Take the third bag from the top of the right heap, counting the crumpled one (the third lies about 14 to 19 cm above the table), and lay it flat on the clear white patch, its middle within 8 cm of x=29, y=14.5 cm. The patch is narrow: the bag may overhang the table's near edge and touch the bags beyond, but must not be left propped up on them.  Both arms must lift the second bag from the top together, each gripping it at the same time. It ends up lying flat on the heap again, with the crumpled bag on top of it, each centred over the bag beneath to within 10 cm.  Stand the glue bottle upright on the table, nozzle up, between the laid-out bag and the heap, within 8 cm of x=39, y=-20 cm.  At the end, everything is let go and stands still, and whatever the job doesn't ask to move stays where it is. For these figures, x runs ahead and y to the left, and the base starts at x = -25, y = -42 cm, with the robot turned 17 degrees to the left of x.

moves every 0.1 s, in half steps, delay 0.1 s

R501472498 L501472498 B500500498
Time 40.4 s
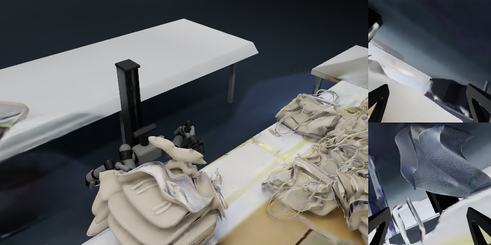C534 R434874616551563441586460532090e347899663 L533873702551563441540544581089e497900793

R503442497501502498500 L501442496
R505406497503504497500 L499406492497498503500
R507390498e527436420 L495388488e581434458
R508378499498502499500e532424420 L495376485497500500500e579422454
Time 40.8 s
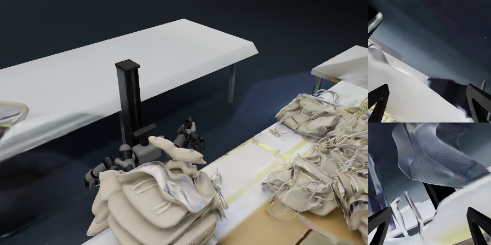C534 R434859615551563442586458529090e349891656 L534859701551563442537545581089e504892790

R510376498500504497500 L495376485
R509374502 L492376488497502503500
R515390495501500493500 L500390479493502505500
R510440488507504501500 L507436485502498507500
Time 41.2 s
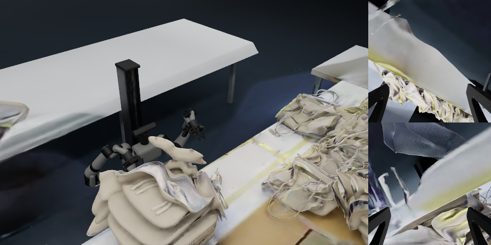C534 R436836615554559440584454529090e353877648 L534837699550560438538549578089e512878785

R500468497505504507500 L501464498507496501500
R501442496502504501500 L506438500500496500500
R498444496503504503500 L507440501503496503500
R501416496501504496500 L510414495496496502500
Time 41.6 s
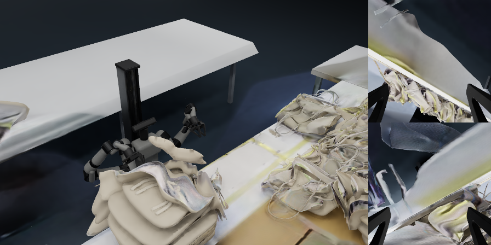C534 R437827614553562441584453527090e354864647 L533827698549562439538549579089e513865784

R498438499503504503500 L504436498503496500500
R503416497500502497500 L508416494497496500500
R500438497503504503500 L506436500504494501500
R503416497501504496500 L510414495496496499500
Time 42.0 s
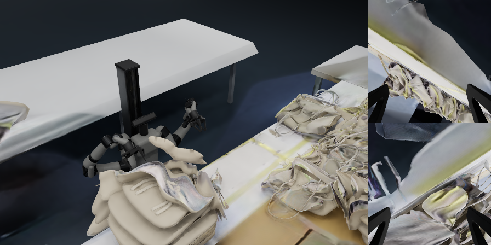C534 R438815614553561442584452525090e354853646 L534816696549562439537549579089e514854784

R498438499503504503500 L506436500504494501500
R501416496500502497500 L508410497496496499500
R498438499502504504500 L506436500504494501500
R503414497500504497500 L507412495496496499500
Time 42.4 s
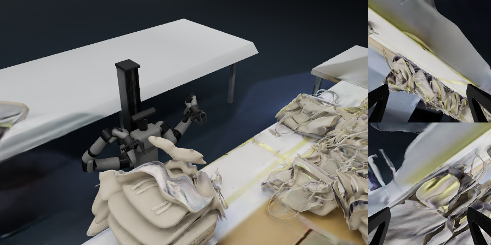C534 R439804613553561442583451524090e355842645 L534804696549562438536550579089e514843783

R498438499505506504500 L507438498500496500500
R494458500502504504500 L506454502504494501500
R500440500502504501500 L507436498500496500500
R498444499503504503500 L507442501503494503500
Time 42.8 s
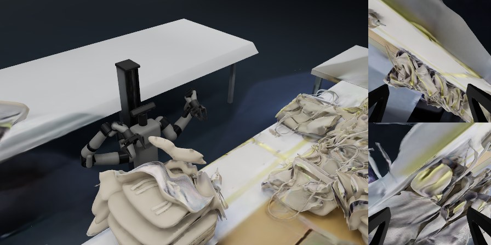C534 R439796613552562441584450523090e355833645 L534797695549562439536549579089e515834783

R502422494501502498500 L508416497497496500500
R498440496503504503500 L507438498503494500500
R500436497503504503500 L506430500502494501500
R500428497502506501500 L507426498502494501500
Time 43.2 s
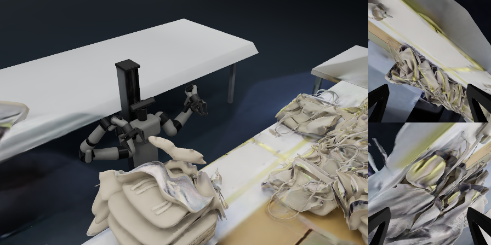C534 R440786613552562442584450522090e355823644 L534787694549563440534550580089e515824782

R498444499 L506440500
R496468502 L503464503
R497486500e503494497 L505484504e503492497
R494492498e504504495 L505490504e504504495
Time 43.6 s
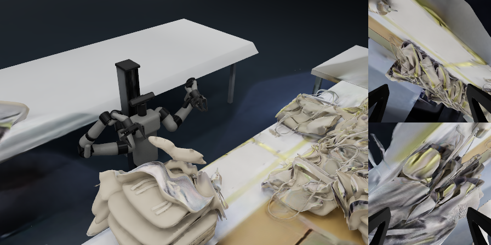C534 R440779613552562441584450520090e355816644 L534780694549563440533550580089e515816782

R495498496e502508494 L506494502e507508495
R498500496e504508493 L507494501e508506494
Re504508493 L504494501e508508494
Re504510493 L504496501e507508495
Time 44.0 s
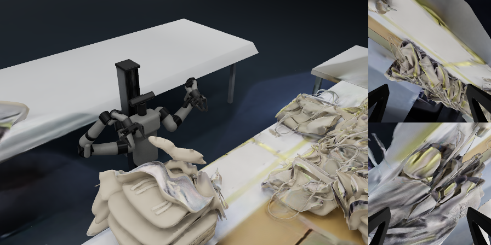C534 R440779613551563441584450520090e355815645 L535780694550563441532550580089e515816782

Re504510493 Le507508495
Re504510493 Le507510495
Re504510493 Le507510495
Re504510493 Le507510495
Re502510494 Le507510495
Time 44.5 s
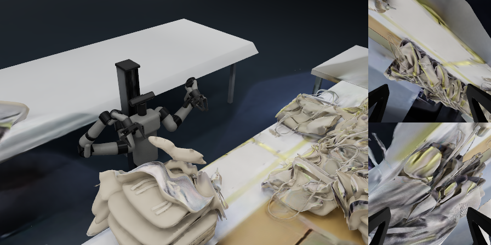C534 R440779612551563441584450519089e355815645 L535779694550563441532550580089e515816782

B500496495
B500492489
B499488484
B499486482
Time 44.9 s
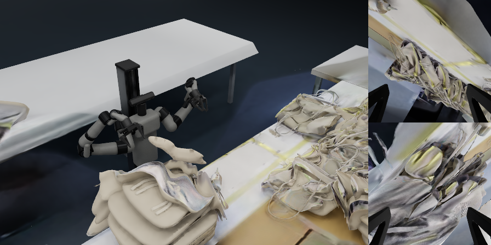C534 R437779612550563440585450518090e353815645 L534779692549563440533550580089e515816780

B499485481
B499485482
B498485482
B498485482
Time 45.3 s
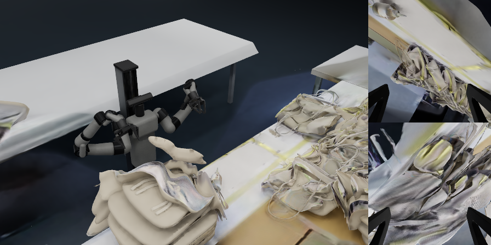C534 R430779609547563438585450515090e347815645 L530779685547563438536550579089e514816774

B498486481
B498486481
B498486481
B498485482
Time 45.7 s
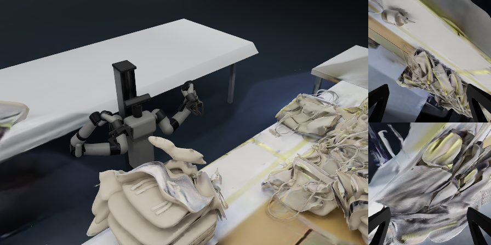C534 R422779606545563436586450511089e340815646 L525779678544563436540550577089e513816768

B498485482
B498485482
B498485482
B498485481
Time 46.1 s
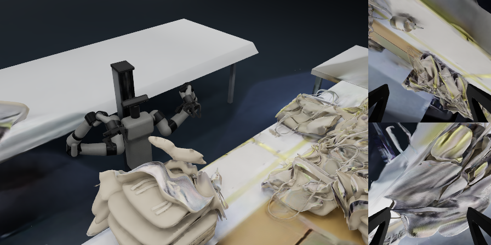C534 R414779604542563435586450508089e335815648 L520779673542563435543550575089e512816762

B498485481
B498485481
B498485482
B498485482
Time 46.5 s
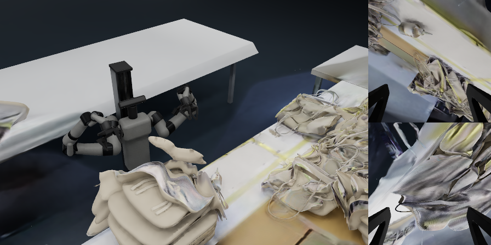C534 R407779603540563433586450505090e329815649 L515779667539563433545550574089e510816757

B498485482
B498485482
B499485482
B499485481
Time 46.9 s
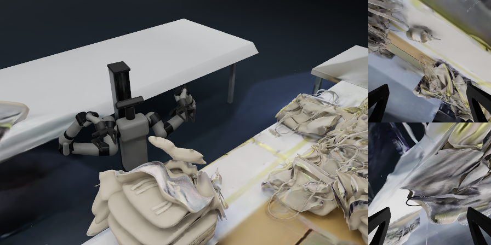C534 R400779601537563432587450502090e324815650 L510779662537563432548550572089e509816752

B499485481
B498485481
B498485482
B498485482
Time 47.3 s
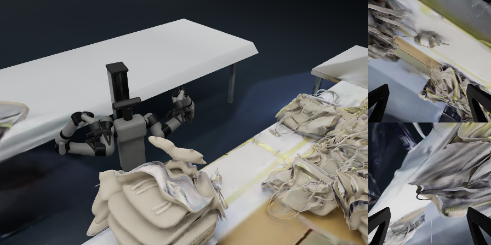C534 R392779600535563430587450498090e318815652 L505779656534563430551550570089e507816746

B498485482
B498485481
B498485481
B498485481
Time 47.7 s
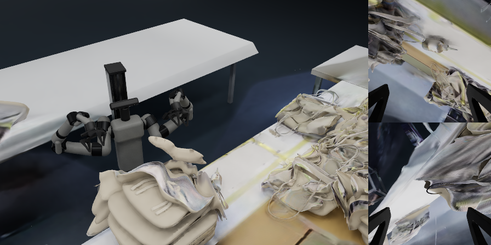C534 R383779599532563429586450494090e311815654 L498779650531563429554550568089e504816740

B498485482
B499485482
B499485482
B499485482
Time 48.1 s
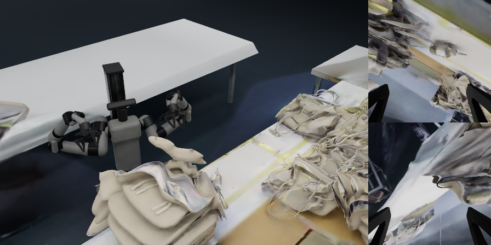C534 R376779599529563428586450491090e306815656 L493779646529563428556550566089e502816736

B498485481
B498489487
B499493492
hold
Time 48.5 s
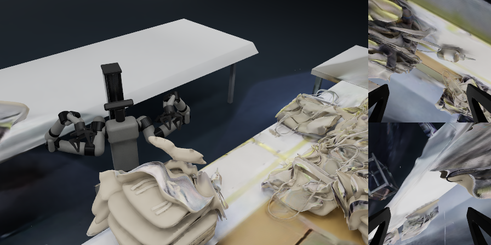C534 R370779599527563427586450489089e302815658 L488779642526563427558550564089e500816732

hold
hold
hold
L511504493500494506500
L521508489499486515500
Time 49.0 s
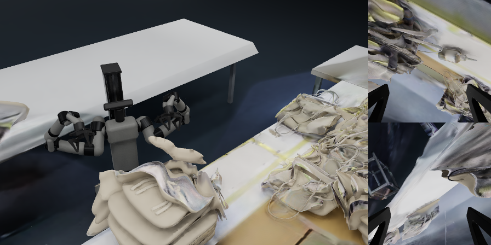C534 R370779599527563427586450489090e302815658 L489779641526564428555552566089e500816731

L533512480500478523500
L537516475499474525500
L543520471500472528500
L540518472500474528500
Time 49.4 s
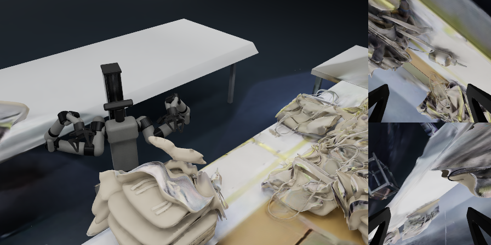C534 R370779599527563427586450489090e302815658 L496782638527568432534560573089e500816730

L541518470499474527500
L543516471499472527500
L543516471499472527500
L541514470499472527500
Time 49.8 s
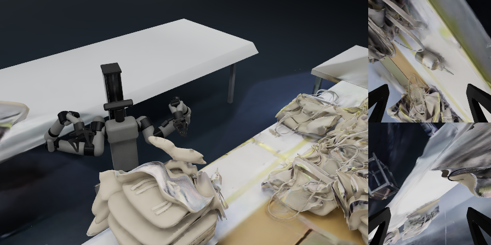C534 R370779599527563427586450489089e302815658 L505786632525574438503564577089e501814728

L543514471499472527500
L543516471499472527500
L543516471499472527500
L541514470499474527500
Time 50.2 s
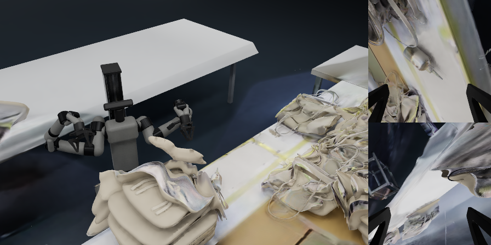C534 R370779599527563427586450489089e302815658 L513789628520579442474561575089e503811724

L543516469499472527500e508472484
L543516471499472527500e508470484
L533506474495474526500
L529492474491476524500
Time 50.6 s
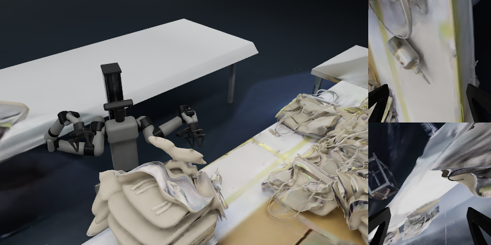C534 R369779599527563427586450488089e302815659 L523793622517582446448554566089e504807720

L531522469498476529500
L531532469500476530500
L532530469500474530500
L532530469499474532500
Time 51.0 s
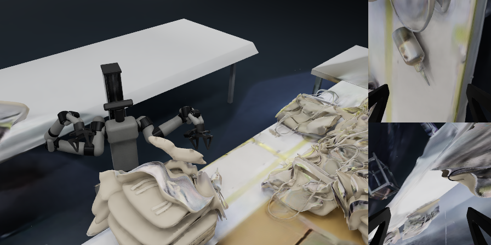C534 R369779599527563427586450488089e302815659 L531798617511585448426542553089e504802715

L532530469499474532500
L532532469500476530500e498464470
L531530467500476530500e495462466
L531518469498474529500
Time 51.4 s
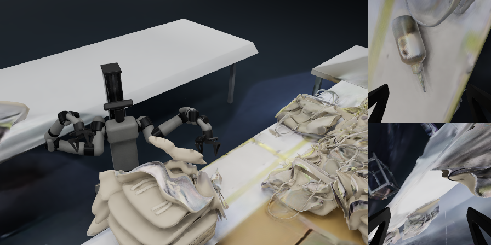C534 R369779599527563427586450488089e302815659 L539806612502587450410523537089e504797708

L526500469496476524500
L520520473500482523500
L518530479501484522500
L509518486500490513500
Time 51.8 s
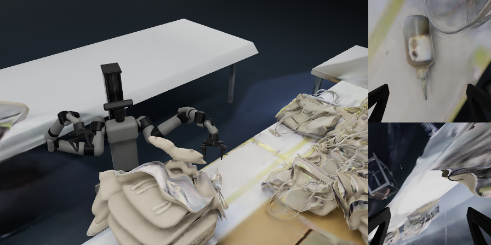C534 R369779599527563427586450488089e302815659 L544806609497586448404512525089e503794702

L505512485499494508500
L504510484498494510500
L509514486500492511500
L507516488500492511500
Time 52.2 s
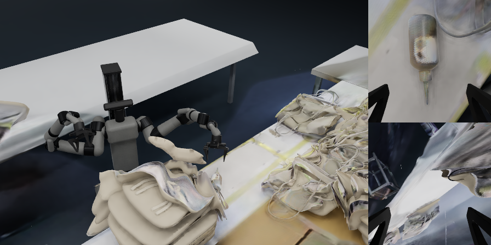C534 R369779599527563427586450488089e302815659 L547808607495585448402506519089e502793697

L503512486500492511500
L503512486500494511500
L504512489499494508500
L497510490498498506500
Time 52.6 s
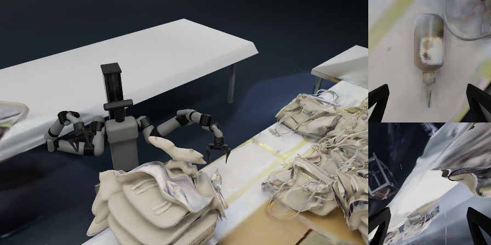C534 R369779599527563427586450488089e302815659 L549809606494585448401502514089e501792694

L494506494e498492499
L496502494e498490499
L494498494
L492490493
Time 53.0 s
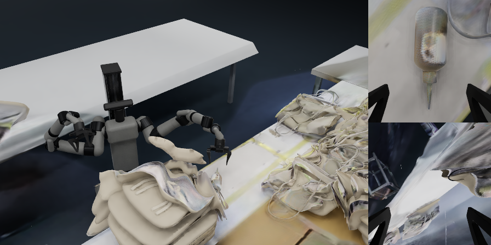C534 R369779599527563427586450488089e302815659 L549812606494586449401500512089e501792694

L492494493
L494496494
L495496496
L497498497
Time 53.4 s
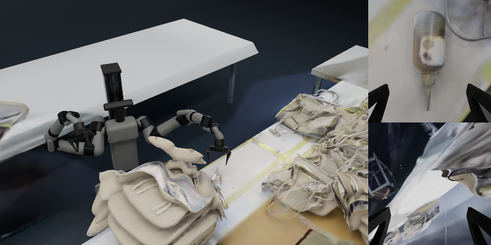C534 R369779599527563427586450488089e302815659 L549811606493585448401500513089e501792694

hold
hold
hold
L498512489
L497524480500502500500
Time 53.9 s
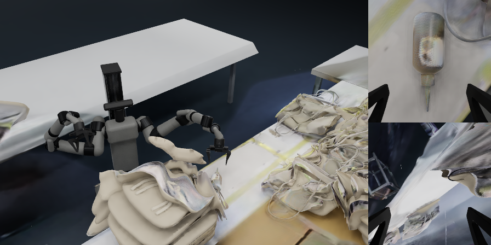C534 R369779599527563427586450488089e302815659 L548811604493584447401501514089e501793693

L495542468
L498560465504502501500
L498562465
L496552471
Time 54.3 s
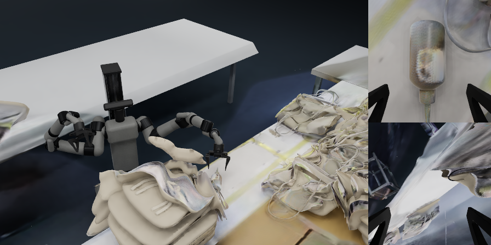C534 R369779599527563427586450488089e302815659 L547820597492585448401501516089e500796689

L497544478
L500526489
L501522492e499494497
L502520490e499490497
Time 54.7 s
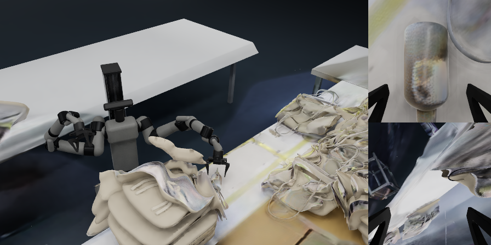C534 R369779599527563427586450488089e302815659 L546825594491585447401500516089e500797687

L503524492
L499514491
L500516494
L502518494
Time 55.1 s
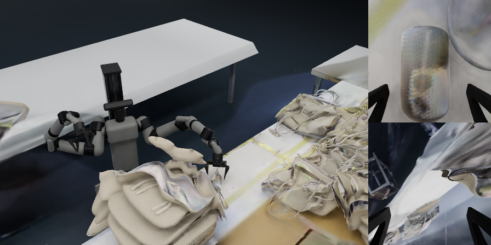C534 R369779599527563427586450488089e302815659 L546827592492585447401501516089e499797686

L504522495
L504522495e499492496
L503514499502500501494e500490500
L505508504502500501494
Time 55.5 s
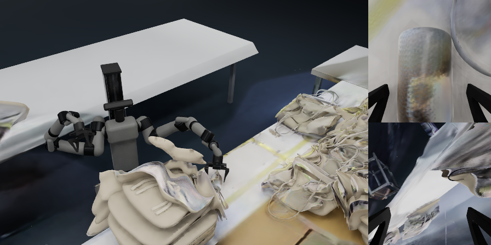C534 R369779599527563427586450488089e302815659 L546832592491585449401499515087e499797685

L502496501500500500488
L501498503500500500488
L501500503500500500488
L503498503500500500488
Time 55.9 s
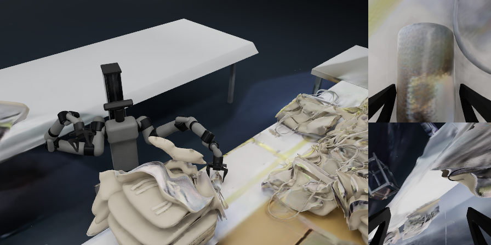C534 R369779599527563427586450488089e302815659 L546831591491585448401500516070e499797685

L505500504502498501488
L503502503503498499488
L502500501501500498488
L502502501500500500494
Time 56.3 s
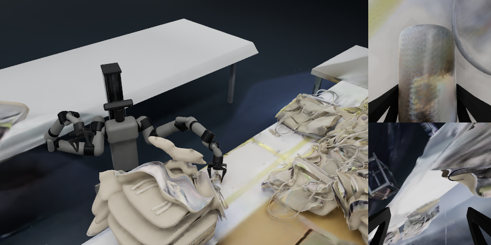C534 R369779599527563427586450488089e302815659 L546830591491585448401499516060e499796685

L502502501500500500494
L502502501500498500494
L502502501500500500504
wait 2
L500480500503506492500
L499460502505514485500
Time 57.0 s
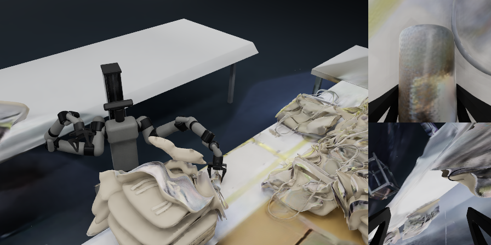C534 R369779599527563427586450488089e302815659 L546830592491586449402501518059e499794685

L501440503508522473500
L497432501509528469500
L500450506509528469500
L504468512510528467500
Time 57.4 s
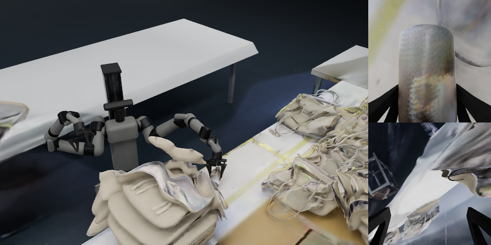C534 R369779599527563427586450488089e302815659 L545820592500589455409518537059e498789687

L503480516511528470500
L506480519511526470500
L505474517509528469500
L501474515509528469500
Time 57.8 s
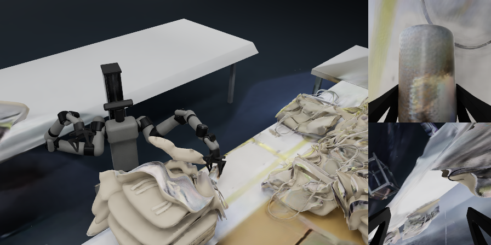C534 R369779599527563427586450488089e302815659 L545817594510591460423533555059e499786692

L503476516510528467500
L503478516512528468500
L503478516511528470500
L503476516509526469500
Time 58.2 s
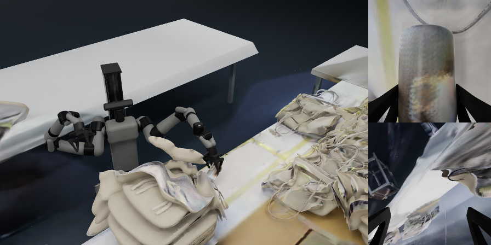C534 R369779599527563427586450488089e302815659 L544814596520591464441541570059e500785697

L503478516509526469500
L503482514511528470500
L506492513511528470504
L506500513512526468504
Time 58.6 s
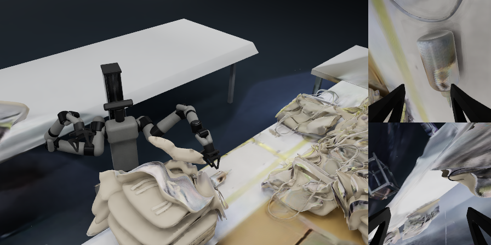C534 R369779599527563427586450488089e302815659 L544811599534587464469546583050e501785702

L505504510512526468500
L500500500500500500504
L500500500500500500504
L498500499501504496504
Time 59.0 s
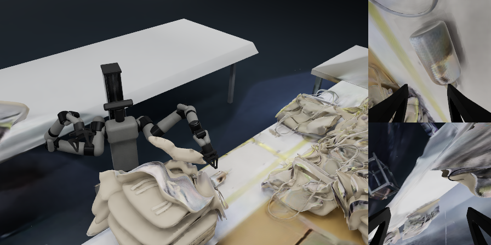C534 R369779599527563427586450488089e302815659 L545811599537586464475546585041e502786704

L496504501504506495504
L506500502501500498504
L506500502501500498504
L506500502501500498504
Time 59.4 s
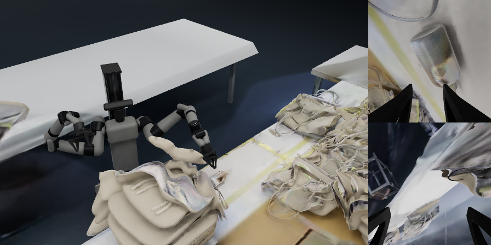C534 R369779599527563427586450488089e302815659 L543812599537586464478545586033e501786704

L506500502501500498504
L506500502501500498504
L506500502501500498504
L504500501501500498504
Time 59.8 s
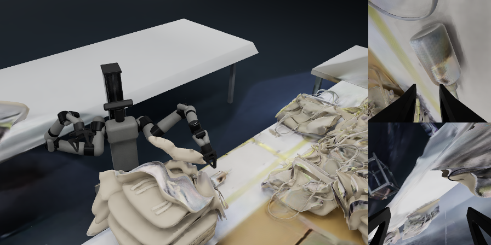C534 R369779599527563427586450488089e302815659 L544812599538586464479545587024e502786704

L502500501500500500504
L500500500500500500504
L500500500500500500504
L500500500500500500504
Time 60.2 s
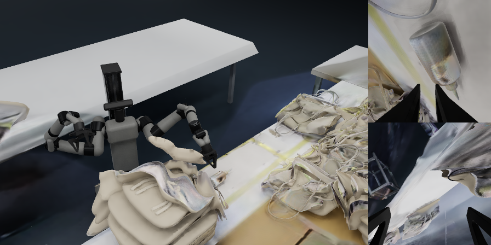C534 R369779599527563427586450488089e302815659 L544812599538585465479545587014e502786704

L500500500500500500504
L500500500500500500504
L500500500500500500504
L500500500500500500504
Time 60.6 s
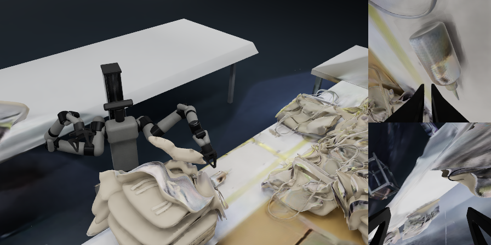C534 R369779599527563427586450488089e302815659 L544812599538585465479545587006e502786704

L500500500500500500504
L500500500500500500504
L500500500500500500504
hold
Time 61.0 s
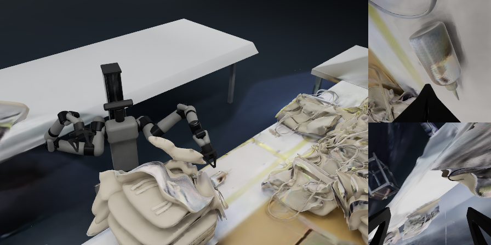C534 R369779599527563427586450488089e302815659 L544812599538585465479545587000e502786704

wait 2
L505500504497498509540
L512500509495496519540
L517502517492492533540
L515508518491492543540
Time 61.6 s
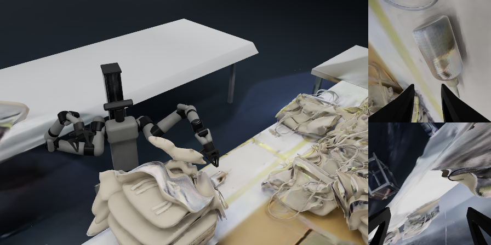C534 R369779599527563427586450488089e302815659 L548810601529588461470547583050e502787704

L516512521492492546540
L518512521492494546532
L512508519492494544516
L511506517492494544506
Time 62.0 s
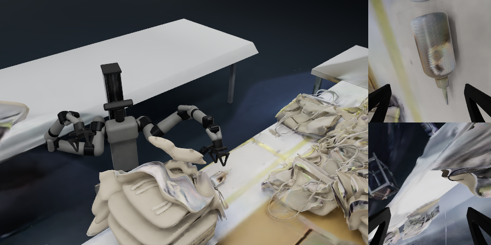C534 R369779599527563427586450488089e302815659 L553811606508590457454542578088e503789703

L508504513492496540500
L509506512492496533500
L504506508494498528500
L496502501498500518500
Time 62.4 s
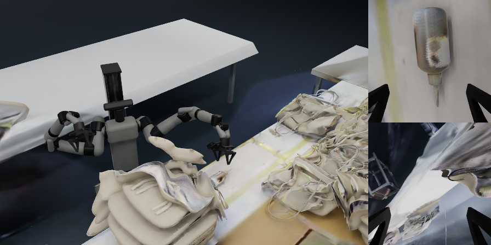C534 R369779599527563427586450488089e302815659 L557812609491587452442535574089e503790700

L494500498498500516500
L494496500495500519500
L501500504494500521500
L501504504494500521500e497500480
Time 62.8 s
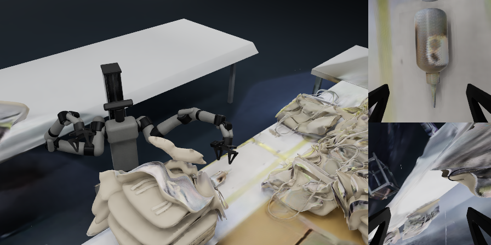C534 R369779599527563427586450488089e302815659 L559812611482584450437529572089e502791696

L497504501498500518500e497496480
L489492494496502511500
L487484489496504505500
L486488491
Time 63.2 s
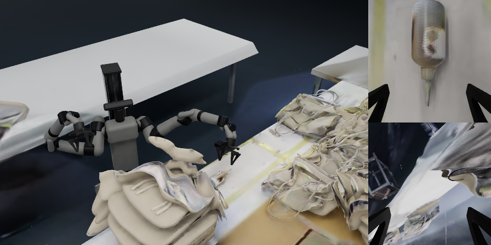C534 R369779599527563427586450488089e302815659 L560813612478584450434525571089e502792694

L486488491
L486492493
L486494493
L491496495
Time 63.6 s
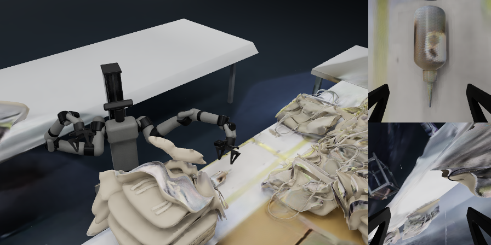C534 R369779599527563427586450488089e302815659 L559813611477583450435526572089e502792693

L494496498
L498496499
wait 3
L495510490500500500496
L490522481501498503500
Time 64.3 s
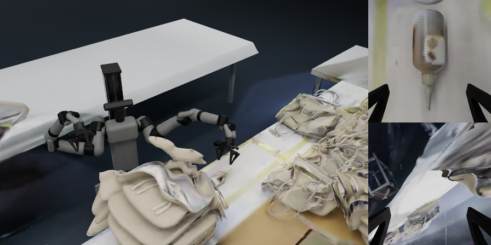C534 R369779599527563427586450488089e302815659 L558812611476583449435525572088e502792693

L484538469
L483552464503498503500
L486556467506498502500
L489548472
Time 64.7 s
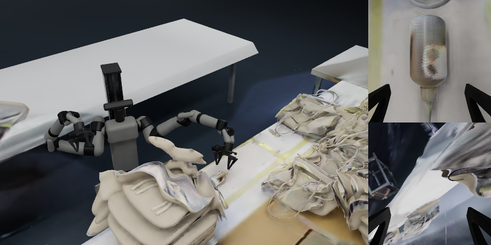C534 R369779599527563427586450488089e302815659 L555821605474583451435522572085e502793692

L490536475
L493520485e497492490
L496518488e495492490
L498518489502498501500
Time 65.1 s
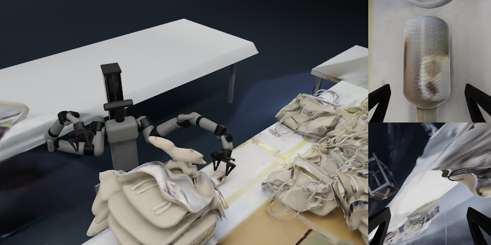C534 R369779599527563427586450488089e302815659 L553827602473583452434521572085e502794690

L497510484
L497512486
L498520493
L499518491
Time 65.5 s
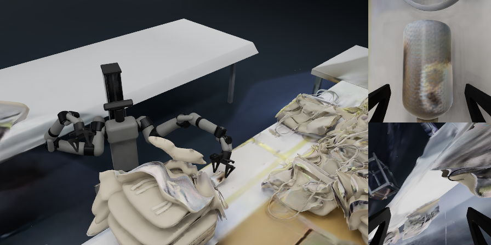C534 R369779599527563427586450488089e302815659 L552828600474583452434521572085e501794689

L499518491
L500516494
L500510494500500500492
L499504496500500500492e496494492
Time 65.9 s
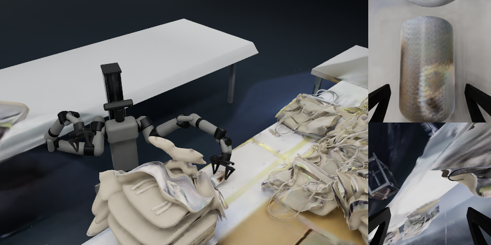C534 R369779599527563427586450488089e302815659 L552830599473583452434521572080e501794689

L501502496500500500484e496492494
L502504501501498498484
L499496496499500497484
L504498499501500498484
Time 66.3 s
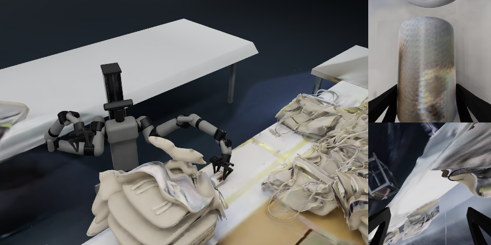C534 R369779599527563427586450488089e302815659 L551830598473583451434521572060e501794688

L508502503503498499484
L501504503503500499492
L497504501502500501492
L501504503500500500492
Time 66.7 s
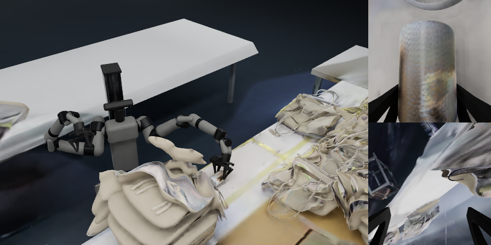C534 R369779599527563427586450488089e302815659 L551831598473584452434520572060e501793688

L503502503
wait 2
L502480501500504494490
L502460501501508485490
L500442500503514475490
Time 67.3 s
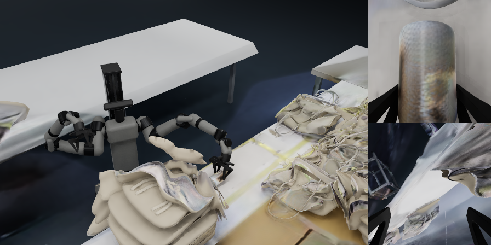C534 R369779599527563427586450488089e302815659 L552829599475584452436522573060e500792688

L496434501503518469490
L492450504504520465490
L492466505504520465490
L497474508502520465490
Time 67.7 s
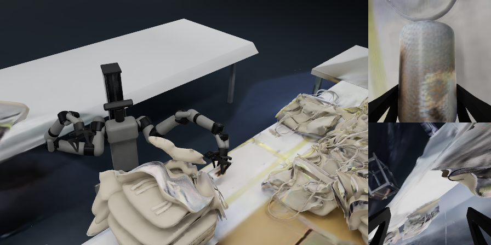C534 R369779599527563427586450488089e302815659 L550820599487590457453532582060e499785690

L497472508503520463490
L496470505503520463490
L494468504500520464490
L494470504500522464490
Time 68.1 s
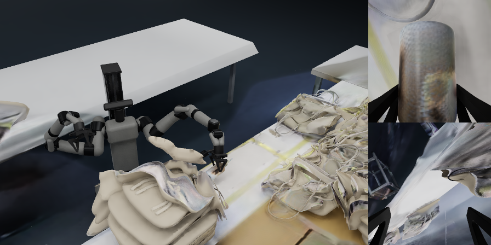C534 R369779599527563427586450488089e302815659 L548816600504592460474539588060e497779695

L495472507503522463490
L496474505503520463490
L495476502500520464490
L497484503500522464490
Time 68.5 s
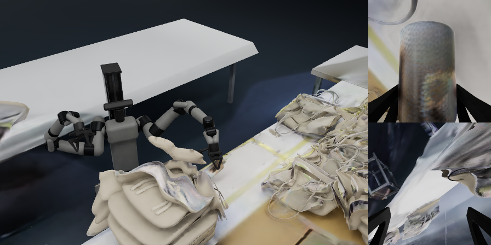C534 R369779599527563427586450488089e302815659 L547813601522589460500540591060e496774700

L499490502503522463490
L499494502503522463490e505502527
L498494499501522462490e508506531
L498496499500520464490
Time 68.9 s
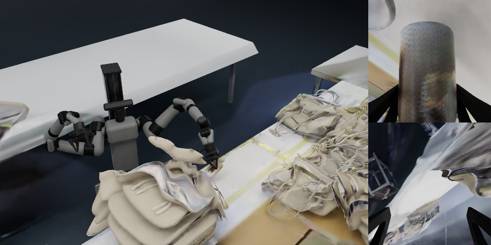C534 R369779599527563427586450488089e302815659 L546815602535585459522535591060e496773705

L499490497498520463490
L503488499498520463490
L503492499500520464490
L501492498501520462490
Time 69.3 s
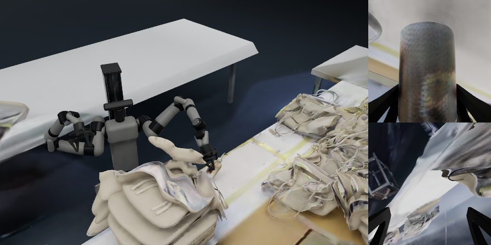C534 R369779599527563427586450488089e302815659 L545816602547575455542525587060e497774710

L501490496499522461490
L501494496498522463490e512518526
L501496496498520463490e512520526
L500502494499518468490
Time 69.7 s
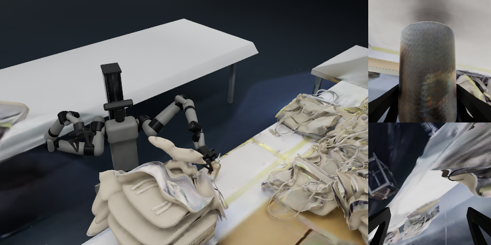C534 R369779599527563427586450488089e302815659 L545818603558563449560510580060e498775714

L500502494499516474490
L502496494497512478490
L502496494497508486490
L500496494497506490490
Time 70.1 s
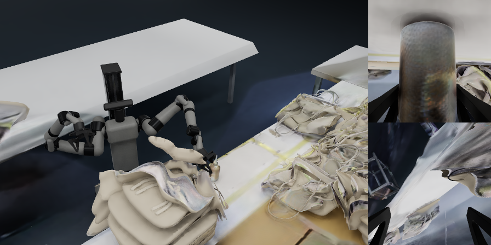C534 R369779599527563427586450488089e302815659 L545821603561556444567502574060e499777716

L502502494496504492490
L501508496498504493490
L501508496
hold
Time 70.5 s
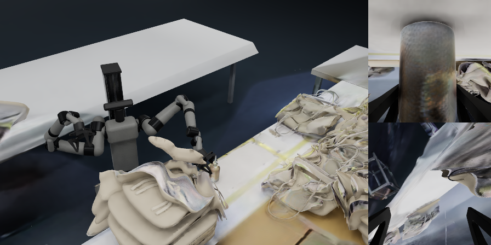C534 R369779599527563427586450488089e302815659 L545821602561554442568500573060e499777716

hold
hold
hold
hold
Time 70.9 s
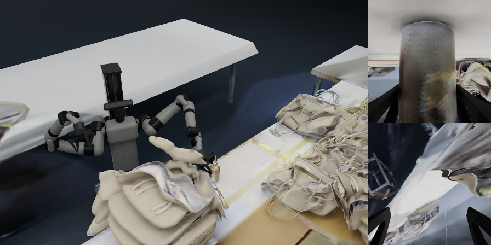C534 R369779599527563427586450488089e302815659 L545821602562553442568500573060e499777716

hold
hold
hold
L499500502500500500522
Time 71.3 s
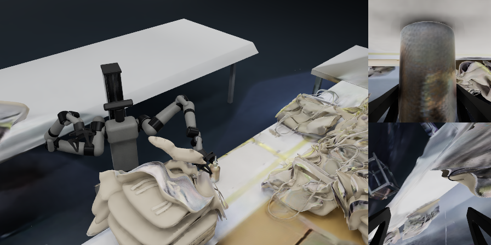C534 R369779599527563427586450488089e302815659 L546821602562553442569500573060e499777716

L499500502500500500522
L500498500498500499516
L501494498
hold
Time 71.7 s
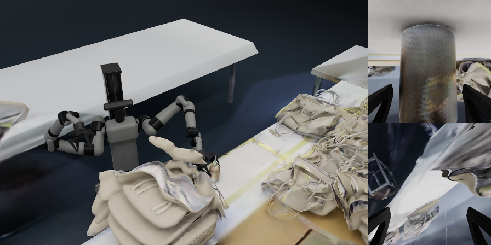C534 R369779599527563427586450488089e302815659 L545822602562553442569500573080e499777717

hold
hold
L489484513
L477470523
L463442527
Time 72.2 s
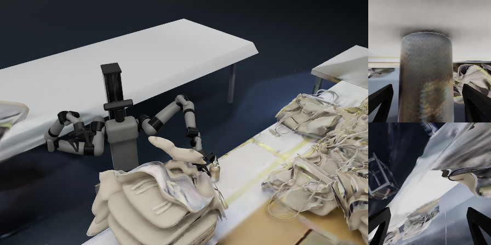C534 R369779599527563427586450488089e302815659 L542821605561554443569499573080e496773719

L460424528
L468442524
R507500492502498494467 L466450524490498509500
R517502483502496490467 L458448527485498518500
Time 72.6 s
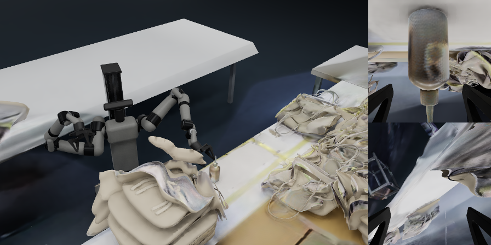C534 R369779599527563427586450489076e302815659 L537811609561552441569501572080e489765724

R518502479500496487480 L461450526486498516500
R524504470501496485500 L462434518480498514500
R532504465501494479500 L456444520477498522500
R529506466502494482500 L457452518480498520500
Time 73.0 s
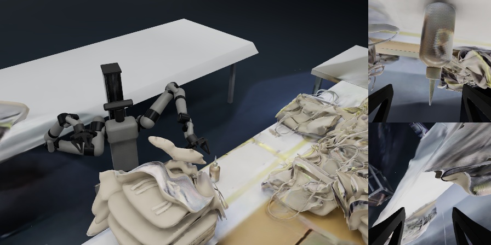C534 R375779593538559429579439492055e302816658 L528801614555551434568519571080e482760732

R533506463501494479500 L453450506475498523477
R542504456501492475500 L444458497471498528477
R544508448501492473500 L433470484469500531487
R544506448501492473500 L429476474468500531500
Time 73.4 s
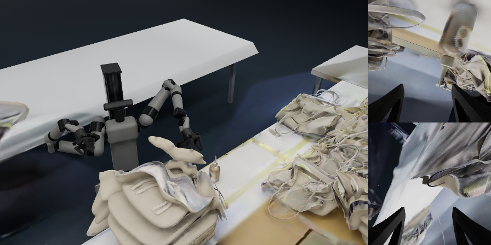C534 R383780584552551431567426495055e302815656 L517793613548546425562543566055e480760736

R544504448502492471500 L430484470467500533500
R544506448502492471500 L430486470469500533500e526528503
R544508448502492471500 L432482471469500533500e536538500
R544506450501492473500e501480479 L427482472469500533500
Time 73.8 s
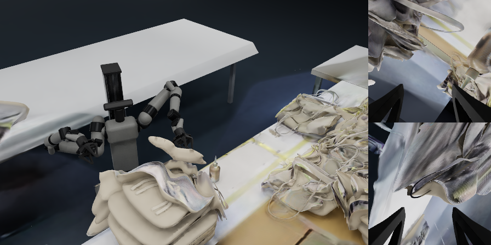C534 R392782573565540435551414497055e303814653 L505791607540537416549569554055e485766736

R544506448501492473500e502474477 L427482472471500532500
R548488462496492471500 L422472468469502527500
R548466468492490469500 L424460468466502524500
R550494456499490472500 L426468469468502524500
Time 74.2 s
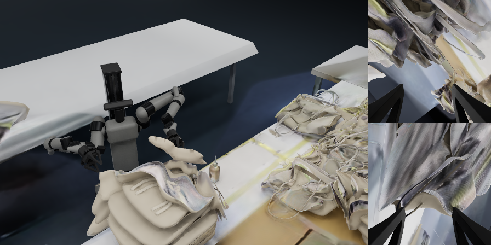C534 R399781565574527439535406500055e305810648 L493789602535529411534585541055e491773732

R546506449502492471500 L427468467468502524500
R549508454501490473500 L426476469469502527500
R547510451501490473500 L430492464475504529500
R547506451501490473500 L434498459477504528500
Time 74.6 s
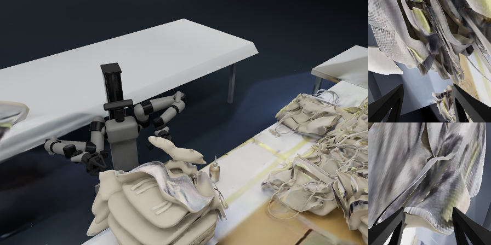C534 R408782555582511443515401501055e310805642 L481783596532512406520596519055e495778720

R547508459502492477500 L445506457483502524500
R541510468502494484500e532464469 L457516459489502519500e504514425
R534508476502496490500e528466476 L470514466490500516500e496504441
R520498486 L485508482497500509500
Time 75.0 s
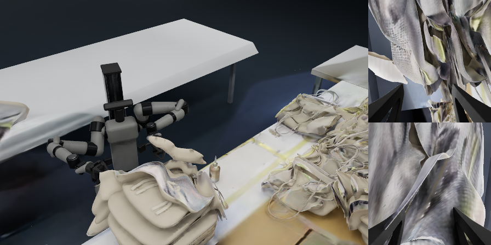C534 R414788546584504446503400497055e315801635 L472785589530505405508599508055e498782706

R522478497495496496500 L482498485495502507500
R519488494 L489506483497498508500
R520496492 L487508483498498510500
R515498493 L491510484498500510500e494496476
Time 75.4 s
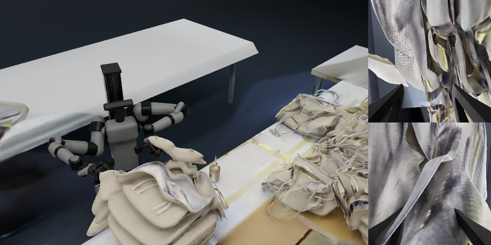C534 R419784546585502447502400500055e319798633 L468783586529501404505600503055e497782700

R512498491499500496500 L497508486499500508500e494494483
R511498493e511478493 L494506487500500506500
R512502491e513476494 L486504486498500506500
R512498496 L490504488498500506500
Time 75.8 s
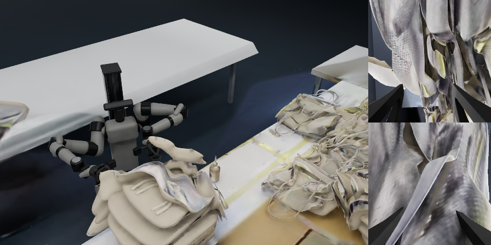C534 R419787542584501446501400499055e321796632 L466783583529499404503600500055e497783697

R516484508 L498506493
R509488505 L505506498
R503490503 L507504498
R503490503 L507504498
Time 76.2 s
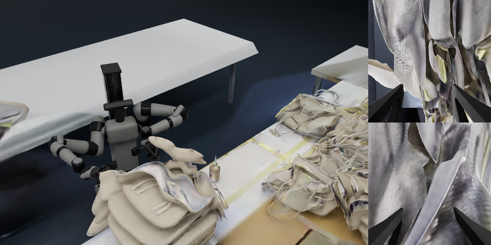C534 R421787543585501447501400499055e321795631 L465783583528499404502600500055e497784695

R501490503 L507504498
R501490503 L505504498
R501492503 L504506499
R502494501 L503504499
R502496501
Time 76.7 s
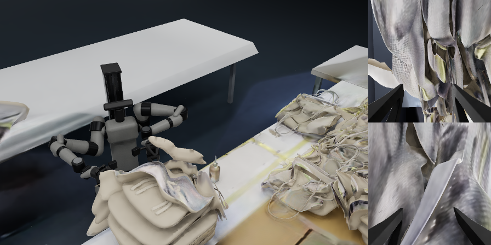C534 R421786543585500447500400499055e322795631 L466784583529500404501600500055e497784695

hold
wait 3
R515500495 L507504486
R530502488 L513508471
R545508480 L516510457
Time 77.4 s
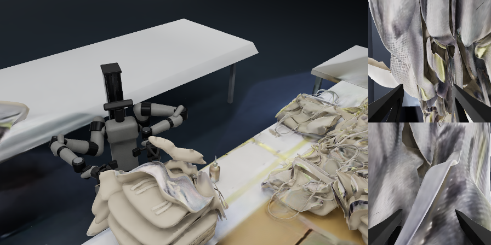C534 R425784542585499447499400501055e325793629 L469786579530501405500600501055e496785692

R549514475 L511504451498500499500
R532514482 L503498467
R526520482 L498492471
R523516478 L498490470
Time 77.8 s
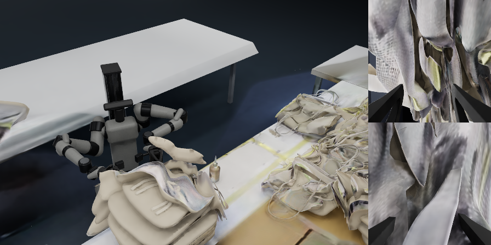C534 R432783540585499448499400502055e331790626 L470787573531502405499600501055e496787688

R523514477 L506490466
R519518490 L501492481
R518520492 L497494484
R517518489 L499492485
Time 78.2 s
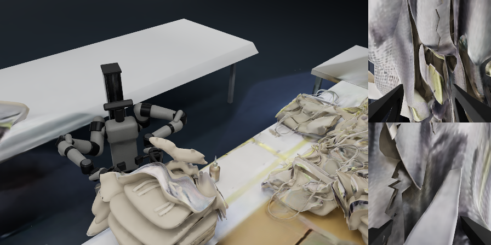C534 R434782536585498447499400502055e336789625 L472787568531501405499600501055e495788685

R520522490 L500492483
R519522494 L497492484
R517522493 L498492482
R518522492 L500492483
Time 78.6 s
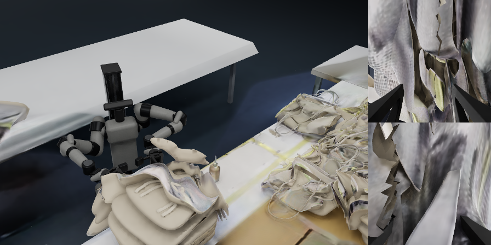C534 R436782535584498447499400502055e338789624 L472787565531501405499600501055e494788684

R517522493503496503500 L498494487
R512524496503498503460 L496494492499502496460
R507524498505498504460 L495494496499502496460
R503516499503500503460 L496494499499502496460
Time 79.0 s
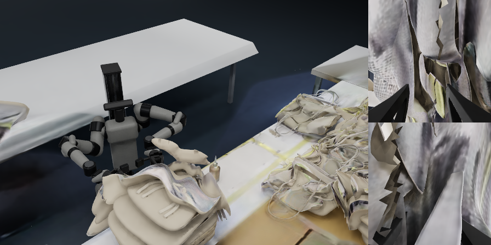C534 R438783534585499448499400501022e340789623 L473786564530501405499600501028e494788683

R501512498501500503479 L496498501499502497473
R499512497 L496496501499502497473
R499512497 L496496499499502497473
R499508497 L498496499
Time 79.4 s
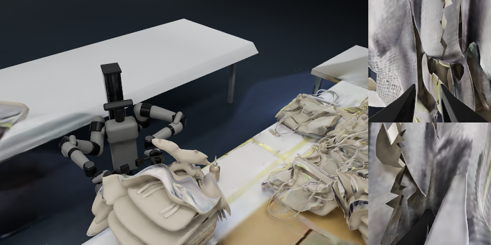C534 R439783534585499448499400501000e340789623 L473786563530501405499600500028e494788683

R499504497 L497496501
R498506499 L497496501
R500506500
R499504497
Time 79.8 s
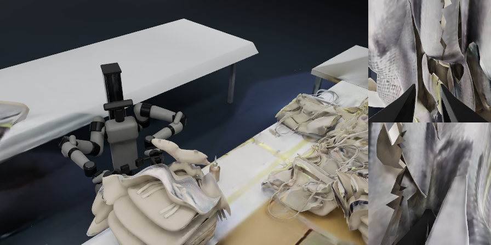C534 R439784534585499448500400502000e340789623 L473786563530500405500600500028e494789683

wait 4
R487502506 L497498501
R476502515 L496498505
R461498524500500500540 L493496508500504500490
R450488527499502497540 L488496510500506500490
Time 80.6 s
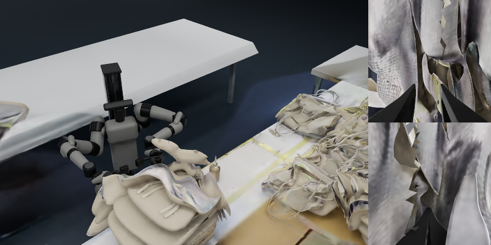C534 R434788537585501448501400499019e335791625 L472786564529500404500600500028e495788684

R450486527499502497540 L488498510502506501490
R459482526498500499527 L488500510502506501490
R468482523498500499514 L491500507
R482482515498500499506 L496502505
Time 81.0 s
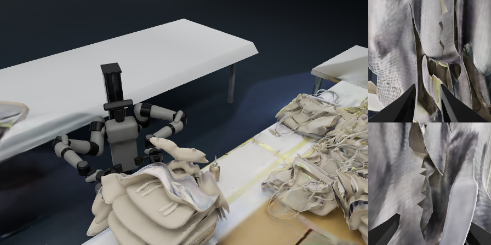C534 R426788540585501447500400499055e327793628 L470786566526500403501600501028e495788686

R486486514 L494502504501502503490
R486486516 L494500506
R484486515 L494502504501504503490
R485484512 L494502504
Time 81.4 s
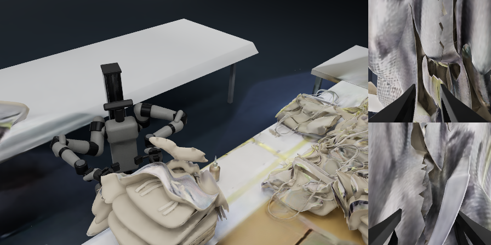C534 R423788542585501447500400499056e324794630 L470786567524500403501600501028e496788686

R489486513 L496502505
R489488513 L496502505501502503490
R489486513 L497502503
R492484510
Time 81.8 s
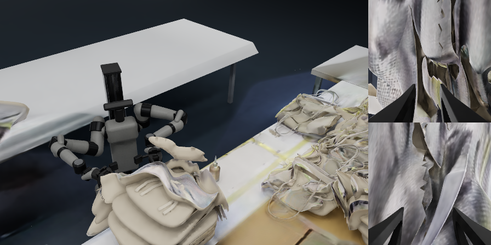C534 R421789544585501447500400499056e322795631 L469786568523500403501600501028e496788687

R497484508
R502486505
R502488505
R502488505
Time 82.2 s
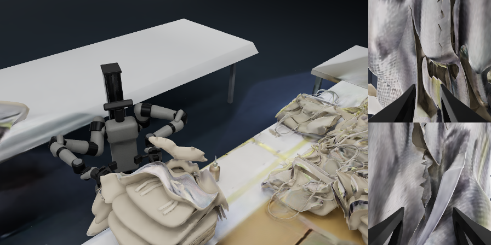C534 R421788544585500447500400499056e321795632 L469786568523501403501600501028e496788687

R501490504
R501494503
hold
hold
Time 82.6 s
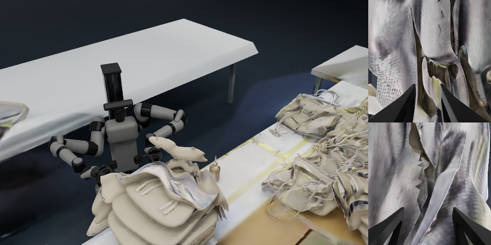C534 R421787544585500448500400500056e321795632 L469786568523501403500600501028e496788687

hold
R507500498 L498500506500502500490
R515502495 L496500511
R522502493 L495498515500504500490
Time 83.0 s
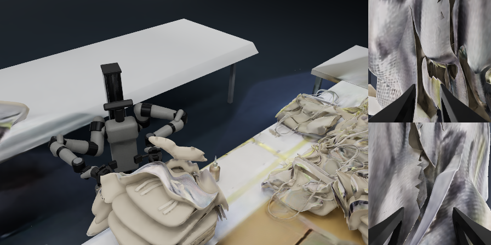C534 R423787544585501448501400500056e322794631 L468786569522501402500600501027e496787689

R524502492 L495498515
R520498490 L496496516
R518498492 L496496511
R515498493 L498496512498502499490
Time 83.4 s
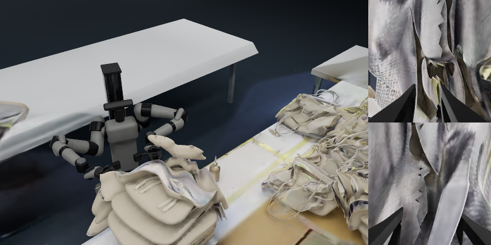C534 R427787544585502448502400500056e325793629 L467786572520502402500600502027e497787691

R513500494 L496496511
R513502492 L498496510
R511502493 L499496508
R506502494 L498496506
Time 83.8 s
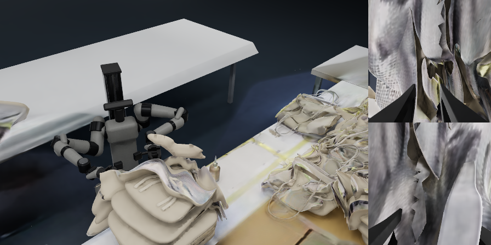C534 R429787543585502448502400500056e327792629 L467786573520502402500600502027e497786692

R499500496 L499496502
R498500495 L500496500
R498500495
R498500495 L502496501
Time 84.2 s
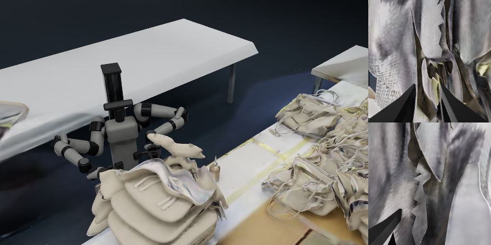C534 R429787543585501448501400500056e327792628 L467786574520502402500600502027e497786693

hold
L500496500
L500496500
L502496501
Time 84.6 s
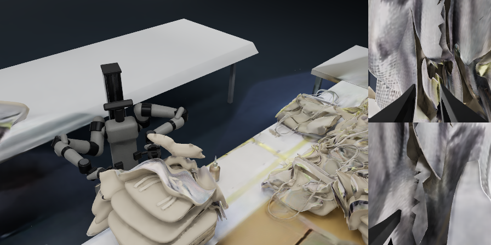C534 R429787542585500448500400500056e328792628 L467786574520501402500600501027e497786693

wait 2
R510500495 L502498501500502500516
R519500490 L502498501500502500516
R531500484 L501498498500500500514
R534502482 L501504498
R527504491 L501506498
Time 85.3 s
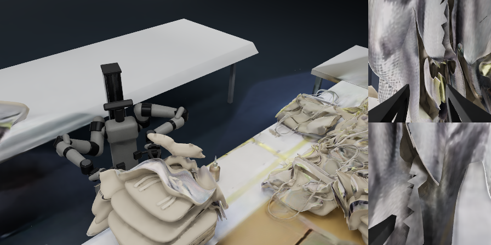C534 R434786539585499447500400501056e332791626 L466785574519500402500600500042e497786693

R520508490 L506506494502496501500
R517504489 L510504491502492501500
R517502489 L508502490500492500500
R517504493 L505500493500494500500
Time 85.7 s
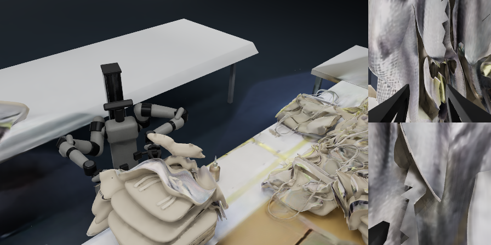C534 R438786537585500447500400501056e337790624 L467785573523500403499600500042e497787691

R511504493 L506502494501494498500
R506506496500500500460 L510502491501490498500
R501504498500500500460 L510502489501488498500
R501504498500500500460 L506500489501492498500
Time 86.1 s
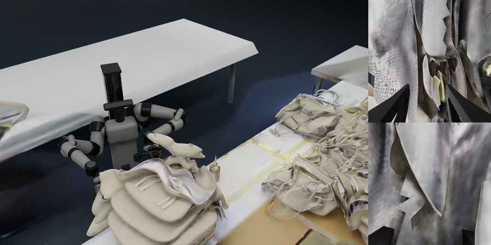C534 R439786537585499448499400501028e339790623 L469785571528501404499600500042e496787688

R498502499501500503474 L503500492501496498460
R498502499499500502474 L505498498501496498460
R500502500499500502475 L503496499499498497472
R500502500499500502476 L503492499499498497475
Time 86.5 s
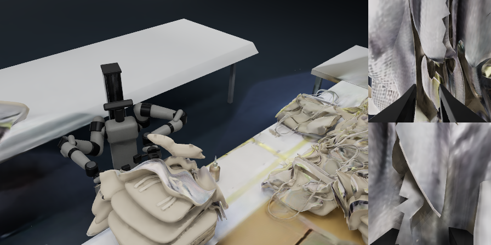C534 R439786537585499448499400500026e339790623 L469786570529502404499600501026e495787687

R500502500499500502476 L504492499499498497475
L504492499499498497475
L504494501
L502496501
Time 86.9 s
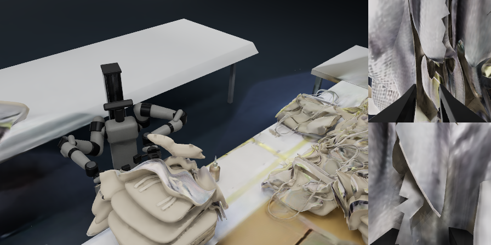C534 R439786537585499448500400500026e339790623 L469786570529502404499600502026e495787686

L504494501
L504494501
L502496501
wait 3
R498472499 L500470500
R498446499 L500444500
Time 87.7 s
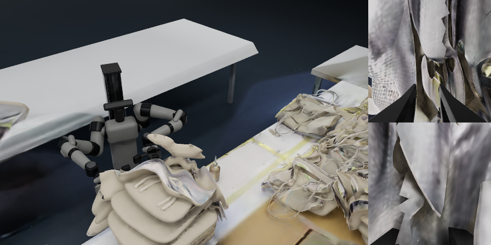C534 R439786536585500448500400500025e339789623 L469786570530502405500600503026e495785687

R500412500 L502404501
R502384501 L501382503
R501372503 L501372504
R501376504 L501376504
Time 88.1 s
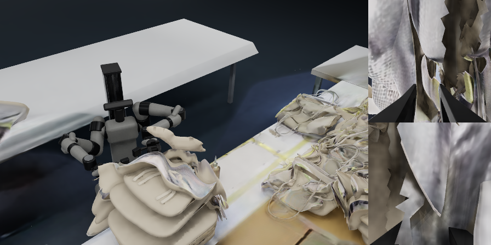C534 R439766536585500448500400500026e342783624 L469766570530503405501600503026e492778688

R501398503 L501396504e488472504
R501414503 L501412504e491480501
R499452502e513498498 L499448502
R499480502e503504497 L501474503
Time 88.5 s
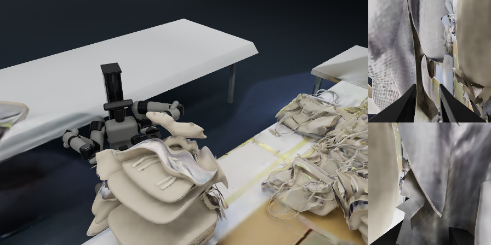C534 R439753536585501447501400501026e345780625 L469753570530503405500600503026e490774689

R501492504 L499488502
R501492504 L497490501
R501492504 L499490502
R502492505 L499490502
R501494503 L499490502
R501494503 L499490502
R501494503 L499492502
R499496502 L499492502
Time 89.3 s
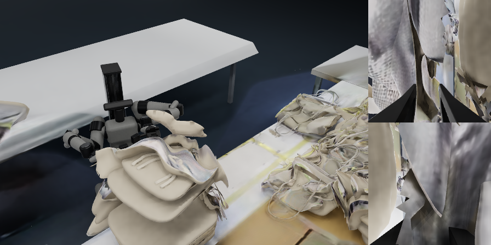C534 R439753536585500447501400501026e345780625 L470752570530502405500600502026e490774689

L500494500
L500496500
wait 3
L500498500498500499536
L500498500498500499536
R502500501500500500474 L500500500500500500531
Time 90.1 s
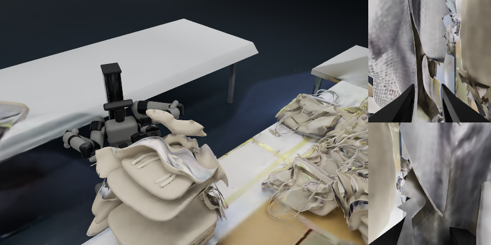C534 R439754536585501448502400500027e345780625 L469750570530499405501600500056e490774689

R500496500501500498474 L501512498504500501510
R499494497501500498474 L501514498
R499494497 L501514498
R498494499 L501514498
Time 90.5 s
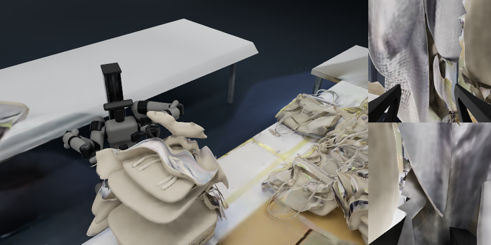C534 R440754536585502448502400500027e346781625 L470750570530499405501600500061e490773689

R496492499 L493512512
R496492499 L490510528
R496494499 L485510548
R497494497 L479510558
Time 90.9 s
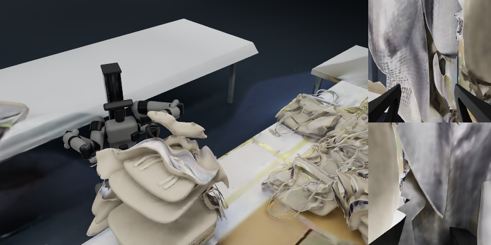C534 R440754536586502449502400499027e346781625 L469751575531499405502600500061e491773693

R498494499 L476516555
R499492502 L482520551
R501492504 L487544531504500506500
R501492504 L488560515504498506500
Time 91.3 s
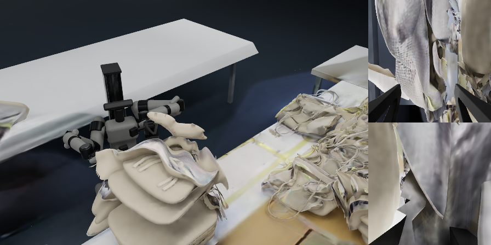C534 R439755536585502448502400499027e346781625 L465752587532496405503600497061e492773698

R501492504 L490580498507498505500
R501492504 L489596490509498505500
R501492504 L487594489507498505500
R499494502 L484586490
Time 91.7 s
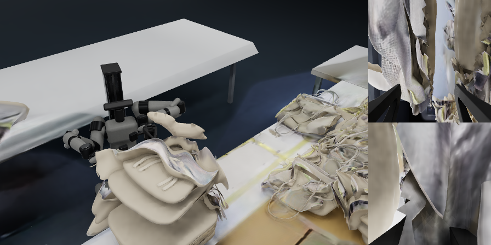C534 R439754536585502448502400499027e346781625 L465764586534499406501600499061e493776696

R499496502 L484582490504500501500
R499496502 L488580491502498501500e501522468
R499496502 L484582492504498501500e499524468
L488586493507498505500
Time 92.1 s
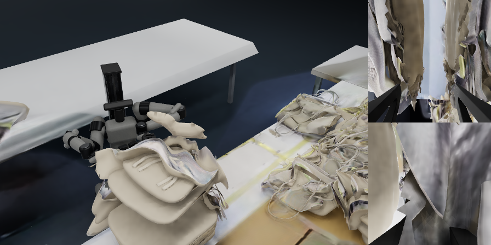C534 R439754536585502448501400499027e345781625 L463777585536497407503600498061e494781691

L491560495507498505500
L492558493507500505500
L489552494
L492556493504500501500
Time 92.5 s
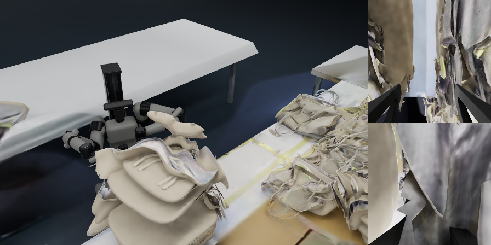C534 R439754536585502448501400499027e345780625 L462787584537499407501600499061e494785687

L493544495
L494526494
L497524490
L500530489
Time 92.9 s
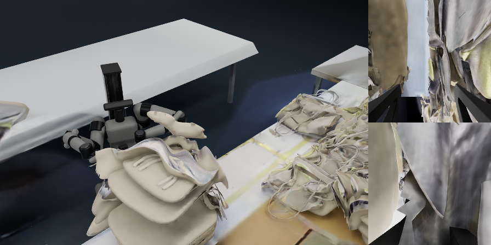C534 R439754536585501448501400499027e345780625 L462790583538499408501600499061e495788685

L495528490
L495524492
L495526492
L493526491501500503500e501526485
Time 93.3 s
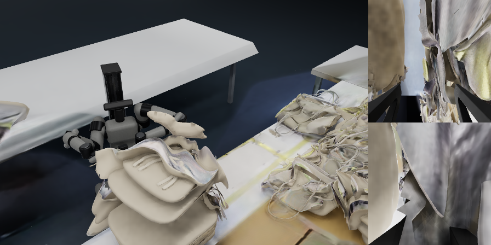C534 R439754536585501448501400499027e345780625 L463793582539499408501600500061e495790684

L492522493e501524485
L492520497
L496514499
L496512499
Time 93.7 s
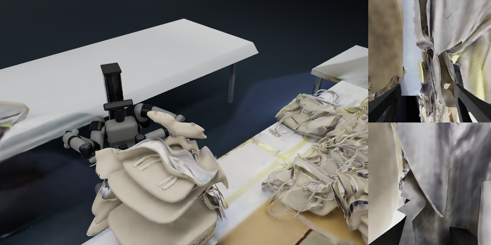C534 R439754536585501448501400499027e345780625 L463795581538498408501600499061e495793682

L496512499
L496512499
L496508499
L496504501
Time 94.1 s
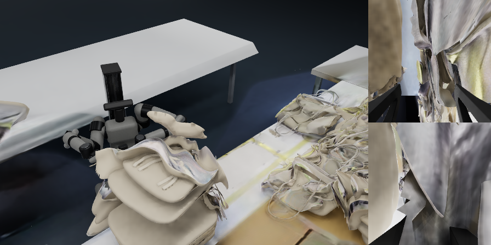C534 R439754536585501448501400499027e345780625 L462796581539500408500600500061e495793682

hold
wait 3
Le507526498
Le510554495
L498508499e511572493
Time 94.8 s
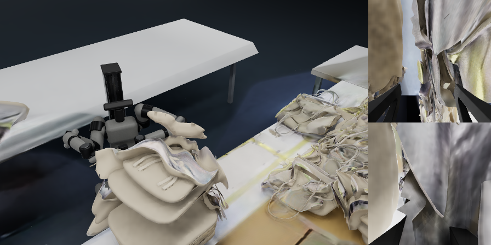C534 R439754536585501448501400499027e345780625 L462795581539499408501600499061e495797681

L500510500e509578493
L499514504505502504500e506586494
L499524504506502506500e505602493
L499526504509502505500e500616494
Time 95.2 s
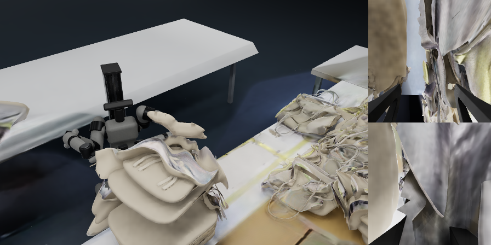C534 R439754536585501448501400499027e345780625 L462794580538497408502600498061e497806680

L501524504509500505500e496632492
L502512505e490650492
L502506505e482670491
L505510508e475686493
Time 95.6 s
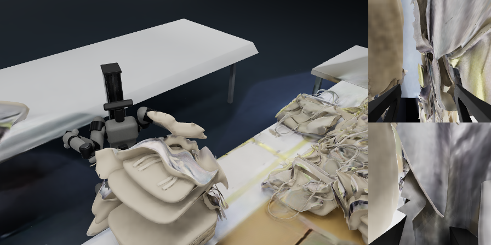C534 R439754536585501448501400499027e345780625 L461795579536499407500600499061e497812679

L511512510504494499500e463700495
L519514513504492499500e453710496
L524516517504488499500e441716498
L531518520507486498500e429722502
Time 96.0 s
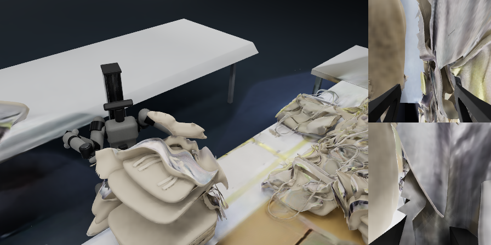C534 R439754536585501448501400499027e345780625 L457793578531497405500600497061e495824678

L539522521507482498500e416722504
L545524523509480499500e402720505
L553526523509478499500e393710508
L560530524511474500500e405680510
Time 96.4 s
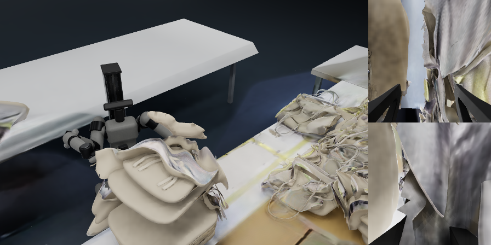C534 R439754536585501448501400499027e345780625 L454792578527495404500600495061e491836677

L563532525511474500500e419646513
L564534523513474500500
L558534521512476502500
L543526518508480501500e461560509
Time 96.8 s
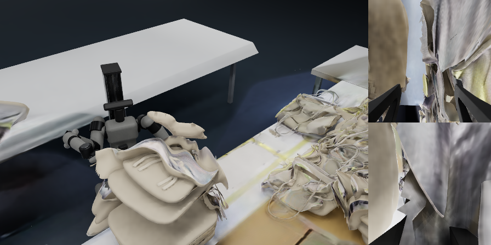C534 R439754536585501448501400499027e345780625 L458794579532498405500600498061e484849677

L531516515506484500500e460558505
L527526514509486503500
L531526513511486500500
L531520513509486499500
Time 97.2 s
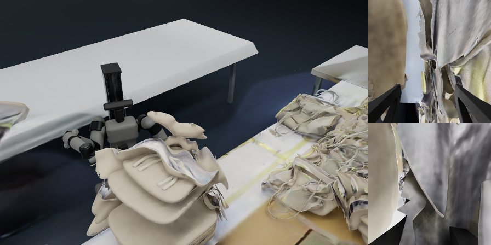C534 R439754536585501448501400499027e345780625 L459794579533497406500600497061e481854677

L526514511506488500500
L516508508504490499500
L511500506501494498500
L505500504
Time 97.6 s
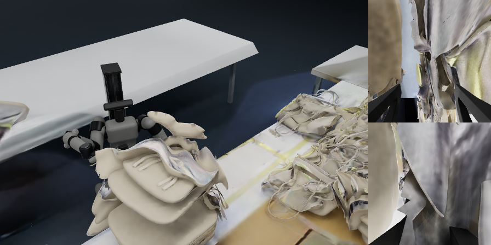C534 R439754536585501448501400499027e345780625 L462796581537500407500600500061e481855678

L506502502
L504498501
L502496501
hold
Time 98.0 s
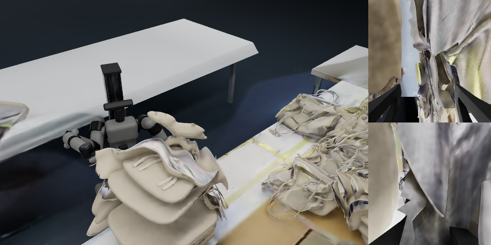C534 R439754536585501448501400499027e345780625 L462796581538500407500600500061e480855678

hold
L504500489
L508502477
L506506477
L499508478
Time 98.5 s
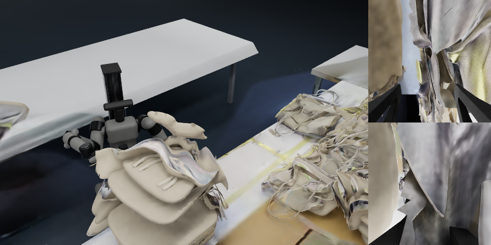C534 R439754536585501448501400499027e345780625 L465796578540499408501600500061e481855677

L499502480e509482493
L499504478e512480491
L500502481
L501508479
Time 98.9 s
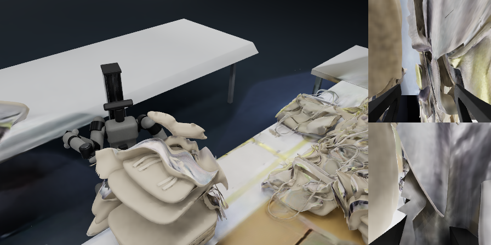C534 R439754536585501448501400499027e345780625 L465796576539499408502600500061e481853676

L503506480
L499502485
L495502490
L496502494e506490496
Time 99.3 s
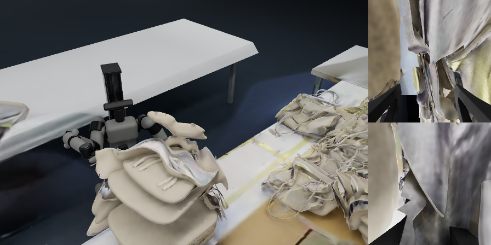C534 R439754536585501448501400499027e345780625 L466796574540499408502600500061e481853676

L496504494e507490498
L496504494
L496506494
L498504495
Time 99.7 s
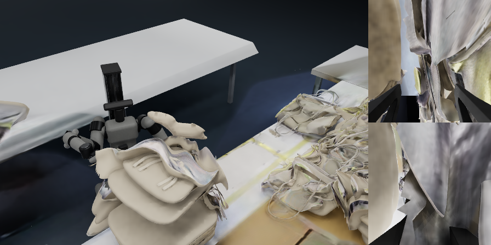C534 R439754536585501448501400499027e345780625 L466796573539499408501600500061e482852675

hold
hold
hold
hold
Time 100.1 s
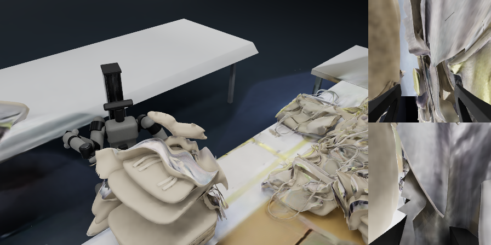C534 R439754536585501448501400499027e345780625 L466796573538500408500600500061e482851675

L505502485
L510502472
L509500476
L506490483
L506490483
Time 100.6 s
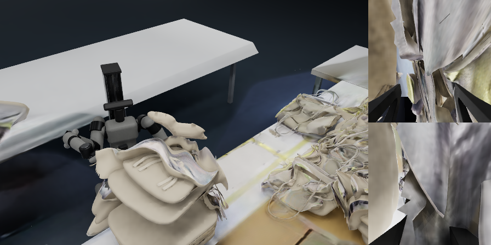C534 R439754536585501448501400499027e345780625 L467797568538500408500600500061e481851673

L509494482
L506494483
L505494485e503486491
L505492485e505486491
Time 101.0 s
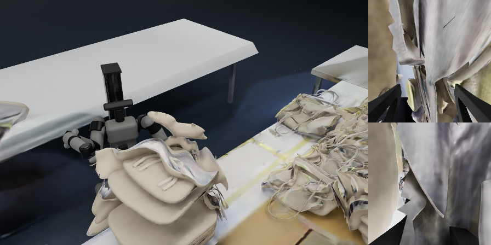C534 R439754536585501448501400499027e345780625 L468797565538500407500600500061e481850672

L507492488
L507496492
L505496498499500502460
L502494501499500502460
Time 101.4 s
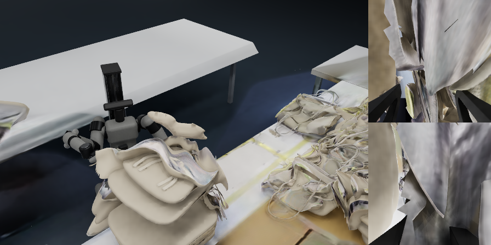C534 R439754536585501448501400499027e345780625 L469797563538501407500600501037e481849671

L500494500500500500460
L502494501500500500473
L502494501500500500478
L502494501500500500478
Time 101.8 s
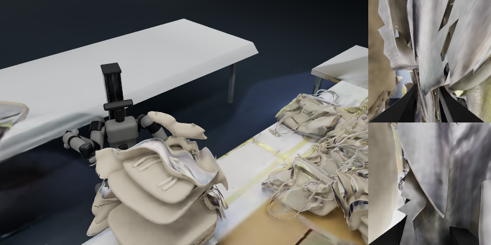C534 R439754536585501448501400499027e345780625 L469797563538501407500600501023e481849671

L502494501500498500478
L502494501
L499494502
hold
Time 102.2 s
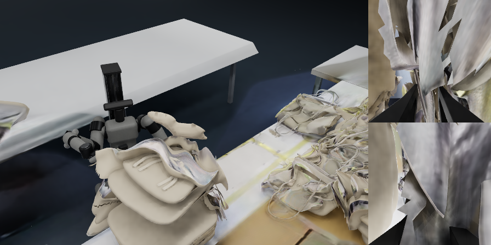C534 R439754536585501448501400499027e345780625 L469797563538501407499600501023e481848670

hold
L504470506
L509440512
L514424516
L522422527494500498490
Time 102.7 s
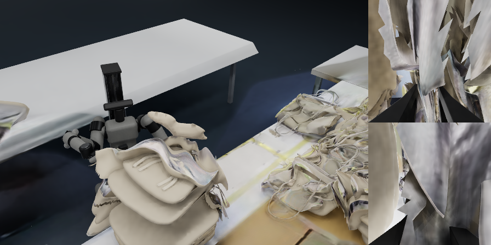C534 R439754536585501448501400499027e345780625 L471790565540503408499600502023e483845670

L530436534
L535454532
L542476532
L548490539501500498490
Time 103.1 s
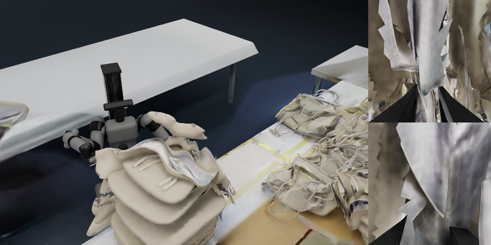C534 R439754536585501448501400499027e345780625 L480780572539501408499600501023e488842673

L555498541
L557504537
L552504538500500500490
L550498539
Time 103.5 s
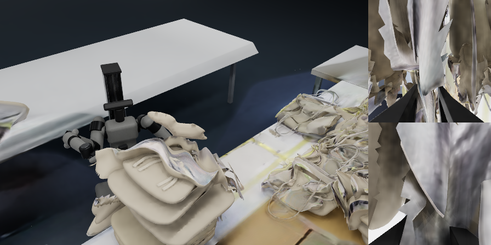C534 R439754536585501448501400499027e345780625 L492780580541502409499600502023e492844681

L550496539
L552498540499500497490
L552498538
L547500536499500497490
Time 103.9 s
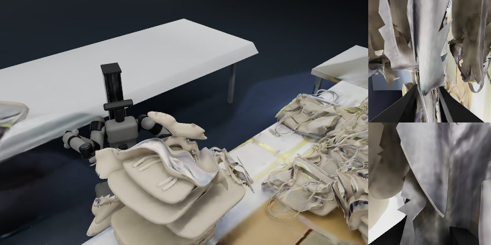C534 R439754536585501448501400499027e345780625 L503779587543502410501600502023e490851685

L550498539e429578468
L550502539496498505490e451552482
L553500541
L547500540
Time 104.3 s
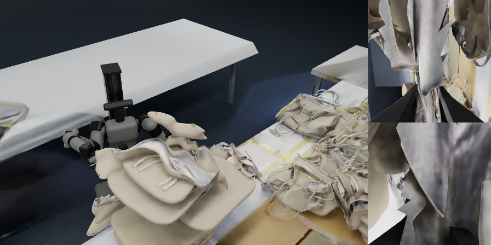C534 R439754536585501448501400499027e345780625 L515779596544501410499600501023e485858685

L546500538500500500490
L545500540
L539500544
L539500544501500498490
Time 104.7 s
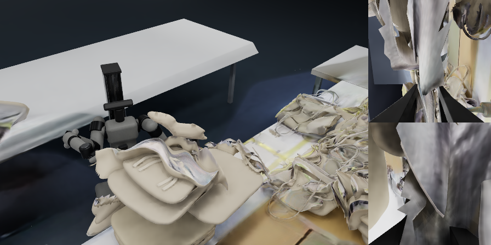C534 R439754536585501448501400499027e345780625 L525779605546501411499600501023e485859688

L540504542
L539502544500502500490e495508509
L539500546e494506506
L538500543497500501490
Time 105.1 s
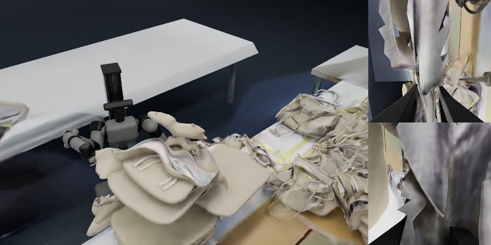C534 R439754536585501448501400499027e345781625 L534779614548501412500600501023e485860691

L539500546
Re499510496 L539500544
Re499510496 L537500545500502500490
R498502495 L536498547
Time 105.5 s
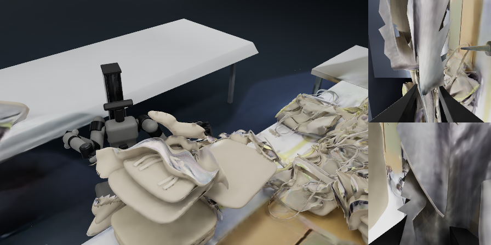C534 R440753537586501449501400500027e345781625 L544780624549501413499600501023e485860693

R495508490 L534496546499500497490
R498506495 L531496549
R504504501 L525496554501502498490
L525494556
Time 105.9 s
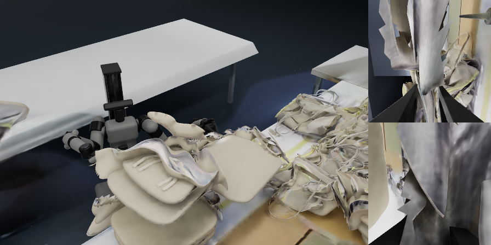C534 R439754536585501448501400499027e345782624 L552780636550502414499600501023e487859696

L523494553499500497490
L525494556
L522494557
L523494555
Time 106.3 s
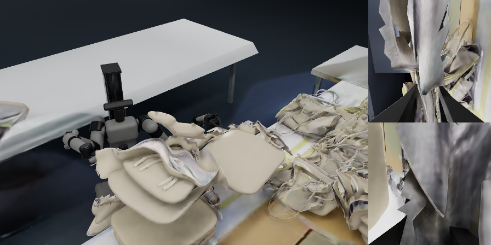C534 R440754536585501448501400499027e345782624 L558780646552501414499600501023e488858699

L522494557501502498490
L522490557
L522490557499500497490
L522492557
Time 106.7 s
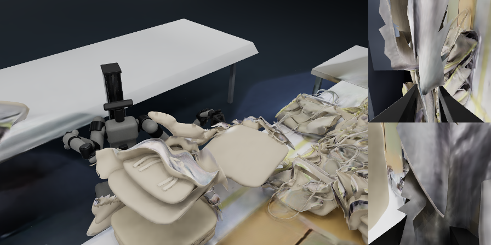C534 R440754536585501448501400499027e346782624 L565781659553502415499600502023e491855703

L522490557
L524490558499500497490
L524488558
L520486556
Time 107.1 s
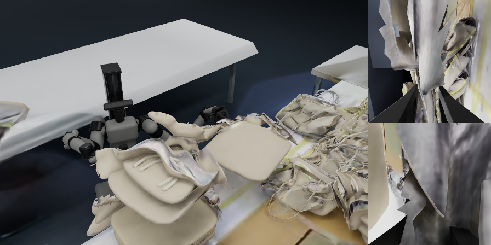C534 R440754536585501448501400499027e346782624 L572781672554503416498600502023e493851707

L520490556
L524496558499502497490
L521494552
L519510541
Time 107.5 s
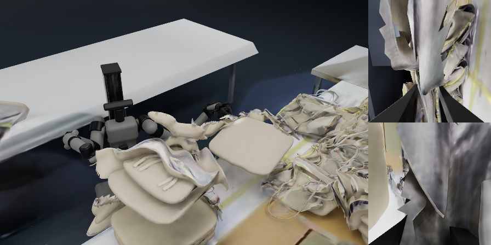C534 R440754536585501448501400499027e346782624 L578784682555504416498600503023e495848712

L519526535498502495490e497500531
L520530533e495504530
R498520499 L519534535495502496490
R499542497 L520532533496502494490
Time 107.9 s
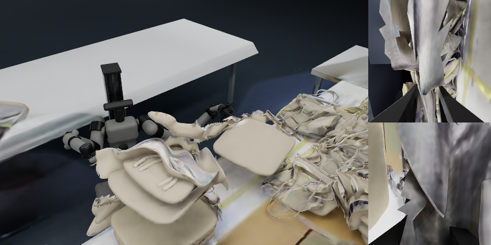C534 R440754536585502448502400500027e345782624 L583793688555505417497600504023e495848715

R497550497 L517522534494502494490
R496562494 L516528531496502494490
R495564496 L515536529496502494490
R495558496 L512530526494500494490
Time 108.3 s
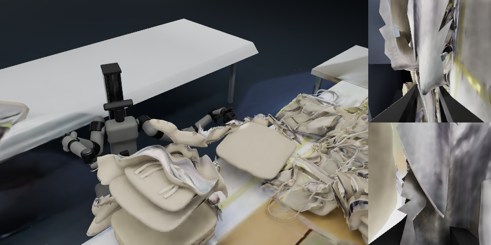C534 R440768535585502448502400499027e342786623 L588804694555503416498600503023e495848718

R497562497 L507540517495500496490
R496564499 L505552510
R496562499 L505556508
R497566497 L506562506
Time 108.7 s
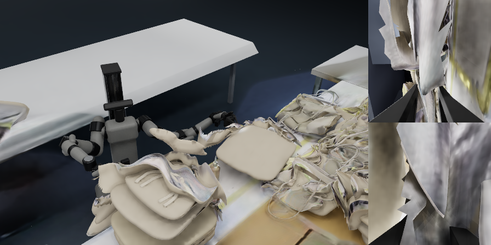C534 R440780535585502448502400499027e340790623 L589813697554499416500600499023e494849718

R497564497 L505566504
R495562496 L505566504
R495544496 L504548501
R496534499e498498499 L503540499
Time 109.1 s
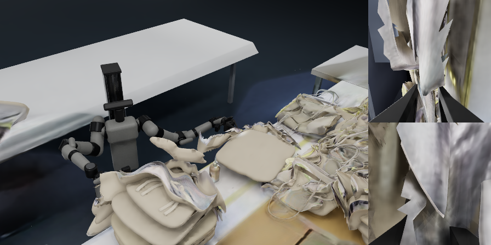C534 R439791534585503448502400499027e340793622 L589822698555498416501600498023e492851719

R497524501e500496500 L503538499e493508519
R501524503 L504542499e492510523
R503524503 L504536499506500502490
R503528503 L504524501
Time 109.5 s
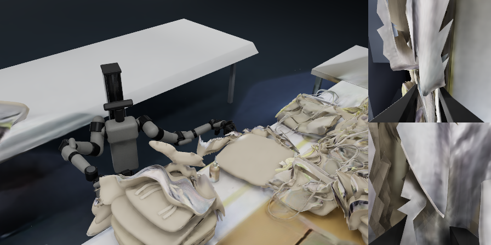C534 R439793534585501448501400500028e340794622 L590830698555501417499600500023e491853721

R503532503 L501508498
R505532504 L501508498
R505534504 L500506500e496504518
R505536504 L500508500e492506521
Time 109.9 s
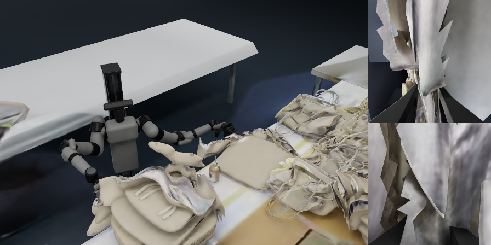C534 R438795534585499448499400500028e339795621 L590833698555500416500600500023e491853722

R506536502 L501504503
R506532502 L502504501
R504530501
R504528501
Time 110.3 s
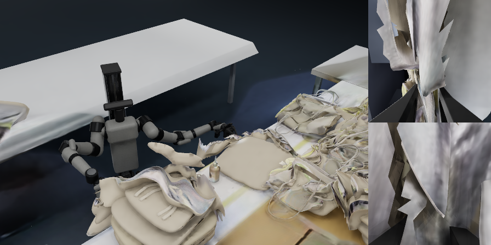C534 R438796534585499448499400501028e339795621 L590834698555500416500600500023e490854723

R503528503
R503522503
R502516501
R502512501 L502496501
R502508501
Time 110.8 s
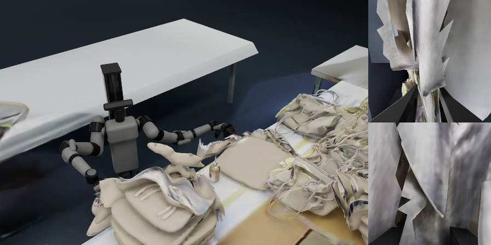C534 R438797534585499448499400500028e339795621 L590834698555500416500600500023e490854723

R502504501
R502504501
R501504503
hold
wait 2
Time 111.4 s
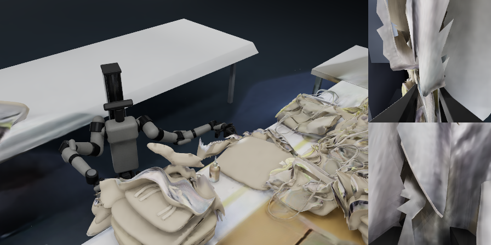C534 R438798534585500448500400500027e339796621 L590834698555500416500600500023e491854723

hold
R500500500500500500520 L500498500500500500530
R500500500500500500520 L500498500500500500530
R500498500500500500518 L500500500500500500525
L498504499500500500506
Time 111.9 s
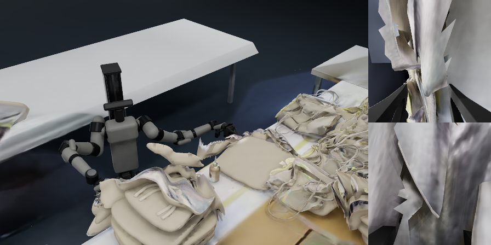C534 R438798534585500448500400500046e339796621 L590833698555500416500600500051e491854723

hold
hold
L500504500
R487500508 L491504514
R470500517 L482502527
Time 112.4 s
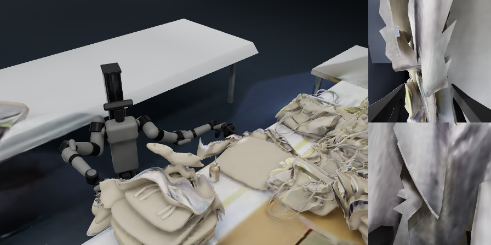C534 R438799535586501449501400499047e336796622 L590833699555500417500600501051e489854725

R451496525 L470502547
R439488527 L461500554
R436486530 L458502557e466518554
R436484530 L458502557e464514557
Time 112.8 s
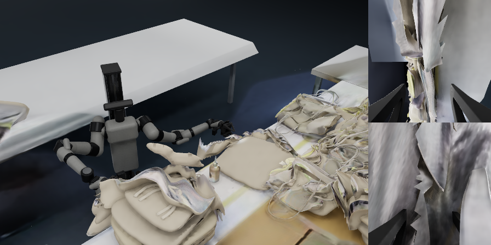C534 R429800541586501449501400499047e328798626 L584834708555500416500600501051e486856730

R440484529 L464502557
R451484525 L472494549
R459488519 L475496534
R475490510 L484496520
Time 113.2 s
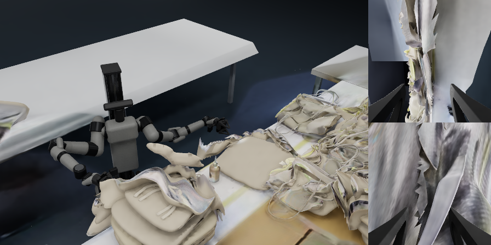C534 R418799546585501448500400499047e318801632 L578834718556500417499600500051e480858738

R481490510e484494514 L486498516
R483490513e484492514 L486496516e486498527
R481488512 L484496520e483498528
R480488508 L485492518
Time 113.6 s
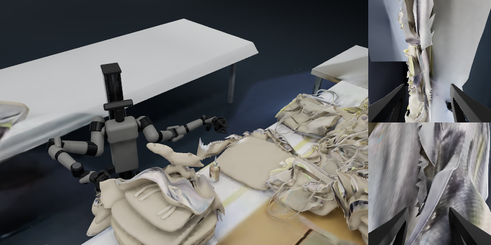C534 R415797548585500448500400500047e315802635 L575835721555502417499600502051e478859741

R483496507 L490490516
R486498510 L490490516
R486496510 L489490513
R488494509 L491492514
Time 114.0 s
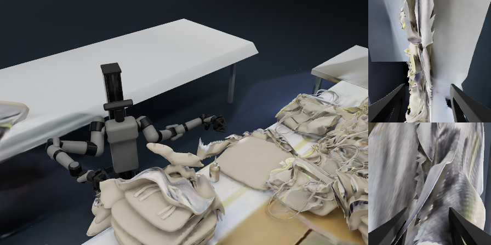C534 R413798549585501448500400499047e313803637 L574834723555501417500600501051e477858743

R494494504 L495496509
R499496502 L496496505
R501496503 L495494502
R501496503 L495494502
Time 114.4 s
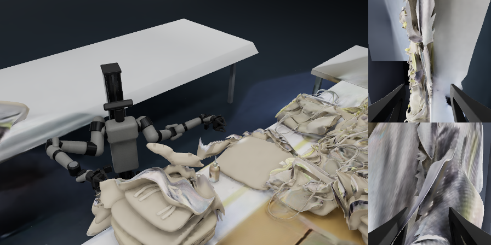C534 R412798550585500447500400499047e312804637 L574835724555501417500600501051e476858744

L497494503
L497494503
L497496501
hold
hold
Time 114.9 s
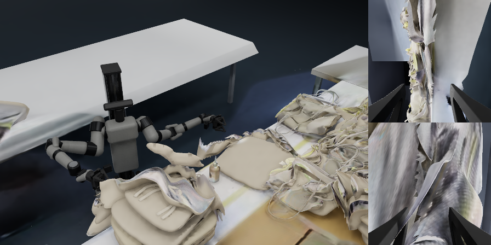C534 R412797550585501448500400499047e312804637 L573834724555500416500600500051e476858744

hold
hold
hold
hold
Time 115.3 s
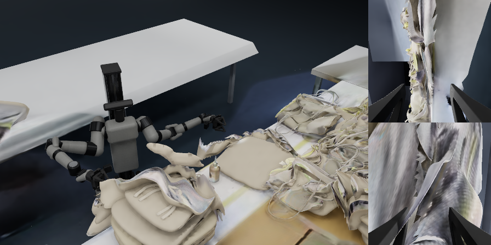C534 R412797550585501448500400500047e312804637 L573834724555500416500600500051e476858744

hold
hold
hold
hold
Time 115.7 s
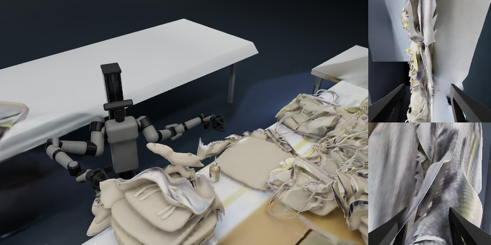C534 R412797550585501448500400500047e312804637 L573834724555500416500600500051e476858744

hold
hold
hold
hold
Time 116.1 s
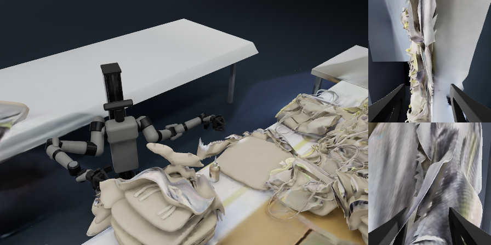C534 R412797550585501448500400500047e312804637 L573834724555500416500600500051e476858744

done
